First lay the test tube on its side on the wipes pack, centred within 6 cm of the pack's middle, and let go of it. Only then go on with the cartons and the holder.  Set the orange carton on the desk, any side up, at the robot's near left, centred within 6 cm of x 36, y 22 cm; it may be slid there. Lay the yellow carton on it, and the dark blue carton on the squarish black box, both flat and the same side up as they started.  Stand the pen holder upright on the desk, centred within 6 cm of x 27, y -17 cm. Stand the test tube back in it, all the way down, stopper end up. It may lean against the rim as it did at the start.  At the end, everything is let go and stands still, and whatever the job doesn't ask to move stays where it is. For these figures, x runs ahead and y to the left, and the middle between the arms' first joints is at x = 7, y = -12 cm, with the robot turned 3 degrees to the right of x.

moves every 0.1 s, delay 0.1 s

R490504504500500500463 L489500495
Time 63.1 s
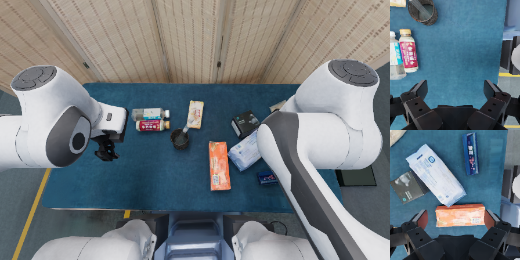C567 R561640296500600500495500400085e557556179 L434644298501600497497497400085e432556181

R481508508500499499463 L479501490
R464515514501497498467 L459501480
R450521519502495496476 L443503470500499500500
R437526523503491493485 L428504459500497500500
R429529525504487490494 L420504453500496500500
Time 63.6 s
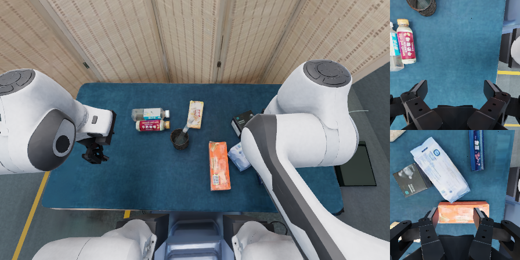C567 R550643301504600503502503400048e556555183 L420644294501600497500497400085e433558177

R424529526504483486500 L417504449501496500500
R424528528504480483500 L418504449501496500500
R426526530504478480500 L419505449501496500500
R427525532503476478500 L420506450500495500500
R427526534502476478500 L421506451499496500500
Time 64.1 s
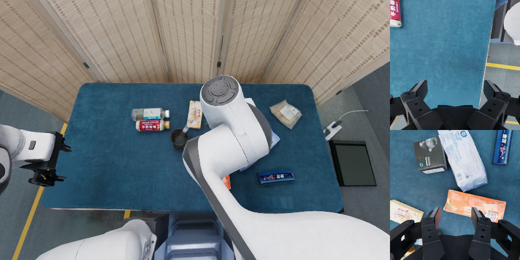C567 R520652310527595515534506406048e551550202 L384644275501600500509500400085e438563169

R425528535501477478500 L420505454499496500500
R424531536499478478500 L425503461
R424533537497480478500 L429503467499498500500
R427537538496484480500 L442504476
R430541539496488483500 L452505482
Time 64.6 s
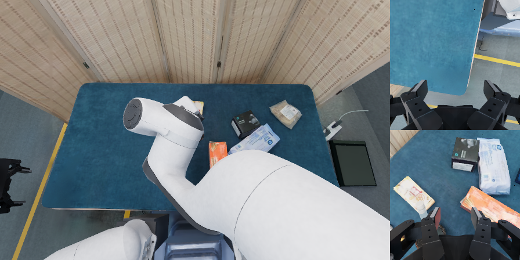C567 R496659319545585528560495420048e543551227 L361644262502600502514502401085e439563170

R444546538497493487500 L469505490497501501500
R456549536497496490500 L481505495497502501500
R477545530498499493500 L489504498497502501500
R492539525499501495500 L492504498
R499524517500502497500 L493503498
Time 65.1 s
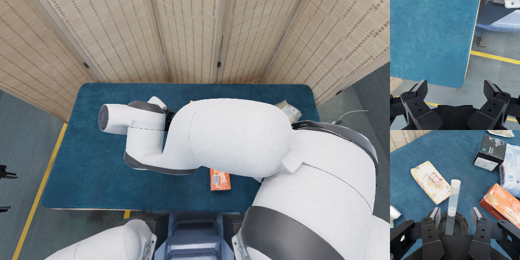C567 R481675330551581529566484426048e536562254 L355645259502600500514500401085e437560174

R501511511501502497500 L494503498
R499502506502501498500 L495503499
R498498503503501498500 L496502499
R499498502503501498500 L498501499
R500499502503501497500 L499501499
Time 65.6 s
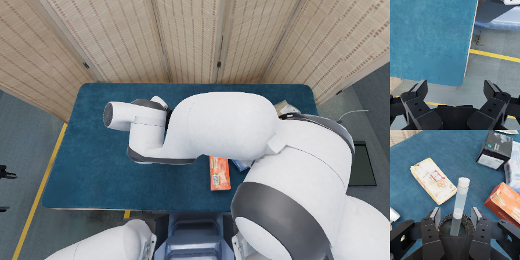C567 R482678332552580528565484426048e534565259 L353646259501600499513499401085e437559175

hold
R500502501
R500502501
R501502501
hold
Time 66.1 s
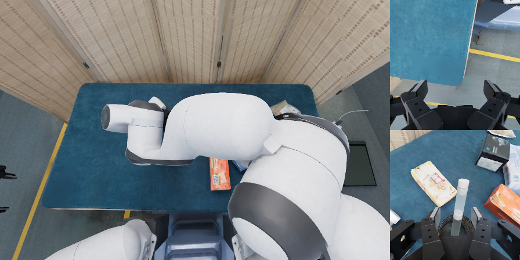C567 R482678332554579529564484425048e534565259 L353646259501600499513499401085e437559176

hold
hold
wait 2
R504502498503499504500
R509504496507499508500
R514508495510498511500
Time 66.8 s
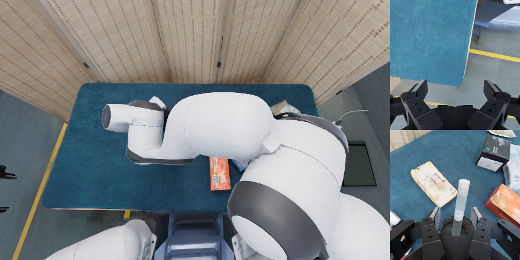C567 R481679333551580532564489424048e535565258 L353646259501600499513499401085e437559176

R521509494510498512500
R525513497508498508500
R526517501505499505500
R523521504502499503500
R520523506501499503500
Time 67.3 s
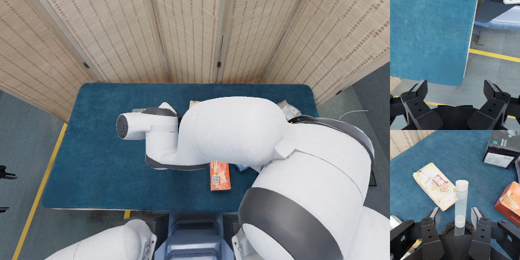C567 R488685335546580538565498424048e537563257 L353646259501600499513499401085e437559176

R512517503500499503460
R506512500500499503460
R501506497500499503460
R499502496500499503465
R499501496500499503475
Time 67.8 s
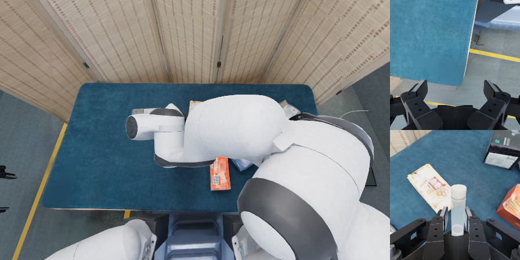C567 R490688336546580539565499424019e538563258 L353646259501600499513499401085e437559175

R499500496500499503481
R499500495500499503481
R499499495500499503481
R499488496500499503490
R500478496500499503490
R503461498500499503490
R506448499499499503490
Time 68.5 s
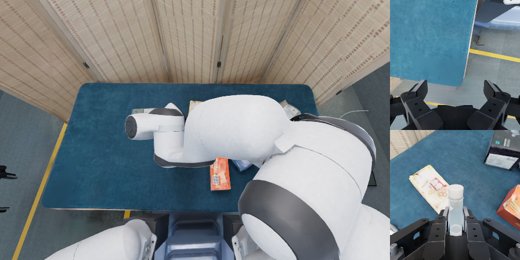C567 R490685337546580540565500424019e538562256 L353646259501600499513499401085e437559175

R512440502
R517438504
R519447503
R520458502
R515475497497499499490
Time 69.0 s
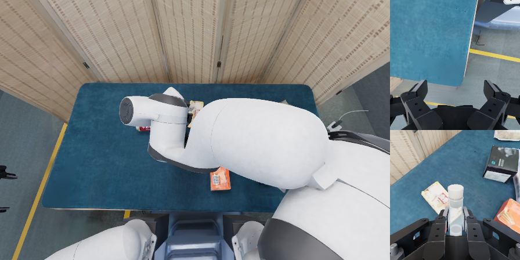C567 R493665341544580541565503424019e541556247 L353646259501600499513499401085e437559175

R511488493497499499490
R507496491497499500490
R505499491497499500490
R505499491497499500490
R505498491497499500490
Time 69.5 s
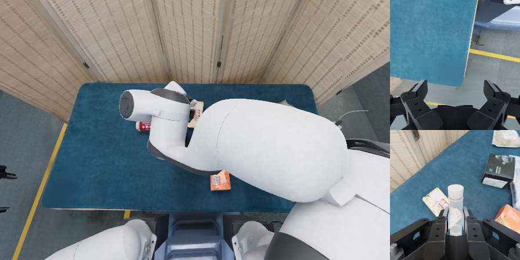C567 R494662341544580540565502424019e543555243 L353646259501600499513499401085e437559175

R505498493
R504497495
R503497497
R501498499
hold
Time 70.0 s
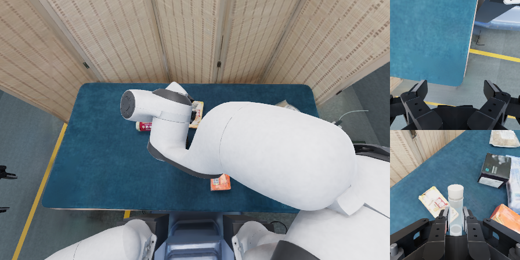C567 R496661339544581539566500425019e543554242 L353646259501600499513499401085e437559175

R498501501
R498502501
R498502501
R498502502
R498502502
R498502502
R499502501
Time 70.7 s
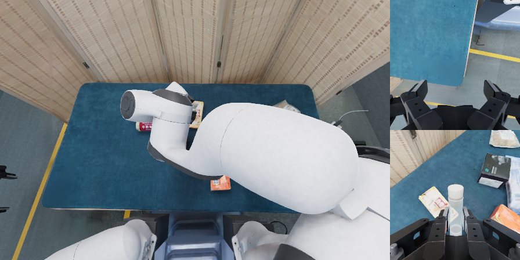C567 R496661339544581539566500425019e543554241 L353646259501600499513499401085e437559175

R499502501
R499502501
R499502501
hold
hold
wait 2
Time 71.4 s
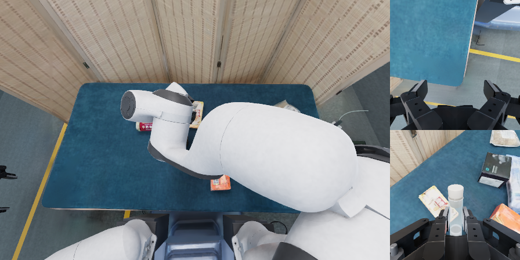C567 R496662339544581539566500425019e544554241 L353646259501600499513499401085e437559175

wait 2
R512499499
R524498497499500501490
R545500492497500504490
R563500486495500506490
R581501479492501511490
R591502474489501515490
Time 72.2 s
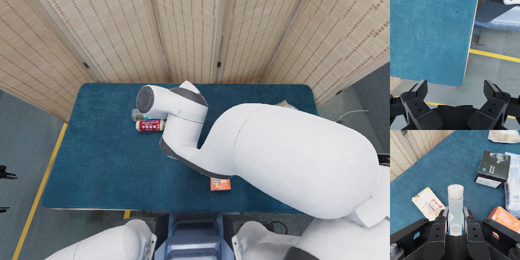C567 R509665339538587533565501424019e547552236 L353646259501600499513499401085e437559175

R595505471486501519490
R594508470484501522490
R589514470483501524490
R584519471482501526490
R580526473482501526490
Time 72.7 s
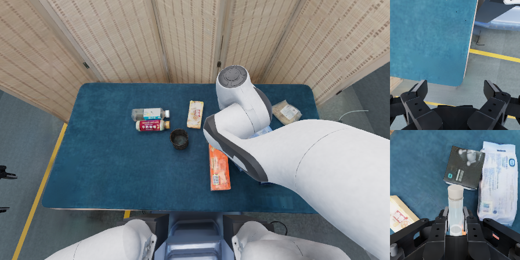C567 R545670331511599509560501420019e554549226 L353646259501600499513499401085e437559175

R577532474481500526490
R570541476482499522490
R563548481483499519490
R545552489487499514490
R531554494490498511490
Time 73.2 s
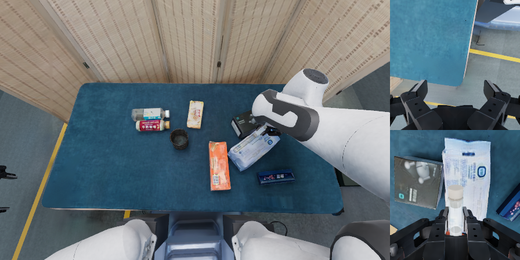C567 R576686321483598490557501418019e562551236 L353646259501600499513499401085e437559175

R512546499493498507490
R501538502496497505490
R496529505498498503490
R495523505
R495514504
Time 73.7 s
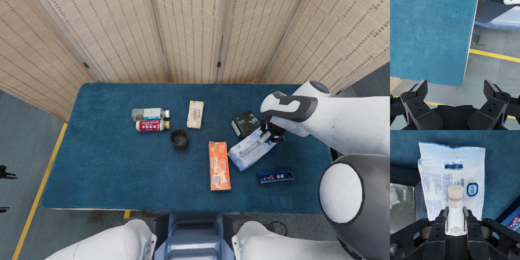C567 R579699321479597484557499418019e566555248 L353646259501600499513499401085e437559175

R494508504
R494503504
R494500504
R494500503
R494500502
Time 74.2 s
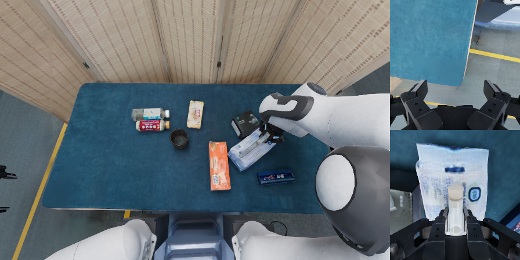C567 R579700321479597484558499418019e566557250 L353646259501600499513499401085e437559175

R495501501
R497501501
hold
hold
hold
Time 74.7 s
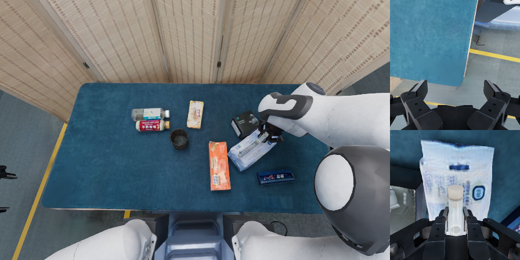C567 R578701322478596484559500419019e566557250 L353646259501600499513499401085e437559175

hold
hold
R500499499500500500529
R500499499500500500529
R500499499500500500529
R500498499500500500527
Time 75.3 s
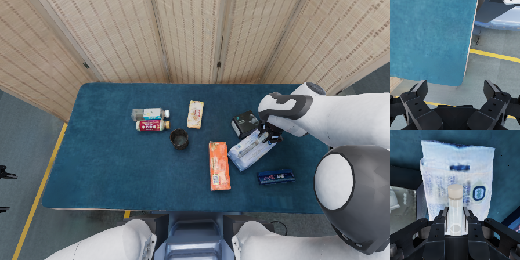C567 R578701322478596484559500419030e566557250 L353646259501600499513499401085e437559175

R500487499500500500518
R500475499500500500509
R503467488500502500528
R507462476500504501528
R514469456499511502524
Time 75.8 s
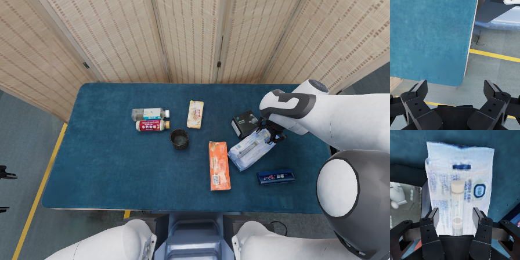C567 R579694321477596486558502418065e566554244 L353646259501600499513499401085e437559175

R518478439498517503516
R521492424497526506507
R520502417497532508500
R518512418496533509500
R517519423496532508500
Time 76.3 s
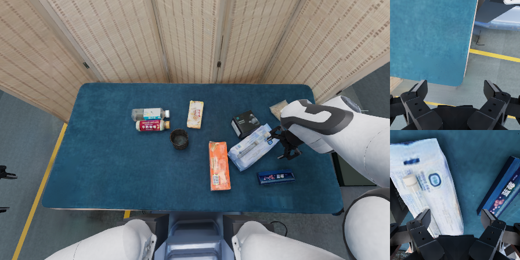C567 R587693300465593490533502406076e567551233 L353646259501600499513499401085e437559175

R513525436496525506500
R511529447497520504500
R506530463498512502500
R504532475499507501500
R502524486499503500500
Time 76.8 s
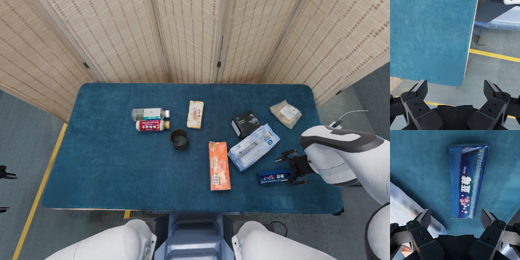C567 R591703281457590497508501400076e570550231 L353646259501600499513499401085e437559175

R501517491
R502509494
R502505497
R502503498
R501502498
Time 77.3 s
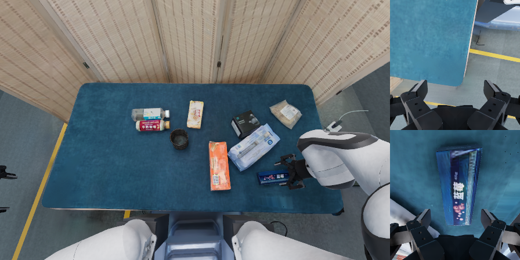C567 R591706280457590497507500400076e571551234 L353646259501600499513499401085e437559175

R501502498
R500502497
R500502497
R499501498
R499501498
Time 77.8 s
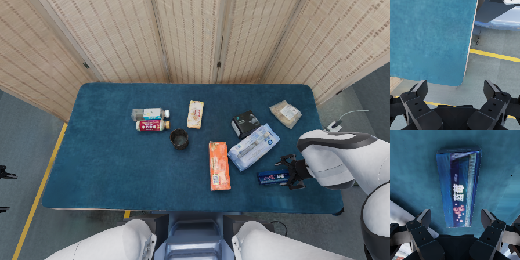C567 R592706280458590497507500400076e571551234 L353646259501600499513499401085e437559175

hold
hold
hold
hold
hold
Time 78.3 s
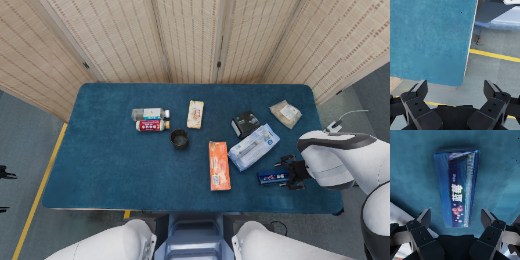C567 R592706279458590497507500400076e572552235 L353646259501600499513499401085e437559175

R497508499
R494518497500499500500
R495527496
R497533496
R499525498499498500460
R501516500499498500460
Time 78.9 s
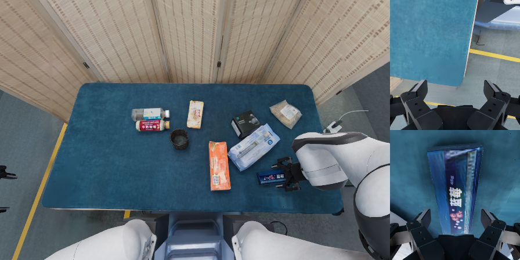C567 R589714277458591497507501400072e573553240 L353646259501600499513499401085e437559175

R503506504499499500460
R504501506500500500460
R504499506500500500460
R503496505500500500460
R503487505500499500460
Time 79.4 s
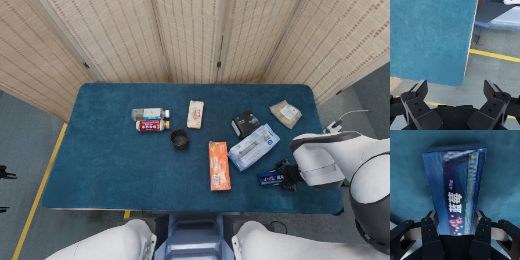C567 R589715277458591497508500400049e573554242 L353646259501600499513499401085e437559175

R502477505500499500460
R502470504
R500464503
R498470500
R497478498
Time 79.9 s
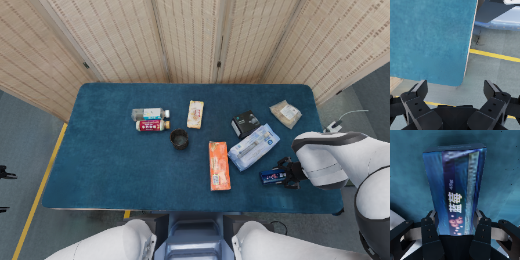C567 R591709279459591497510502401049e572553238 L353646259501600499513499401085e437559175

R496486496498502502490
R497491495497502502490
R497493495497502501490
R498493495497501501490
R498493497
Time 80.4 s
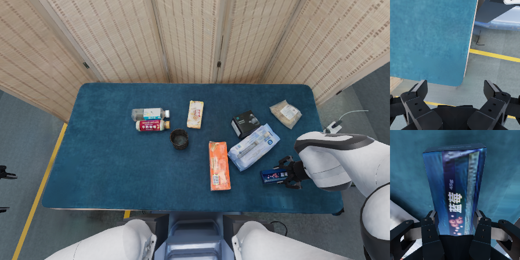C567 R590706278458591497509500400049e571551233 L353646259501600499513499401085e437559175

R498494499
R499496500
hold
hold
hold
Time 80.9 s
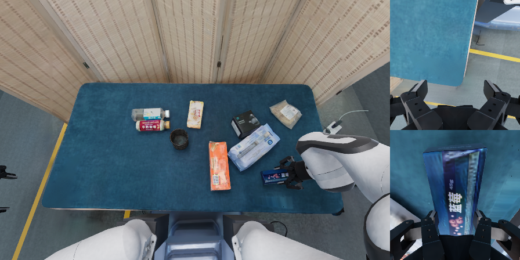C567 R590705278458591497508500400049e570551231 L353646259501600499513499401085e437559175

R499502501
hold
hold
hold
R501502500
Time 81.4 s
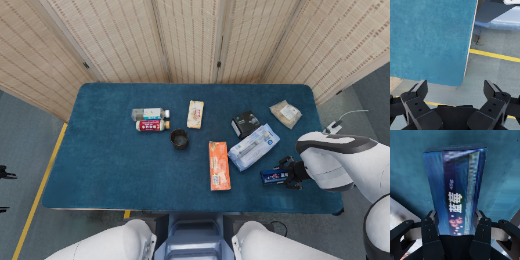C567 R590705278458590496509500400049e570551231 L353646259501600499513499401085e437559175

R502502500
R501502500
R501502501
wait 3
R501501501
R501500502
R502500502
R502500502
R499489507
R496479512
R489463524500498500490
R482448534500496501490
R474440550500493501490
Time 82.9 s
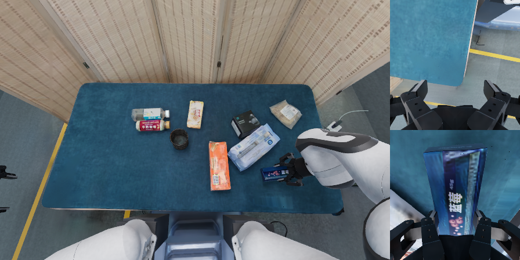C567 R588698286458591495511500401048e568550229 L353646259501600499513499401085e437559175

R468438561500490500490
R464447570500487500490
R463458575499486500490
R463474578498485500490
R465487581497485500490
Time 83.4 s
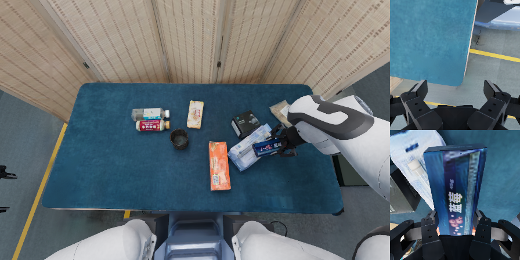C567 R575680311460591493525504403048e564550230 L353646259501600499513499401085e437559175

R467503582496487501490
R469515582495488501490
R476527569495492502490
R481534558495495502490
R491534537496497502490
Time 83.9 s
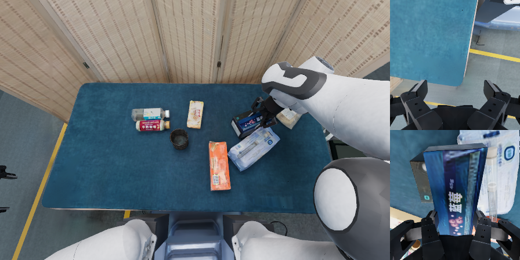C567 R562684339463592486539502408048e564556250 L353646259501600499513499401085e437559175

R497530522497499502490
R501523511
R502517507
R502508505
R501502504
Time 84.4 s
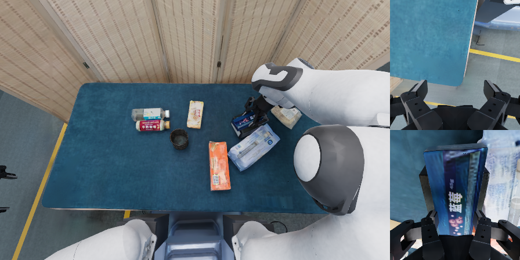C567 R561695343463591482540498408048e564563262 L353646259501600499513499401085e437559175

R501498504
R501496504
R501496504
R501496503
R501497502
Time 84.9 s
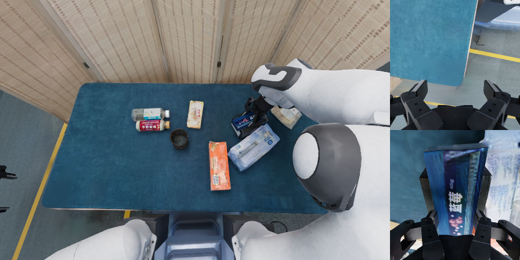C567 R561695344462591483539499408048e564564263 L353646259501600499513499401085e437559175

R501498501
R501499500
hold
hold
hold
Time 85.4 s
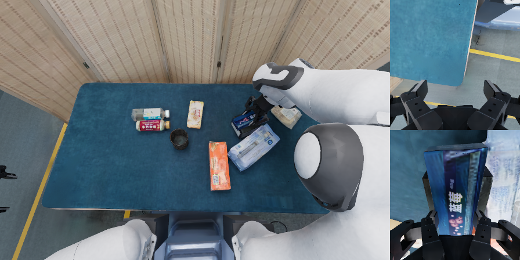C567 R561695344461591483540500408048e565564262 L353646259501600499513499401085e437559175

hold
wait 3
R501499499500500500528
R501499499500500500528
R501498499500500500528
R500498499500500500520
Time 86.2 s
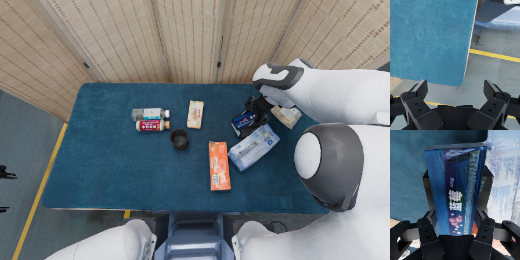C567 R561695344461591483540500408065e565564262 L353646259501600499513499401085e437559175

R500486499500500500512
R500474499
R495465495499502499500
R489460490498503498500
R476467480495509494509
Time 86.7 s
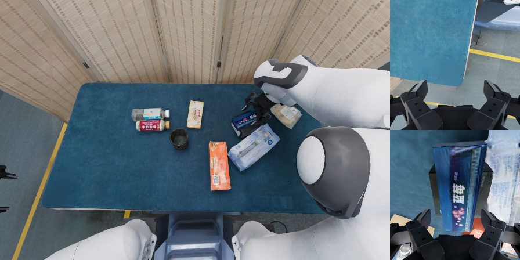C567 R561688346461591486539502408076e564561258 L353646259501600499513499401085e437559175

R464476470494514490509
R453489460492522485506
R449497456492529480500
R450504455493535476500
R453508456494539474500
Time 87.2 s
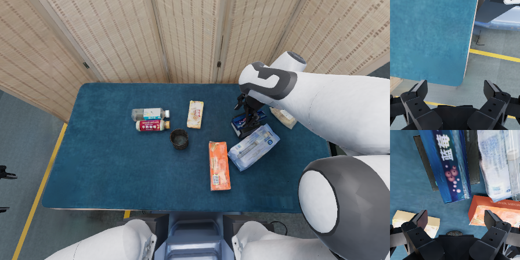C567 R542683336473596487507489401085e557555247 L353646259501600499513499401085e437559175

R456511458497541475500
R460513462499541476500
R473510471501531482500
R474513473502529484500
R473517474503530484500
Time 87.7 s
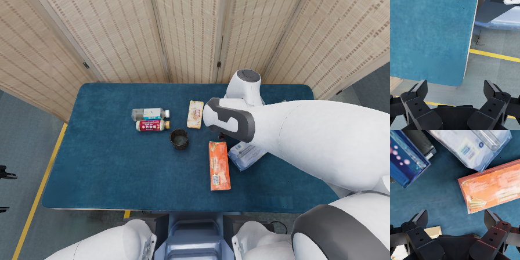C567 R527687325492599492467489406085e552552241 L353646259501600499513499401085e437559175

R472523474504528485500
R469528474504524487500
R476531480503517491500
R484533487502511494500
R494525495502507496500
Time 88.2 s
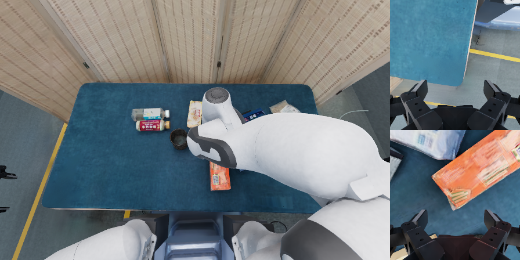C567 R516696316504600495442498419085e548553241 L353646259501600499513499401085e437559175

R500517499501504497500
R502510501501503498500
R502505502501502498500
R502503502502502498500
R502503502502502498500
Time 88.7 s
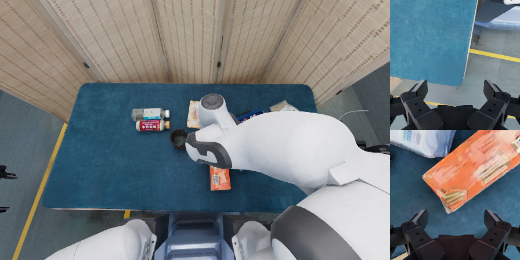C567 R515699316505600496440499420085e547554244 L353646259501600499513499401085e437559175

R502503501
R501503500
R500503499
R500502499
hold
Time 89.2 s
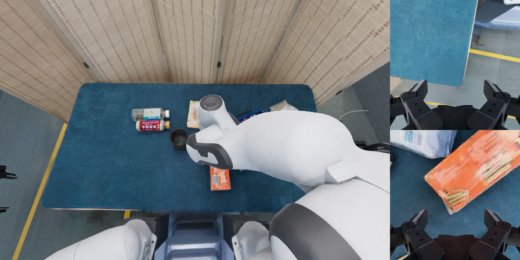C567 R516700317506600496439501421085e547554245 L353646259501600499513499401085e437559175

hold
hold
hold
R499508498
R498518498499499500500
R499527498
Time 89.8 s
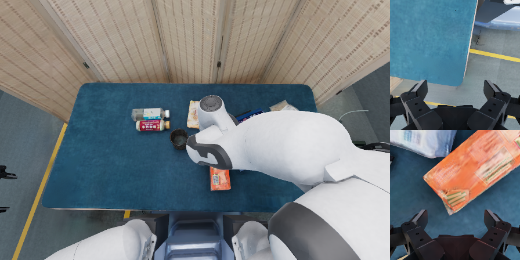C567 R516702316506600497440501420085e546556247 L353646259501600499513499401085e437559175

R499534499
R504532496
R508528493
R508518486500498500500
R506510480500496500500
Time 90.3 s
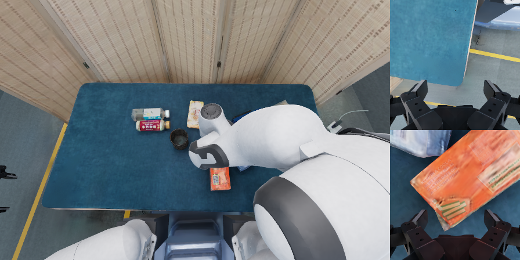C567 R518712313506600496441500419085e544558252 L353646259501600499513499401085e437559175

R500503467500493500500
R495499457500490500500
R498496445500492500500
R502493438500494500500
R506492444
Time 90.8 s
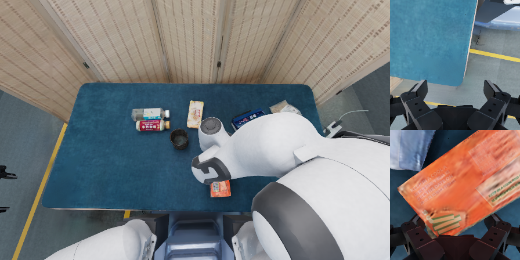C567 R517715297506600495448500414085e544557249 L353646259501600499513499401085e437559175

R508490452
R507490470
R504491484
R502492494
R500494498
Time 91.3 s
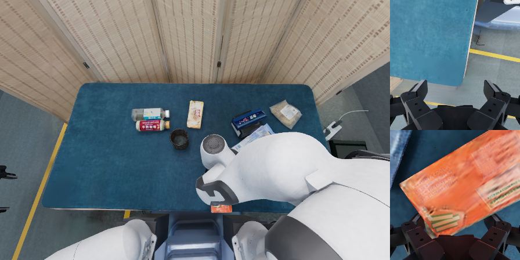C567 R519714287507600496449500414085e545554243 L353646259501600499513499401085e437559175

R500495499
R500496499
R500496499
R500497499
R501498499
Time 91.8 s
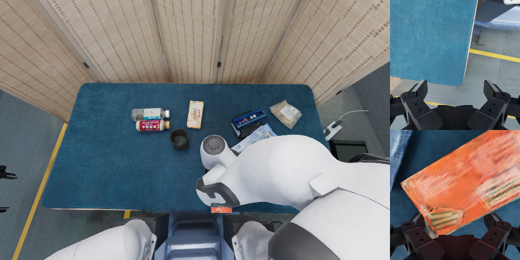C567 R518712287506600497449500414085e545553241 L353646259501600499513499401085e437559175

R502499499
R502500500
R502501500
hold
hold
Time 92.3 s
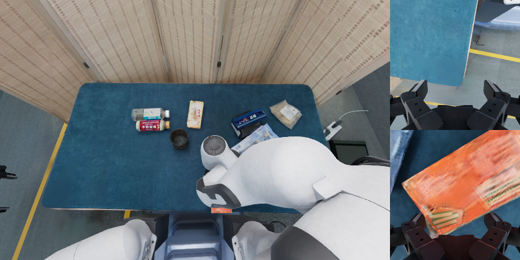C567 R518712287506600497449500414085e546553240 L353646259501600499513499401085e437559175

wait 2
R495490504 L511498502
R490480508 L523496504
R484465514 L542495512
R479453519 L560495520
R490446518 L578498529
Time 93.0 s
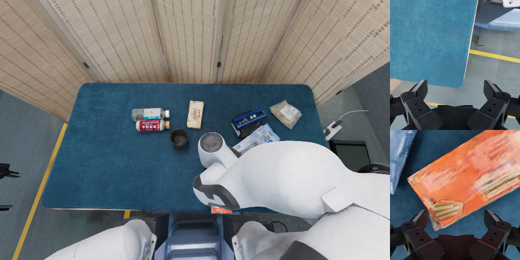C567 R516706289508600496448501415085e548551234 L359645262501600497513497401085e438560174

R502444515501497502500 L588502533501501500500
R528444507500495503500 L593507535
R548445501500492503500 L594510534500501501500
R568447495500489504500 L593513532499501501500
R578450489501487505500 L591515531498500501500
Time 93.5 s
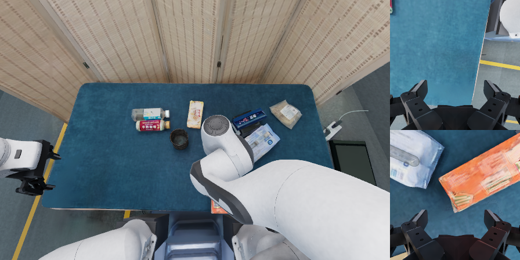C567 R526687294509600496452501412085e555549214 L392646277500600497510497401085e439563170

R582454485501484506500 L590517529498500501500
R583457483502482506500 L588519529498501501500
R583459482502480505500 L587523528498501501500
R582461482503478505500 L587525527497501501500
R581463483503477505500 L588528523497501501500
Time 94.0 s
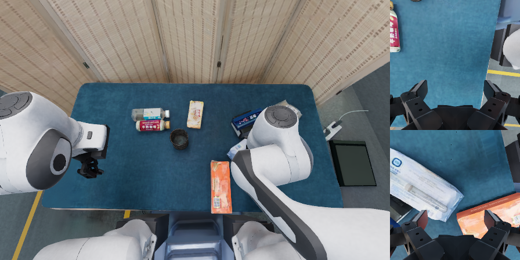C567 R563670289506600496472498404085e565554187 L429652289498600493506493400085e434559176

R580464484503477506500 L588529521496501502500
R579465485502478506500 L589528518496500501500
R580464487502480505500 L589528516496500501500
R580463490502482504500 L590529512495501501500
R581463492502483504500 L591531509495501501500
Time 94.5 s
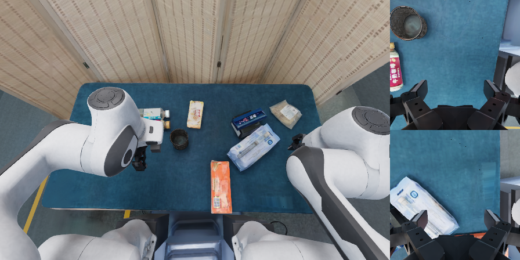C567 R595657283503600500493500400085e565560173 L463661293495599490503490401085e434552192

R574466494501486503500 L592533504495501500500
R567469496500489503500 L592534500495500500500
R552475499499492502500 L591536494495500500500
R542481502498494501500 L591536490495500499500
R526489504498495501500 L590538484495500499500
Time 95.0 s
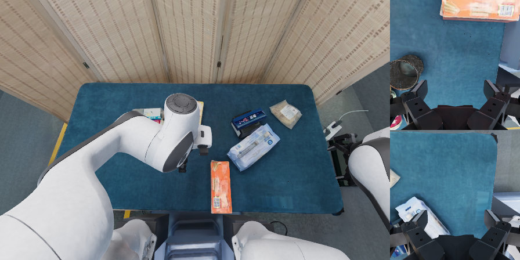C567 R616646280501600502500502400085e566561171 L492671290493599486500486401085e440549211

R515496504498495501500 L589539480495499499500
R507500504498495501500 L587541475496499499500
R504501504499496502500 L584542472496499499500
R503501504499496502500 L578543470497499500500
R503500504499496502500 L572544469
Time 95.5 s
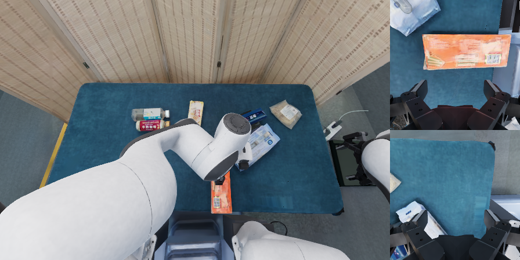C567 R619645280501600501502501400085e566560173 L523684279493598483499482402085e451552231

R502500504500497502500 L560542473
R500500504 L549540476498499499500
R498500504 L535536484
R497500503 L525532491
R497500502 L515522498
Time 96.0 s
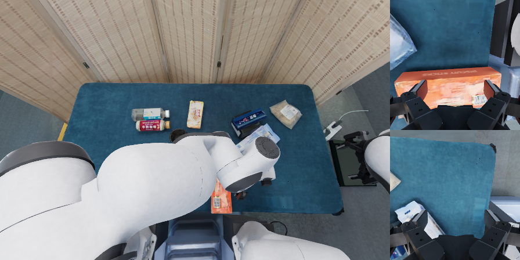C567 R620645281500600500505500400085e567559175 L540697268492598480498480402085e461558245

R498500501 L509513503
L505506505
L503501506
L503500505
L502500504
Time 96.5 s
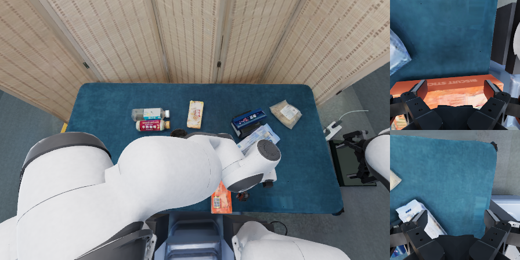C567 R620645281499600500505500400085e568559175 L542700268492598480499480402085e463561249

L502501503
L501501502
hold
hold
hold
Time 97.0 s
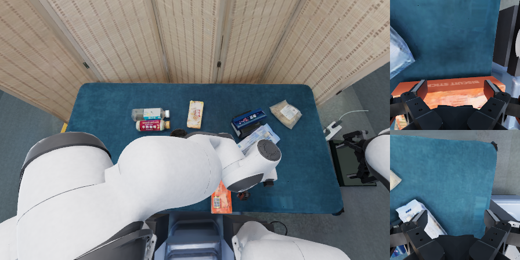C567 R620645281499600500505500400085e568559175 L543701269493598481499480402085e464561250

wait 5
L499509498
L499518496499501500500
L499528496
L499534496
L493531497
L488526497
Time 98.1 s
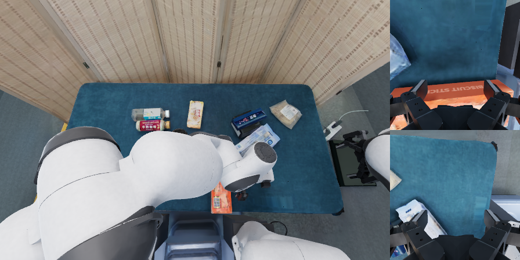C567 R620645281499600500505500400085e568559175 L542709268493598480498480402085e466564253

L477516498500501500500
L467508499501502500500
L452501500501504500500
L438496502501507500500
L425493504501508500500
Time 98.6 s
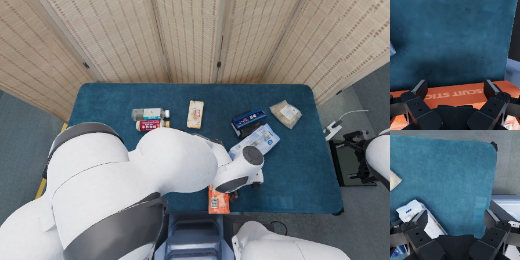C567 R620645281499600501504501400085e567559175 L530716268492597479497479402085e463564254

L418491505501508499500
L416490504501507499500
L417489503501507499500
L418489503501506499500
L419489503501505499500
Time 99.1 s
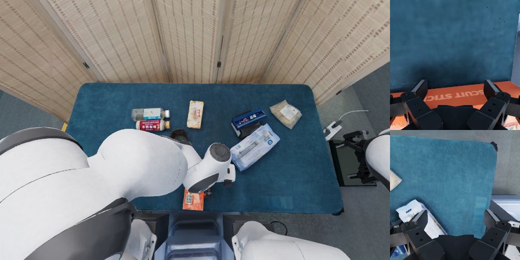C567 R620645281499600501504501400085e567559175 L504716271491597480490479403085e454558250

L420490504502504499500
L420491506502504500500
L419492507502503500500
L419493508
L419493509
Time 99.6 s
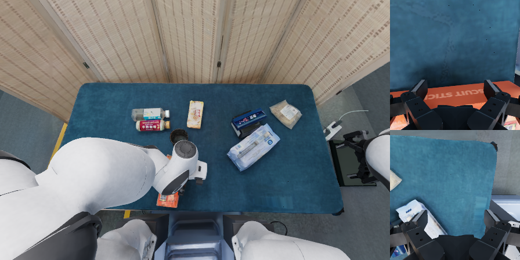C567 R620645281499600501505501400085e567559175 L474715275490598480488479403085e445553243

L420493509
L420494508
L421494508
L422495507
L423495507
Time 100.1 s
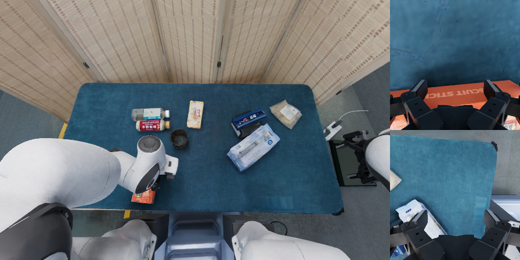C567 R620645281499600500505500400085e567559175 L449714279491598480488479403085e438551240

L428495507
L432496506
L444496504
L454496504
L471496503
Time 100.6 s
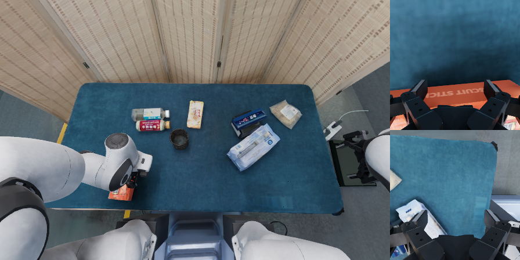C567 R620645281499600501505501400085e567559175 L425714281491598481489480403085e431551239

L484497502
L493498501
L496498500
L496498500
L496498500
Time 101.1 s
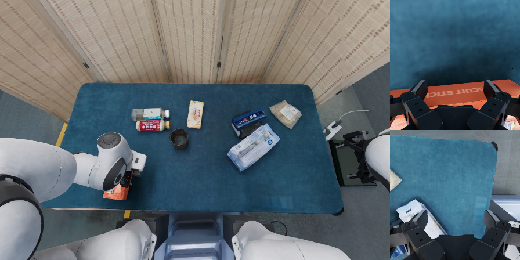C567 R620645281499600501505501400085e567559175 L422714282491598481488480403085e429551239

L496498500
L496498500
L497498500
L498498500
hold
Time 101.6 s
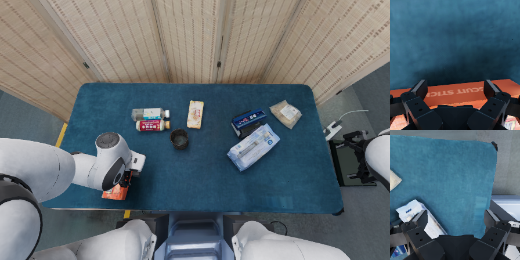C567 R620645281499600501505501400085e567559175 L421713282491598481486480403085e429551239

hold
hold
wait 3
L505489498
L510479497
L518463497
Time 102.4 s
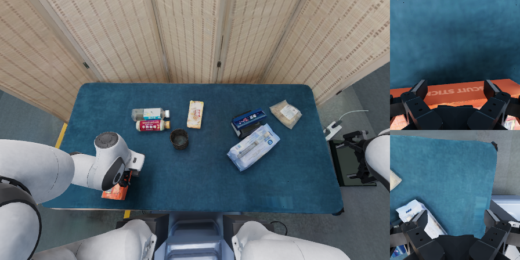C567 R620645281499600501505501400085e567559175 L421712282492598482487481403085e430550234

L525451498
L536444508502497501463
L544443518504493501463
L551448533506486501467
L556455545507479502476
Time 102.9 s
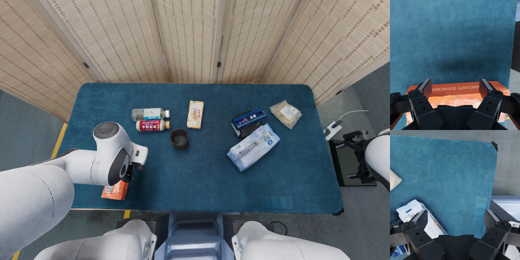C567 R620645281499600501505501400085e567559175 L432694288493599484492484402062e436548217

L559465554507472501485
L561475558507468500495
L562485561506467498500
L563493564504466497500
L562503564503469496500
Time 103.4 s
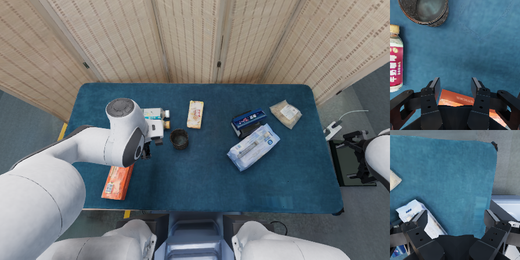C567 R620645281499600501505501400085e567559175 L450681309496600497527498404048e439548217

L561510565502472496500
L555519560501478496500
L548525555501484497500
L537531542500489498500
L530535531499493499500
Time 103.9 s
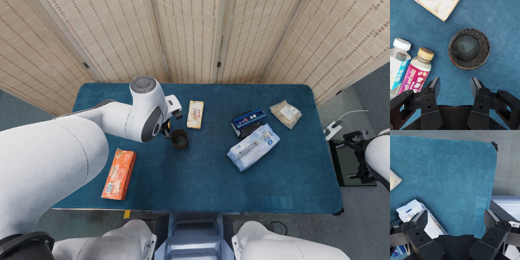C567 R620645281499600501505501400085e567559175 L466683328501600501550500413048e439550234

L522528519499495500500
L518520512499497500500
L515512508
L513507506
L512505505
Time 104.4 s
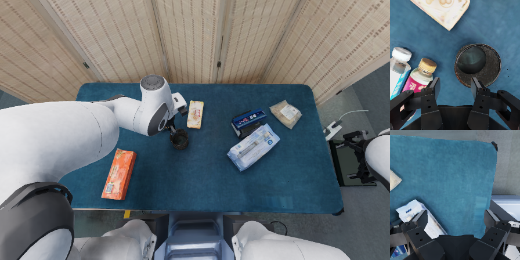C567 R620645281499600501505501400085e567559175 L469689332501600499552499415048e439553245

L512505504
L511506504
L508505503
L504504502
L501502501
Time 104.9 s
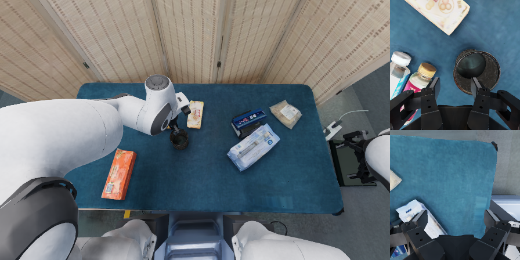C567 R620645281499600501505501400085e567559175 L472690332501600499553499415048e439554246

hold
L498499500
L498498500
L498498499
L498498499
L498498499
L498498499
L498498499
L498498499
L498498499
L499499499
L499499498
L499500498
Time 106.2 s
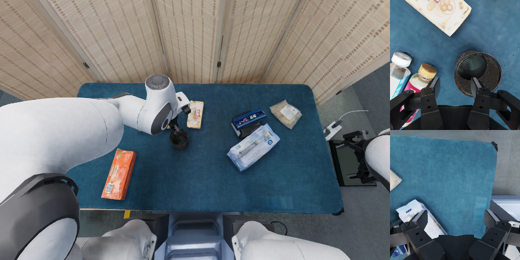C567 R620645281499600501505501400085e567559175 L471690333501600500554499416048e439554248

L499500498
L499500498
L499500498
L500510498
L500520499
L500529500
L501536502
L502540503
L502540505
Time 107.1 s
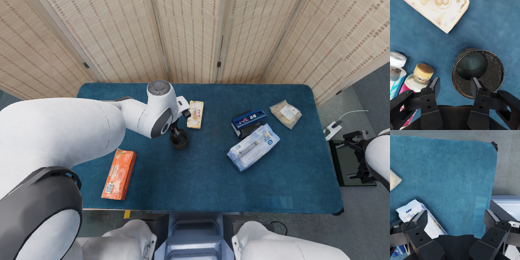C567 R620645281499600501505501400085e567559175 L471698331500600500552500414048e439556251

L502530506500498499460
L503519506500498499460
L503510506500498499460
L504505507500498500465
L503503507501498500475
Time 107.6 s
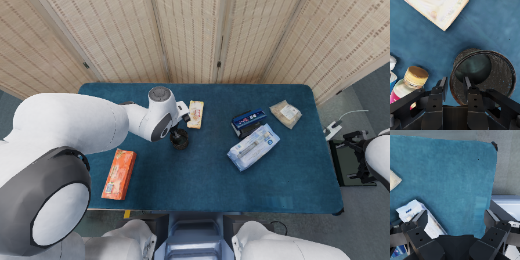C567 R620645281499600501505501400085e567559175 L471703331501600499552499415011e438558255

L503503507500498500484
L503502507500498500494
L503502507500498500495
L503492507500498500495
L503483506500498500495
L503475506
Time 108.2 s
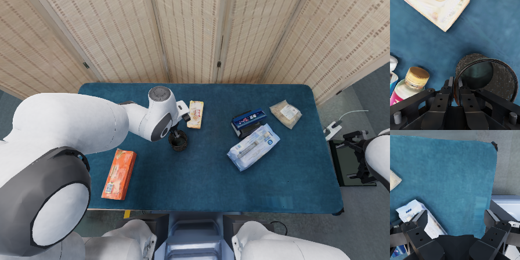C567 R620645281499600501505501400085e567559175 L471702332501600500552500415005e438557254

L503471503
L503476501
L503485500
L503493499
L503498499
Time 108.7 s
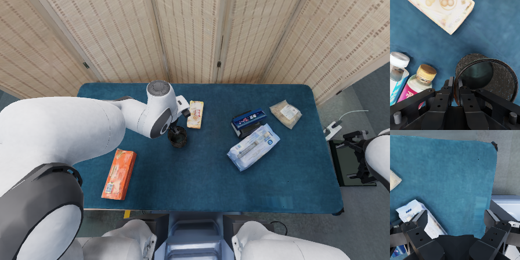C567 R620645281499600501505501400085e567559175 L471695333500600502554502416005e439555250

L503500498
L503500498
L503499500
L503499501
L503499502
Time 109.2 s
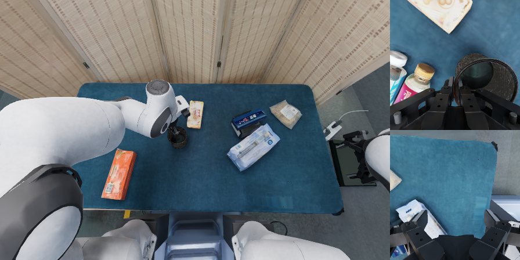C567 R620645281499600501505501400085e567559175 L471695332501600499554499416005e439555250

L503499502
L502500501
hold
L499502501
L498502501
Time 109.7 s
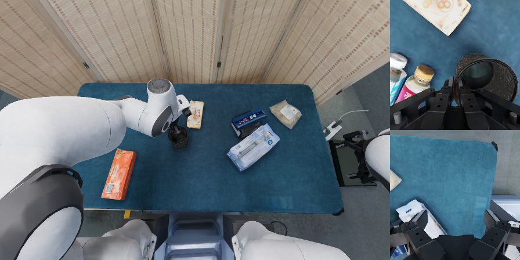C567 R620645281499600501505501400085e567559175 L472694332501600499553499415005e439555250

L498502501
L499502501
hold
hold
hold
hold
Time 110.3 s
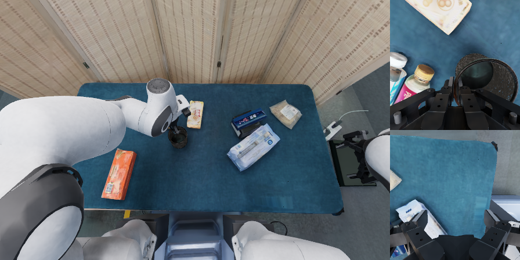C567 R620645281499600501505501400085e567559175 L471695332501600499554499416005e439555249

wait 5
L505500489
L511500479
L520498459
L527495443
L534489426502498500495
L537484415503497500495
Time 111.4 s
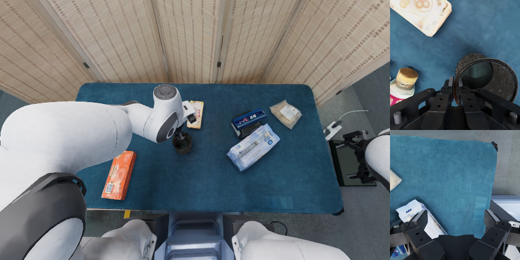C567 R620645281499600501505501400085e567559175 L480696321502600496551496414005e441554244

L536481409504497501495
L533481407505497502495
L529486412506497502495
L525492417506497502495
L516504434505496501495
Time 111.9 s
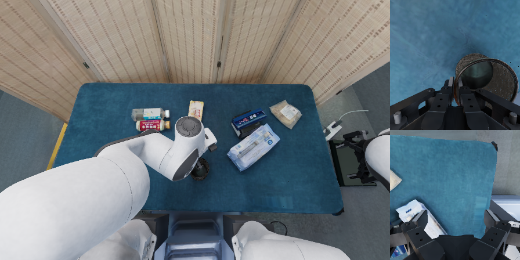C567 R620645281499600501505501400085e567559175 L498692288502600495551495414005e445549226

L509514450505496501495
L500522472505496501495
L495526487504496500495
L494526496503496500495
L494526500502497500495
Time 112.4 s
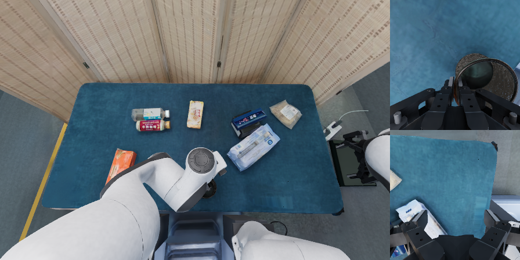C567 R620645281499600501505501400085e567559175 L502697275501600499552499414005e446549220

L495520501
L496513500
L497508500
L498504500
L498502501
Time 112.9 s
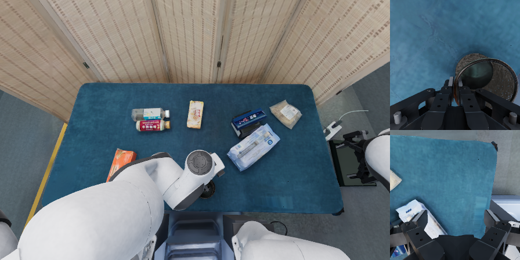C567 R620645281499600501505501400085e567559175 L502702275501600498552498415005e448550226

L497502501
L497502500
L496502499
L496502499
L498501499
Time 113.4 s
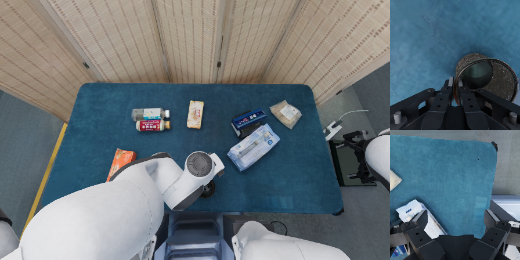C567 R620645281499600501505501400085e567559175 L501702275501600500554499416005e448550227

hold
hold
hold
L500499500500500500540
L500499500500500500540
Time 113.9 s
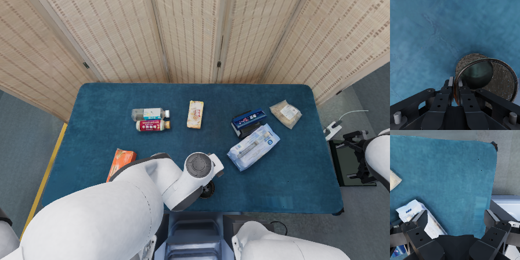C567 R620645281499600501505501400085e567559175 L501702275501600500554500416012e448550227

L500499500500500500540
L500498500500500500532
L500486501500500500523
L500474501500500500514
L499455509499498501540
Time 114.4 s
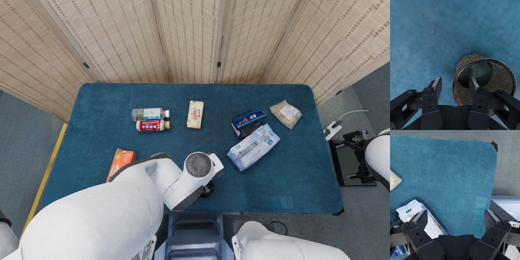C567 R620645281499600501505501400085e567559175 L501701275502600500555499417048e447550223

L499439515499497501537
L498433536498493501533
L497434552497489500524
L496450569494483500516
L494467582491478501507
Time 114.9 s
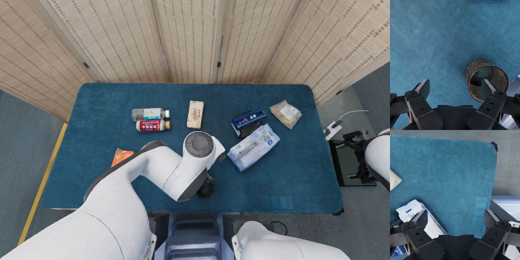C567 R620645281499600501505501400085e567559175 L500680289501600501565500424085e444549215

L494488589489474502500
L498504591487471502500
L502519591486470502500
L505527592486469503500
L505535592487470504500
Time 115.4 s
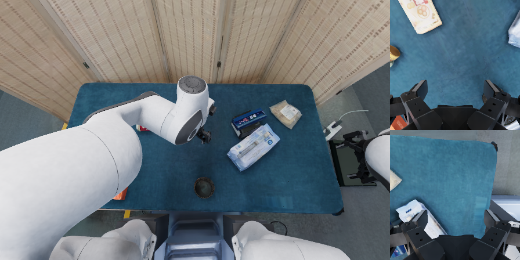C567 R620645281499600501505501400085e567559175 L496678325500600492590497456085e444555242

L505540593488471505500
L504546588489475505500
L505550583490479505500
L506551568492485504500
L507550556494490504500
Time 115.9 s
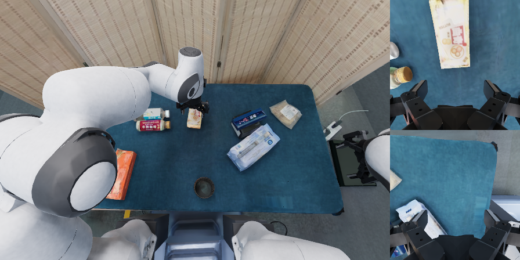C567 R620645281499600501505501400085e567559175 L494694354501599483599497484085e445570271

L506544538495494504500
L506537525496497503500
L505523514497499503500
L503510508498500503500
L502502506498500503500
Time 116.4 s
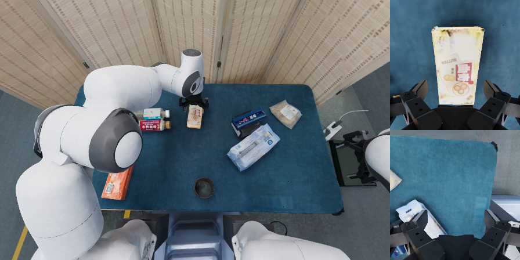C567 R620645281499600501505501400085e567559175 L496705361501598481599497488085e447582282

L500498504499501503500
L500497503499501503500
L499499501498501503500
L500500500498501503500
hold
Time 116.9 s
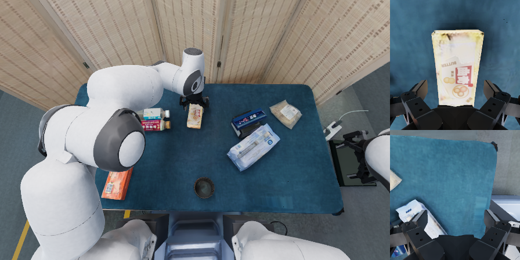C567 R620645281499600501505501400085e567559175 L496704362499598480599499488085e448583282

hold
hold
hold
hold
hold
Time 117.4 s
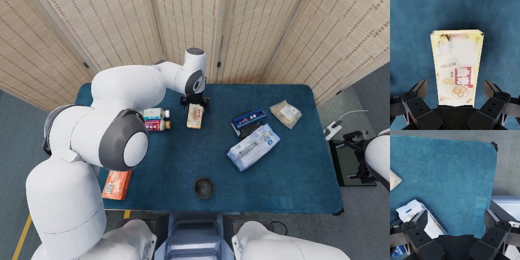C567 R620645281499600501505501400085e567559175 L496705362498598479599500488085e449585283

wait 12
L501507499
L502515498
L502523498
L503531498
L503534500
L504535503
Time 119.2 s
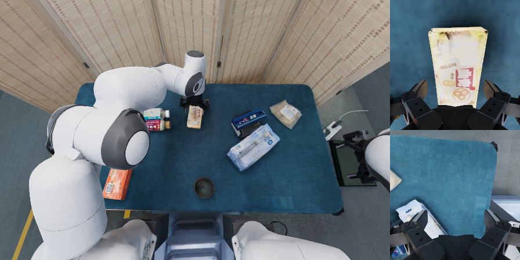C567 R620645281499600501505501400085e567559175 L496710361497597477599500487085e449587284

L503526505503499499460
L503516506503499499460
L502508507503499499460
L502503507503499500460
L501504506503499500460
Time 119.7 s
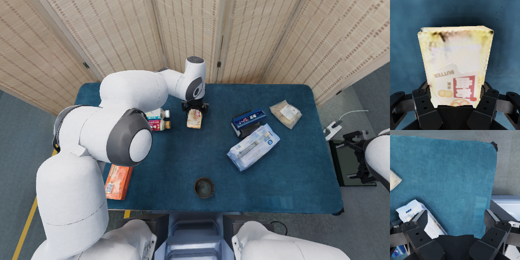C567 R620645281499600501505501400085e567559175 L496715360498597477599499488064e449589286

L501503506503499500460
L501494506503500500460
L501484506
L501477506
L501471505
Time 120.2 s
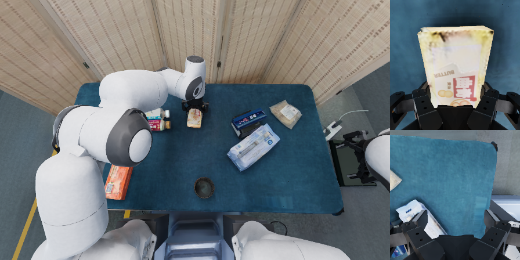C567 R620645281499600501505501400085e567559175 L496713361498598479599499488064e449588285

L500477501
L500485499
L501493497
L501499496
L501500495
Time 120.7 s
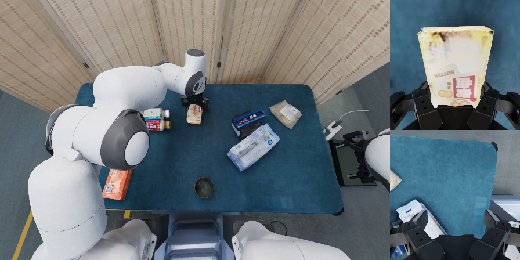C567 R620645281499600501505501400085e567559175 L496707363498598480599500488064e449585284

L501500496
L501500496
L500499497
L500498499
L499498500
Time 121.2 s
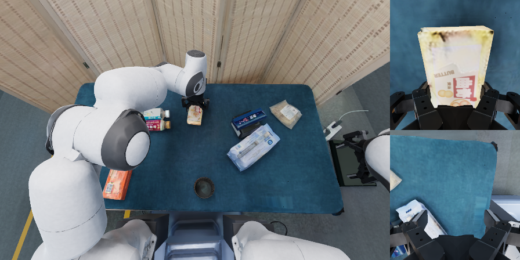C567 R620645281499600501505501400085e567559175 L497707362498598480599499488064e450585283

L499498500
hold
hold
hold
hold
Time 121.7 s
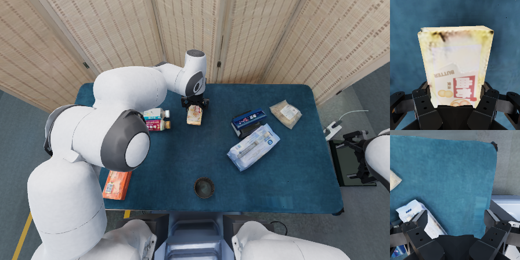C567 R620645281499600501505501400085e567559175 L496707361498598480599500488064e450585283

hold
L501501502
L501501502
L501501502
L501501502
L501501502
L501501502
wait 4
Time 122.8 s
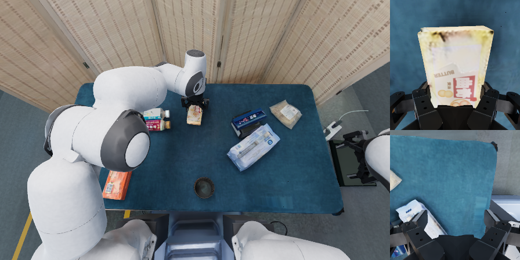C567 R620645281499600501505501400085e567559175 L496707362498598480599499488064e449583282

L493494494
L487487486
L474476471
L462467457
L448461441499500500490
L439459428
L433462419499500500490
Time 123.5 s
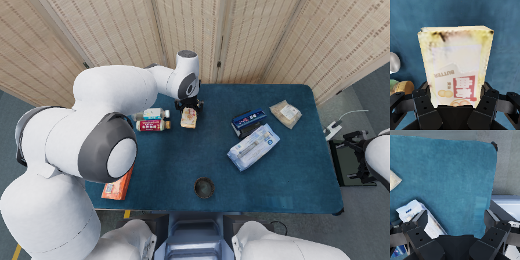C567 R620645281499600501505501400085e567559175 L485698351499598479599499488064e445572272

L431466414499500501490
L430472413499501501490
L430476413499501501490
L428480416
L426483419499501501490
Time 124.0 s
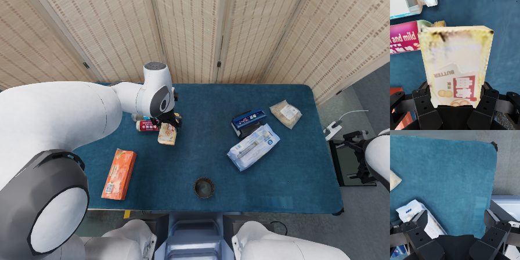C567 R620645281499600501505501400085e567559175 L461689324499597475599498488064e438555249

L424487422
L424490424500501501490
L423495428500501501490
L422499431
L422507437500502502490
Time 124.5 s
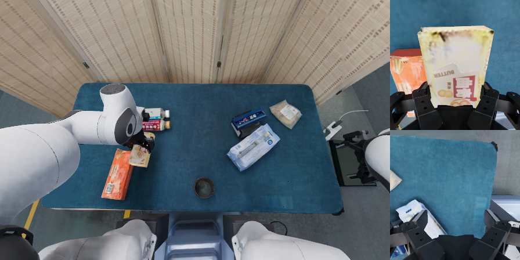C567 R620645281499600501505501400085e567559175 L433687299500596472599496488064e435549227

L421514442500502503490
L434524453500502503490
L447531464500502503490
L468533477500502502490
L482532487499503502490
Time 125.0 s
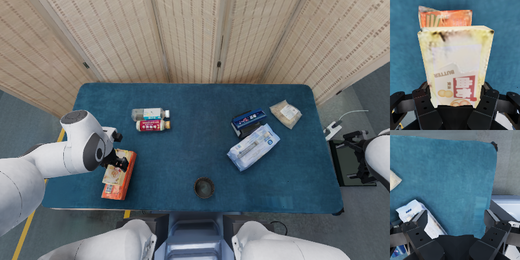C567 R620645281499600501505501400085e567559175 L409694283499597474599498488064e432548220

L491529494498503502490
L494527497498503502490
L495520498498502502490
L495513497
L494508498
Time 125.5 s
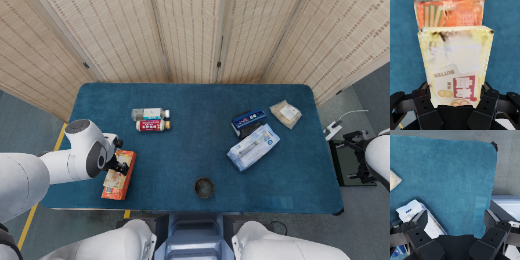C567 R620645281499600501505501400085e567559175 L409702282499597474599497486064e430549227

L494504498498500502490
L494504498498500502490
L494504498498500502490
L495504498
L497504499
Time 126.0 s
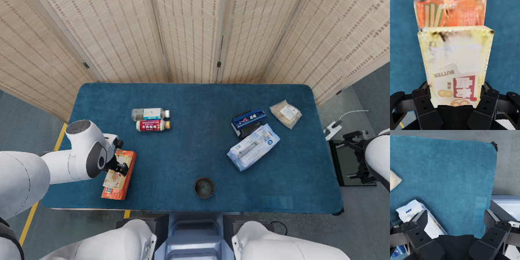C567 R620645281499600501505501400085e567559175 L408702281498596474599498485064e429549228

L499503499
L499503499
L499502499
L499502499
R493507508499499500463 L500502499499499501521
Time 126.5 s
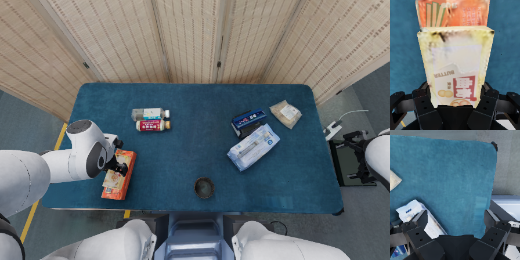C567 R620645281499600501505501400085e568559175 L407702281497596473599499485064e429549229

R486515515499499500463 L500502499499499501521
R474526530498495502467 L500501499499499500521
R466535542498491503476 L500500500500499500513
R457544555496484506485 L501487502500500500505
R453549562495479509494 L502475502
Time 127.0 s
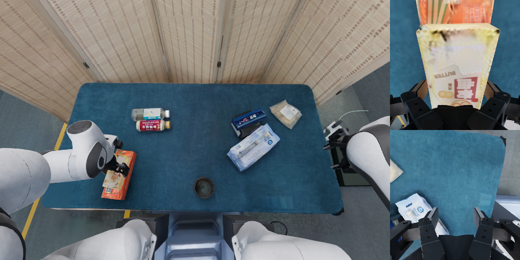C567 R607654291496600498516499401048e571555187 L407703281497596472599499486084e430549227

R453553566494473512500 L502458501
R457554568494470513500 L503444499
R463553568495471511500 L505443498
R468554567496473509500 L507446497502501498500
R475553559497478506500 L510462495502502497500
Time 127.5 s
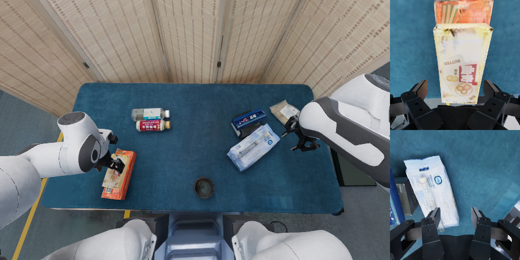C567 R587671310481598490545500411048e572550214 L404690282495596471599502488084e433548219

R481553551498483504500 L511477494501502497500
R491549537499488501500 L512488494501503496500
R497544526500492500500 L513494494500503496500
R503530518501495499500 L513496493500503496500
R505518514502497500500 L513495493500502496500
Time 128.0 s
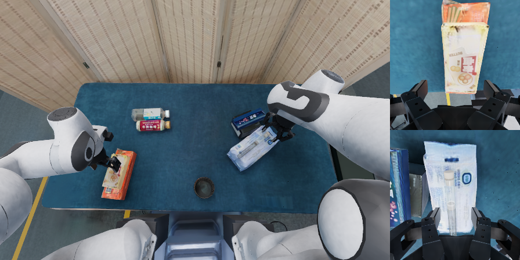C567 R579687320479596483557498418048e560552240 L404685282495596472599502488084e435548211

R506508513503498500500 L511495494500502497500
R505503512503498501500 L507495496
R505502511503498501500 L503497498
R505503510503499501500
R505504508
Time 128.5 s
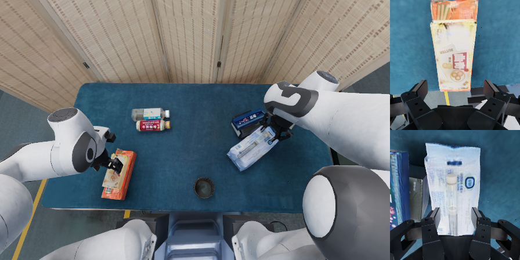C567 R580688322479596484558499419048e558553244 L407684281496596473599500486084e436548209

R504504505
R503503503
R501502502
hold
hold
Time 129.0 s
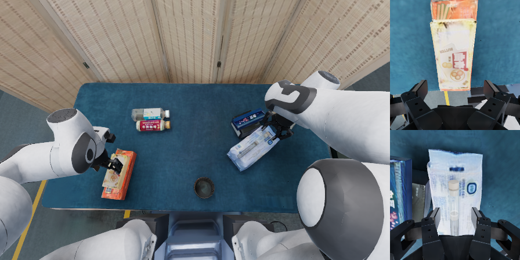C567 R581689323479597484559500419048e558554246 L407684281497596473599499486084e436548208

hold
hold
hold
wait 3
R499499499 L499500502
R499499499 L499499502
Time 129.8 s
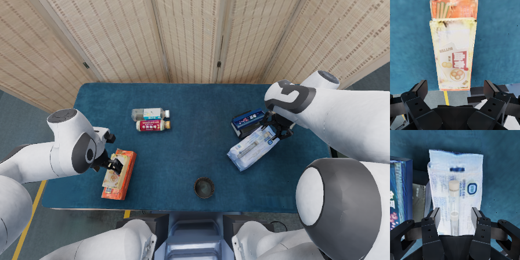C567 R581689323479597484559500419048e558554246 L407684281497596472599499486084e436548208

L499499502
L499499502
hold
hold
hold
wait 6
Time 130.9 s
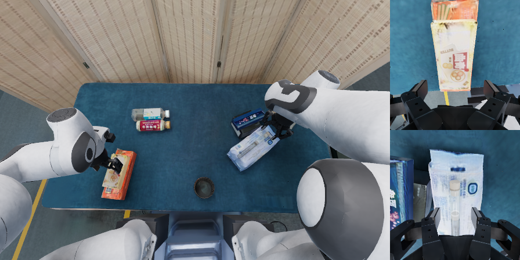C567 R581689323479597485559500419048e558554246 L407684281497596472599499486084e436548209

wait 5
R497508500
R494517499500499499500
R493525498
R493532497
R496535497
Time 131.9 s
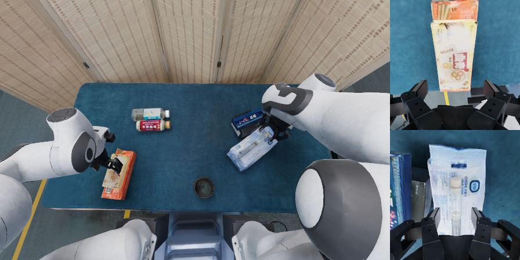C567 R578693322479597485558500418048e557555247 L407684281497596472599499486084e436548209

R498536497
R501527499500498499460
R503517501500498500460
R504509503500498500460
R504504504501498500465
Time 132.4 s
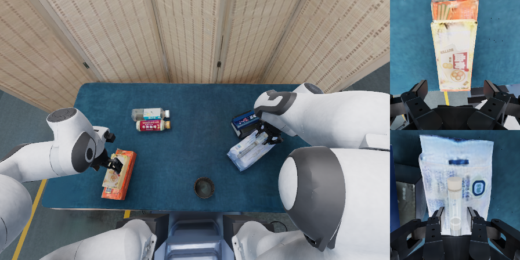C567 R577700320479597485557499418022e554557252 L407684281497596472599499486084e436548209

R504503505501498500475
R503503505501498500481
R503502504501498500481
R503502504501498500481
R503493504
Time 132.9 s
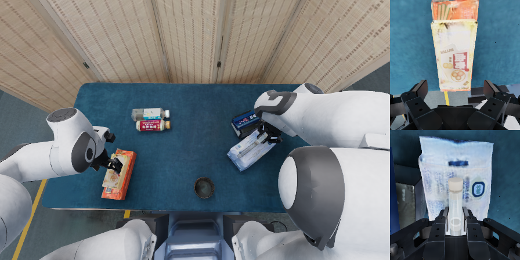C567 R577700321479597485558500419019e554557251 L407684281497596472599499486084e436548209

R503483503
R502475503
R501469500
R499473498
R497480496
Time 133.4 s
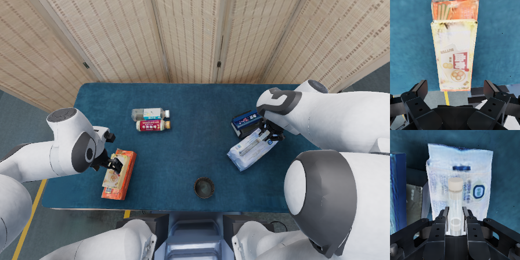C567 R578695323480597488560502420019e556556249 L407684281497596472599499486084e436548209

R497487494497501500490
R497493493496501500490
R498495493496501500490
R498496495497501500490
R499496498
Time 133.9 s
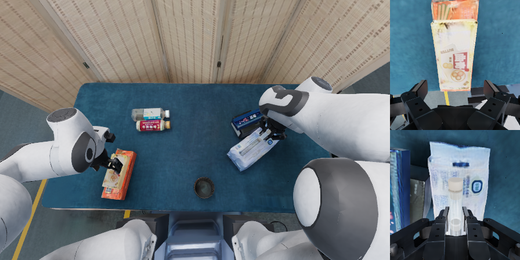C567 R578693322479597485559501419019e557554246 L407684281497596472599499486084e436548209

R500497499
R500498500
hold
hold
hold
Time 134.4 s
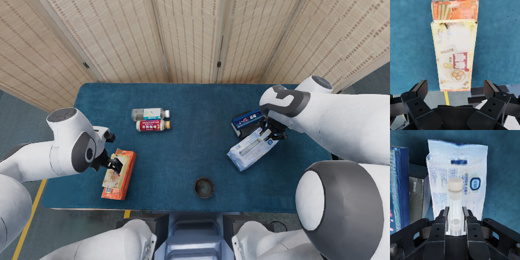C567 R577692321479597485559500419019e558553244 L407684281497596472599499486084e436548209

hold
R492496493500501499490
R485491485499501498490
R473483472498504495490
R463476461497507492490
R455470453496513488490
R462474462498512491490
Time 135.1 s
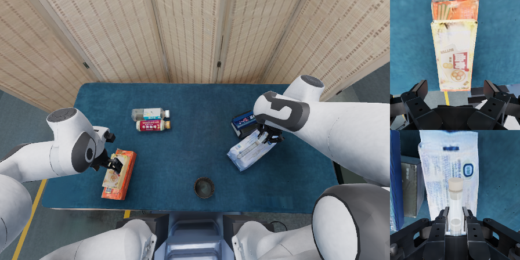C567 R571687314490597480553488416019e561551235 L407684281497596472599499486084e436548209

R460471459498515487490
R461469456497519480490
R458466451495523473490
R456464450497526469490
R458465451498527466490
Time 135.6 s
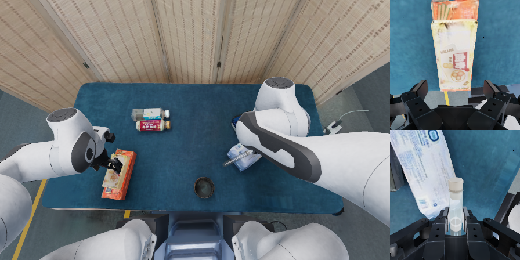C567 R556675298511595472526470408019e566549218 L407684281497596472599499486084e436548209

R461467452500526465490
R462469453501525464490
R460469453503523464490
R457469454504522464490
R453475455504518469490
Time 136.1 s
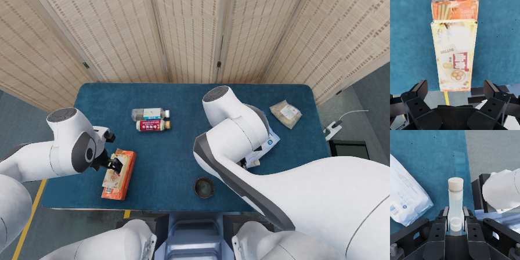C567 R541661278544582465480471407019e563548212 L407684281497596472599499486084e436548209

R450482455503516474490
R452498462501512482490
R456512467500509487490
R467528479498506493490
R475539487497504496490
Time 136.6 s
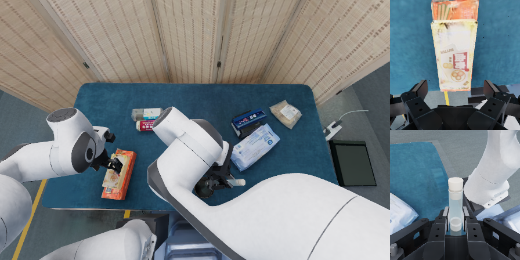C567 R527657265559572463461485409019e556548215 L407684281497596472599499486084e436548209

R480547494496503499490
R482551497497503501490
R483553497497502501490
R483553496497502502490
R485547494497501502490
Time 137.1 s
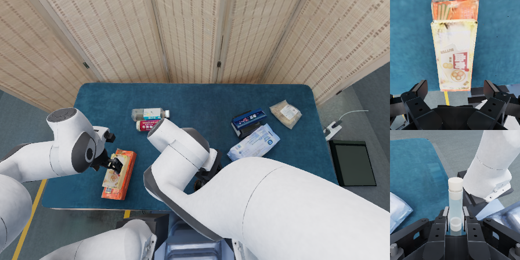C567 R523671265561570462459486410019e548549224 L407684281497596472599499486084e436548209

R486542494497501502490
R487536494497501502490
R488532495498501503490
R489524495498501503490
R490517495498501503490
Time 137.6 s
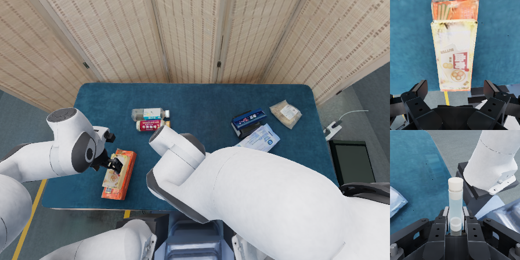C567 R522682264561569461459485410019e542551231 L407684281497596472599499486084e436548209

R491512495498501503490
R491510496499501503490
R490509496499501503490
R491509496499501503490
R492508495498501502490
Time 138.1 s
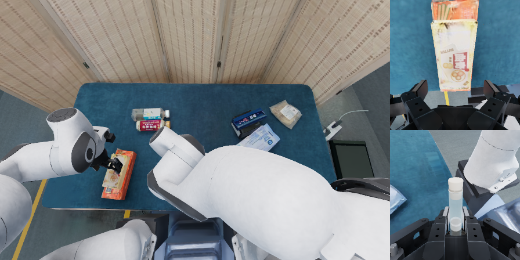C567 R520683264560570461459484410019e541552232 L407684281497596472599499486084e436548209

R495507497
R498504499
R499502501
hold
hold
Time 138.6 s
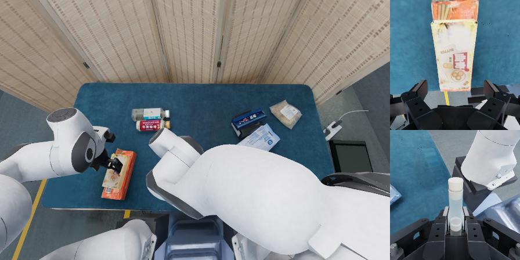C567 R519685263559569459458483411019e540552233 L407684281497596472599499486084e436548209

hold
hold
hold
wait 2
R501499499500500500529
R501499499500500500529
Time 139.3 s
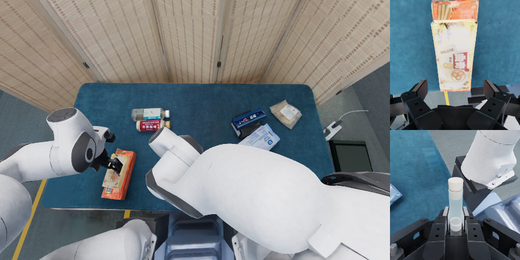C567 R519685264559570459458483411019e540552234 L407684281497596472599499486084e436548209

R501499499500500500529
R501499499500500500521
R494491504500500500512
R487483509
R478471515
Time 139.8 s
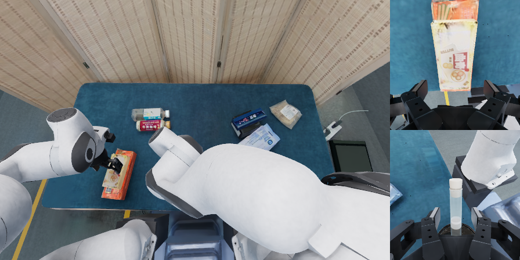C567 R518684264559570459458483411048e540552234 L407684281497596472599499486084e436548209

R471463519
R472464519
R475468517
R484480510
R492489504
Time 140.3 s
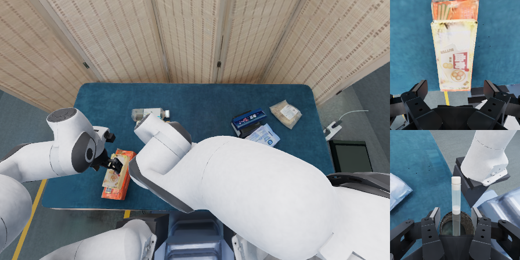C567 R509672271558571460459483411048e539552233 L407684281497596472599499486084e436548209

R497496500
hold
hold
hold
hold
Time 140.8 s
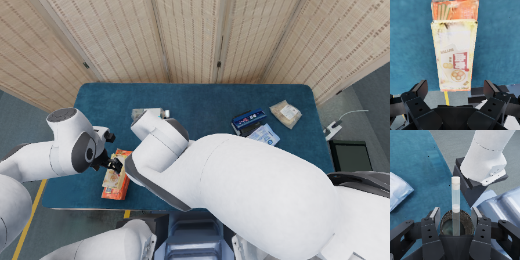C567 R508671271558570459458483411048e539552234 L407684281497596472599499486084e436548209

hold
hold
hold
hold
hold
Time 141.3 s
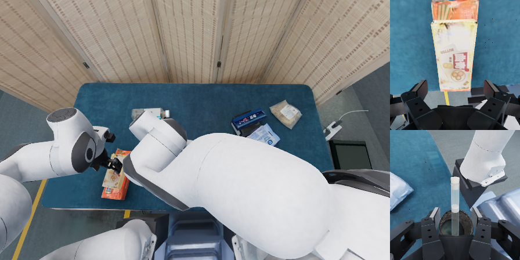C567 R508671271559570459459482411048e538553234 L407684281497596472599499486084e436548209

hold
hold
hold
hold
hold
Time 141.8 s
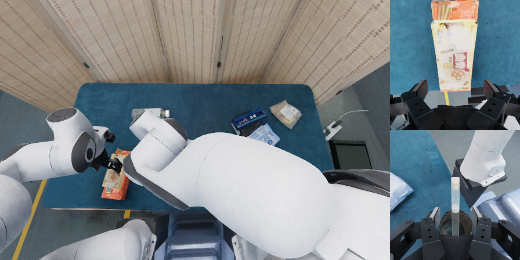C567 R508671271559570459459483411048e538553234 L407684281497596472599499486084e436548209

hold
hold
hold
hold
hold
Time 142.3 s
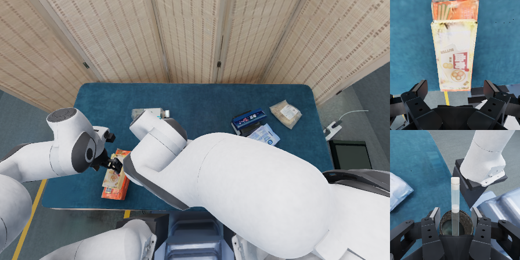C567 R508671271559570459459483411048e538553234 L407684281497596472599499486084e436548209

done
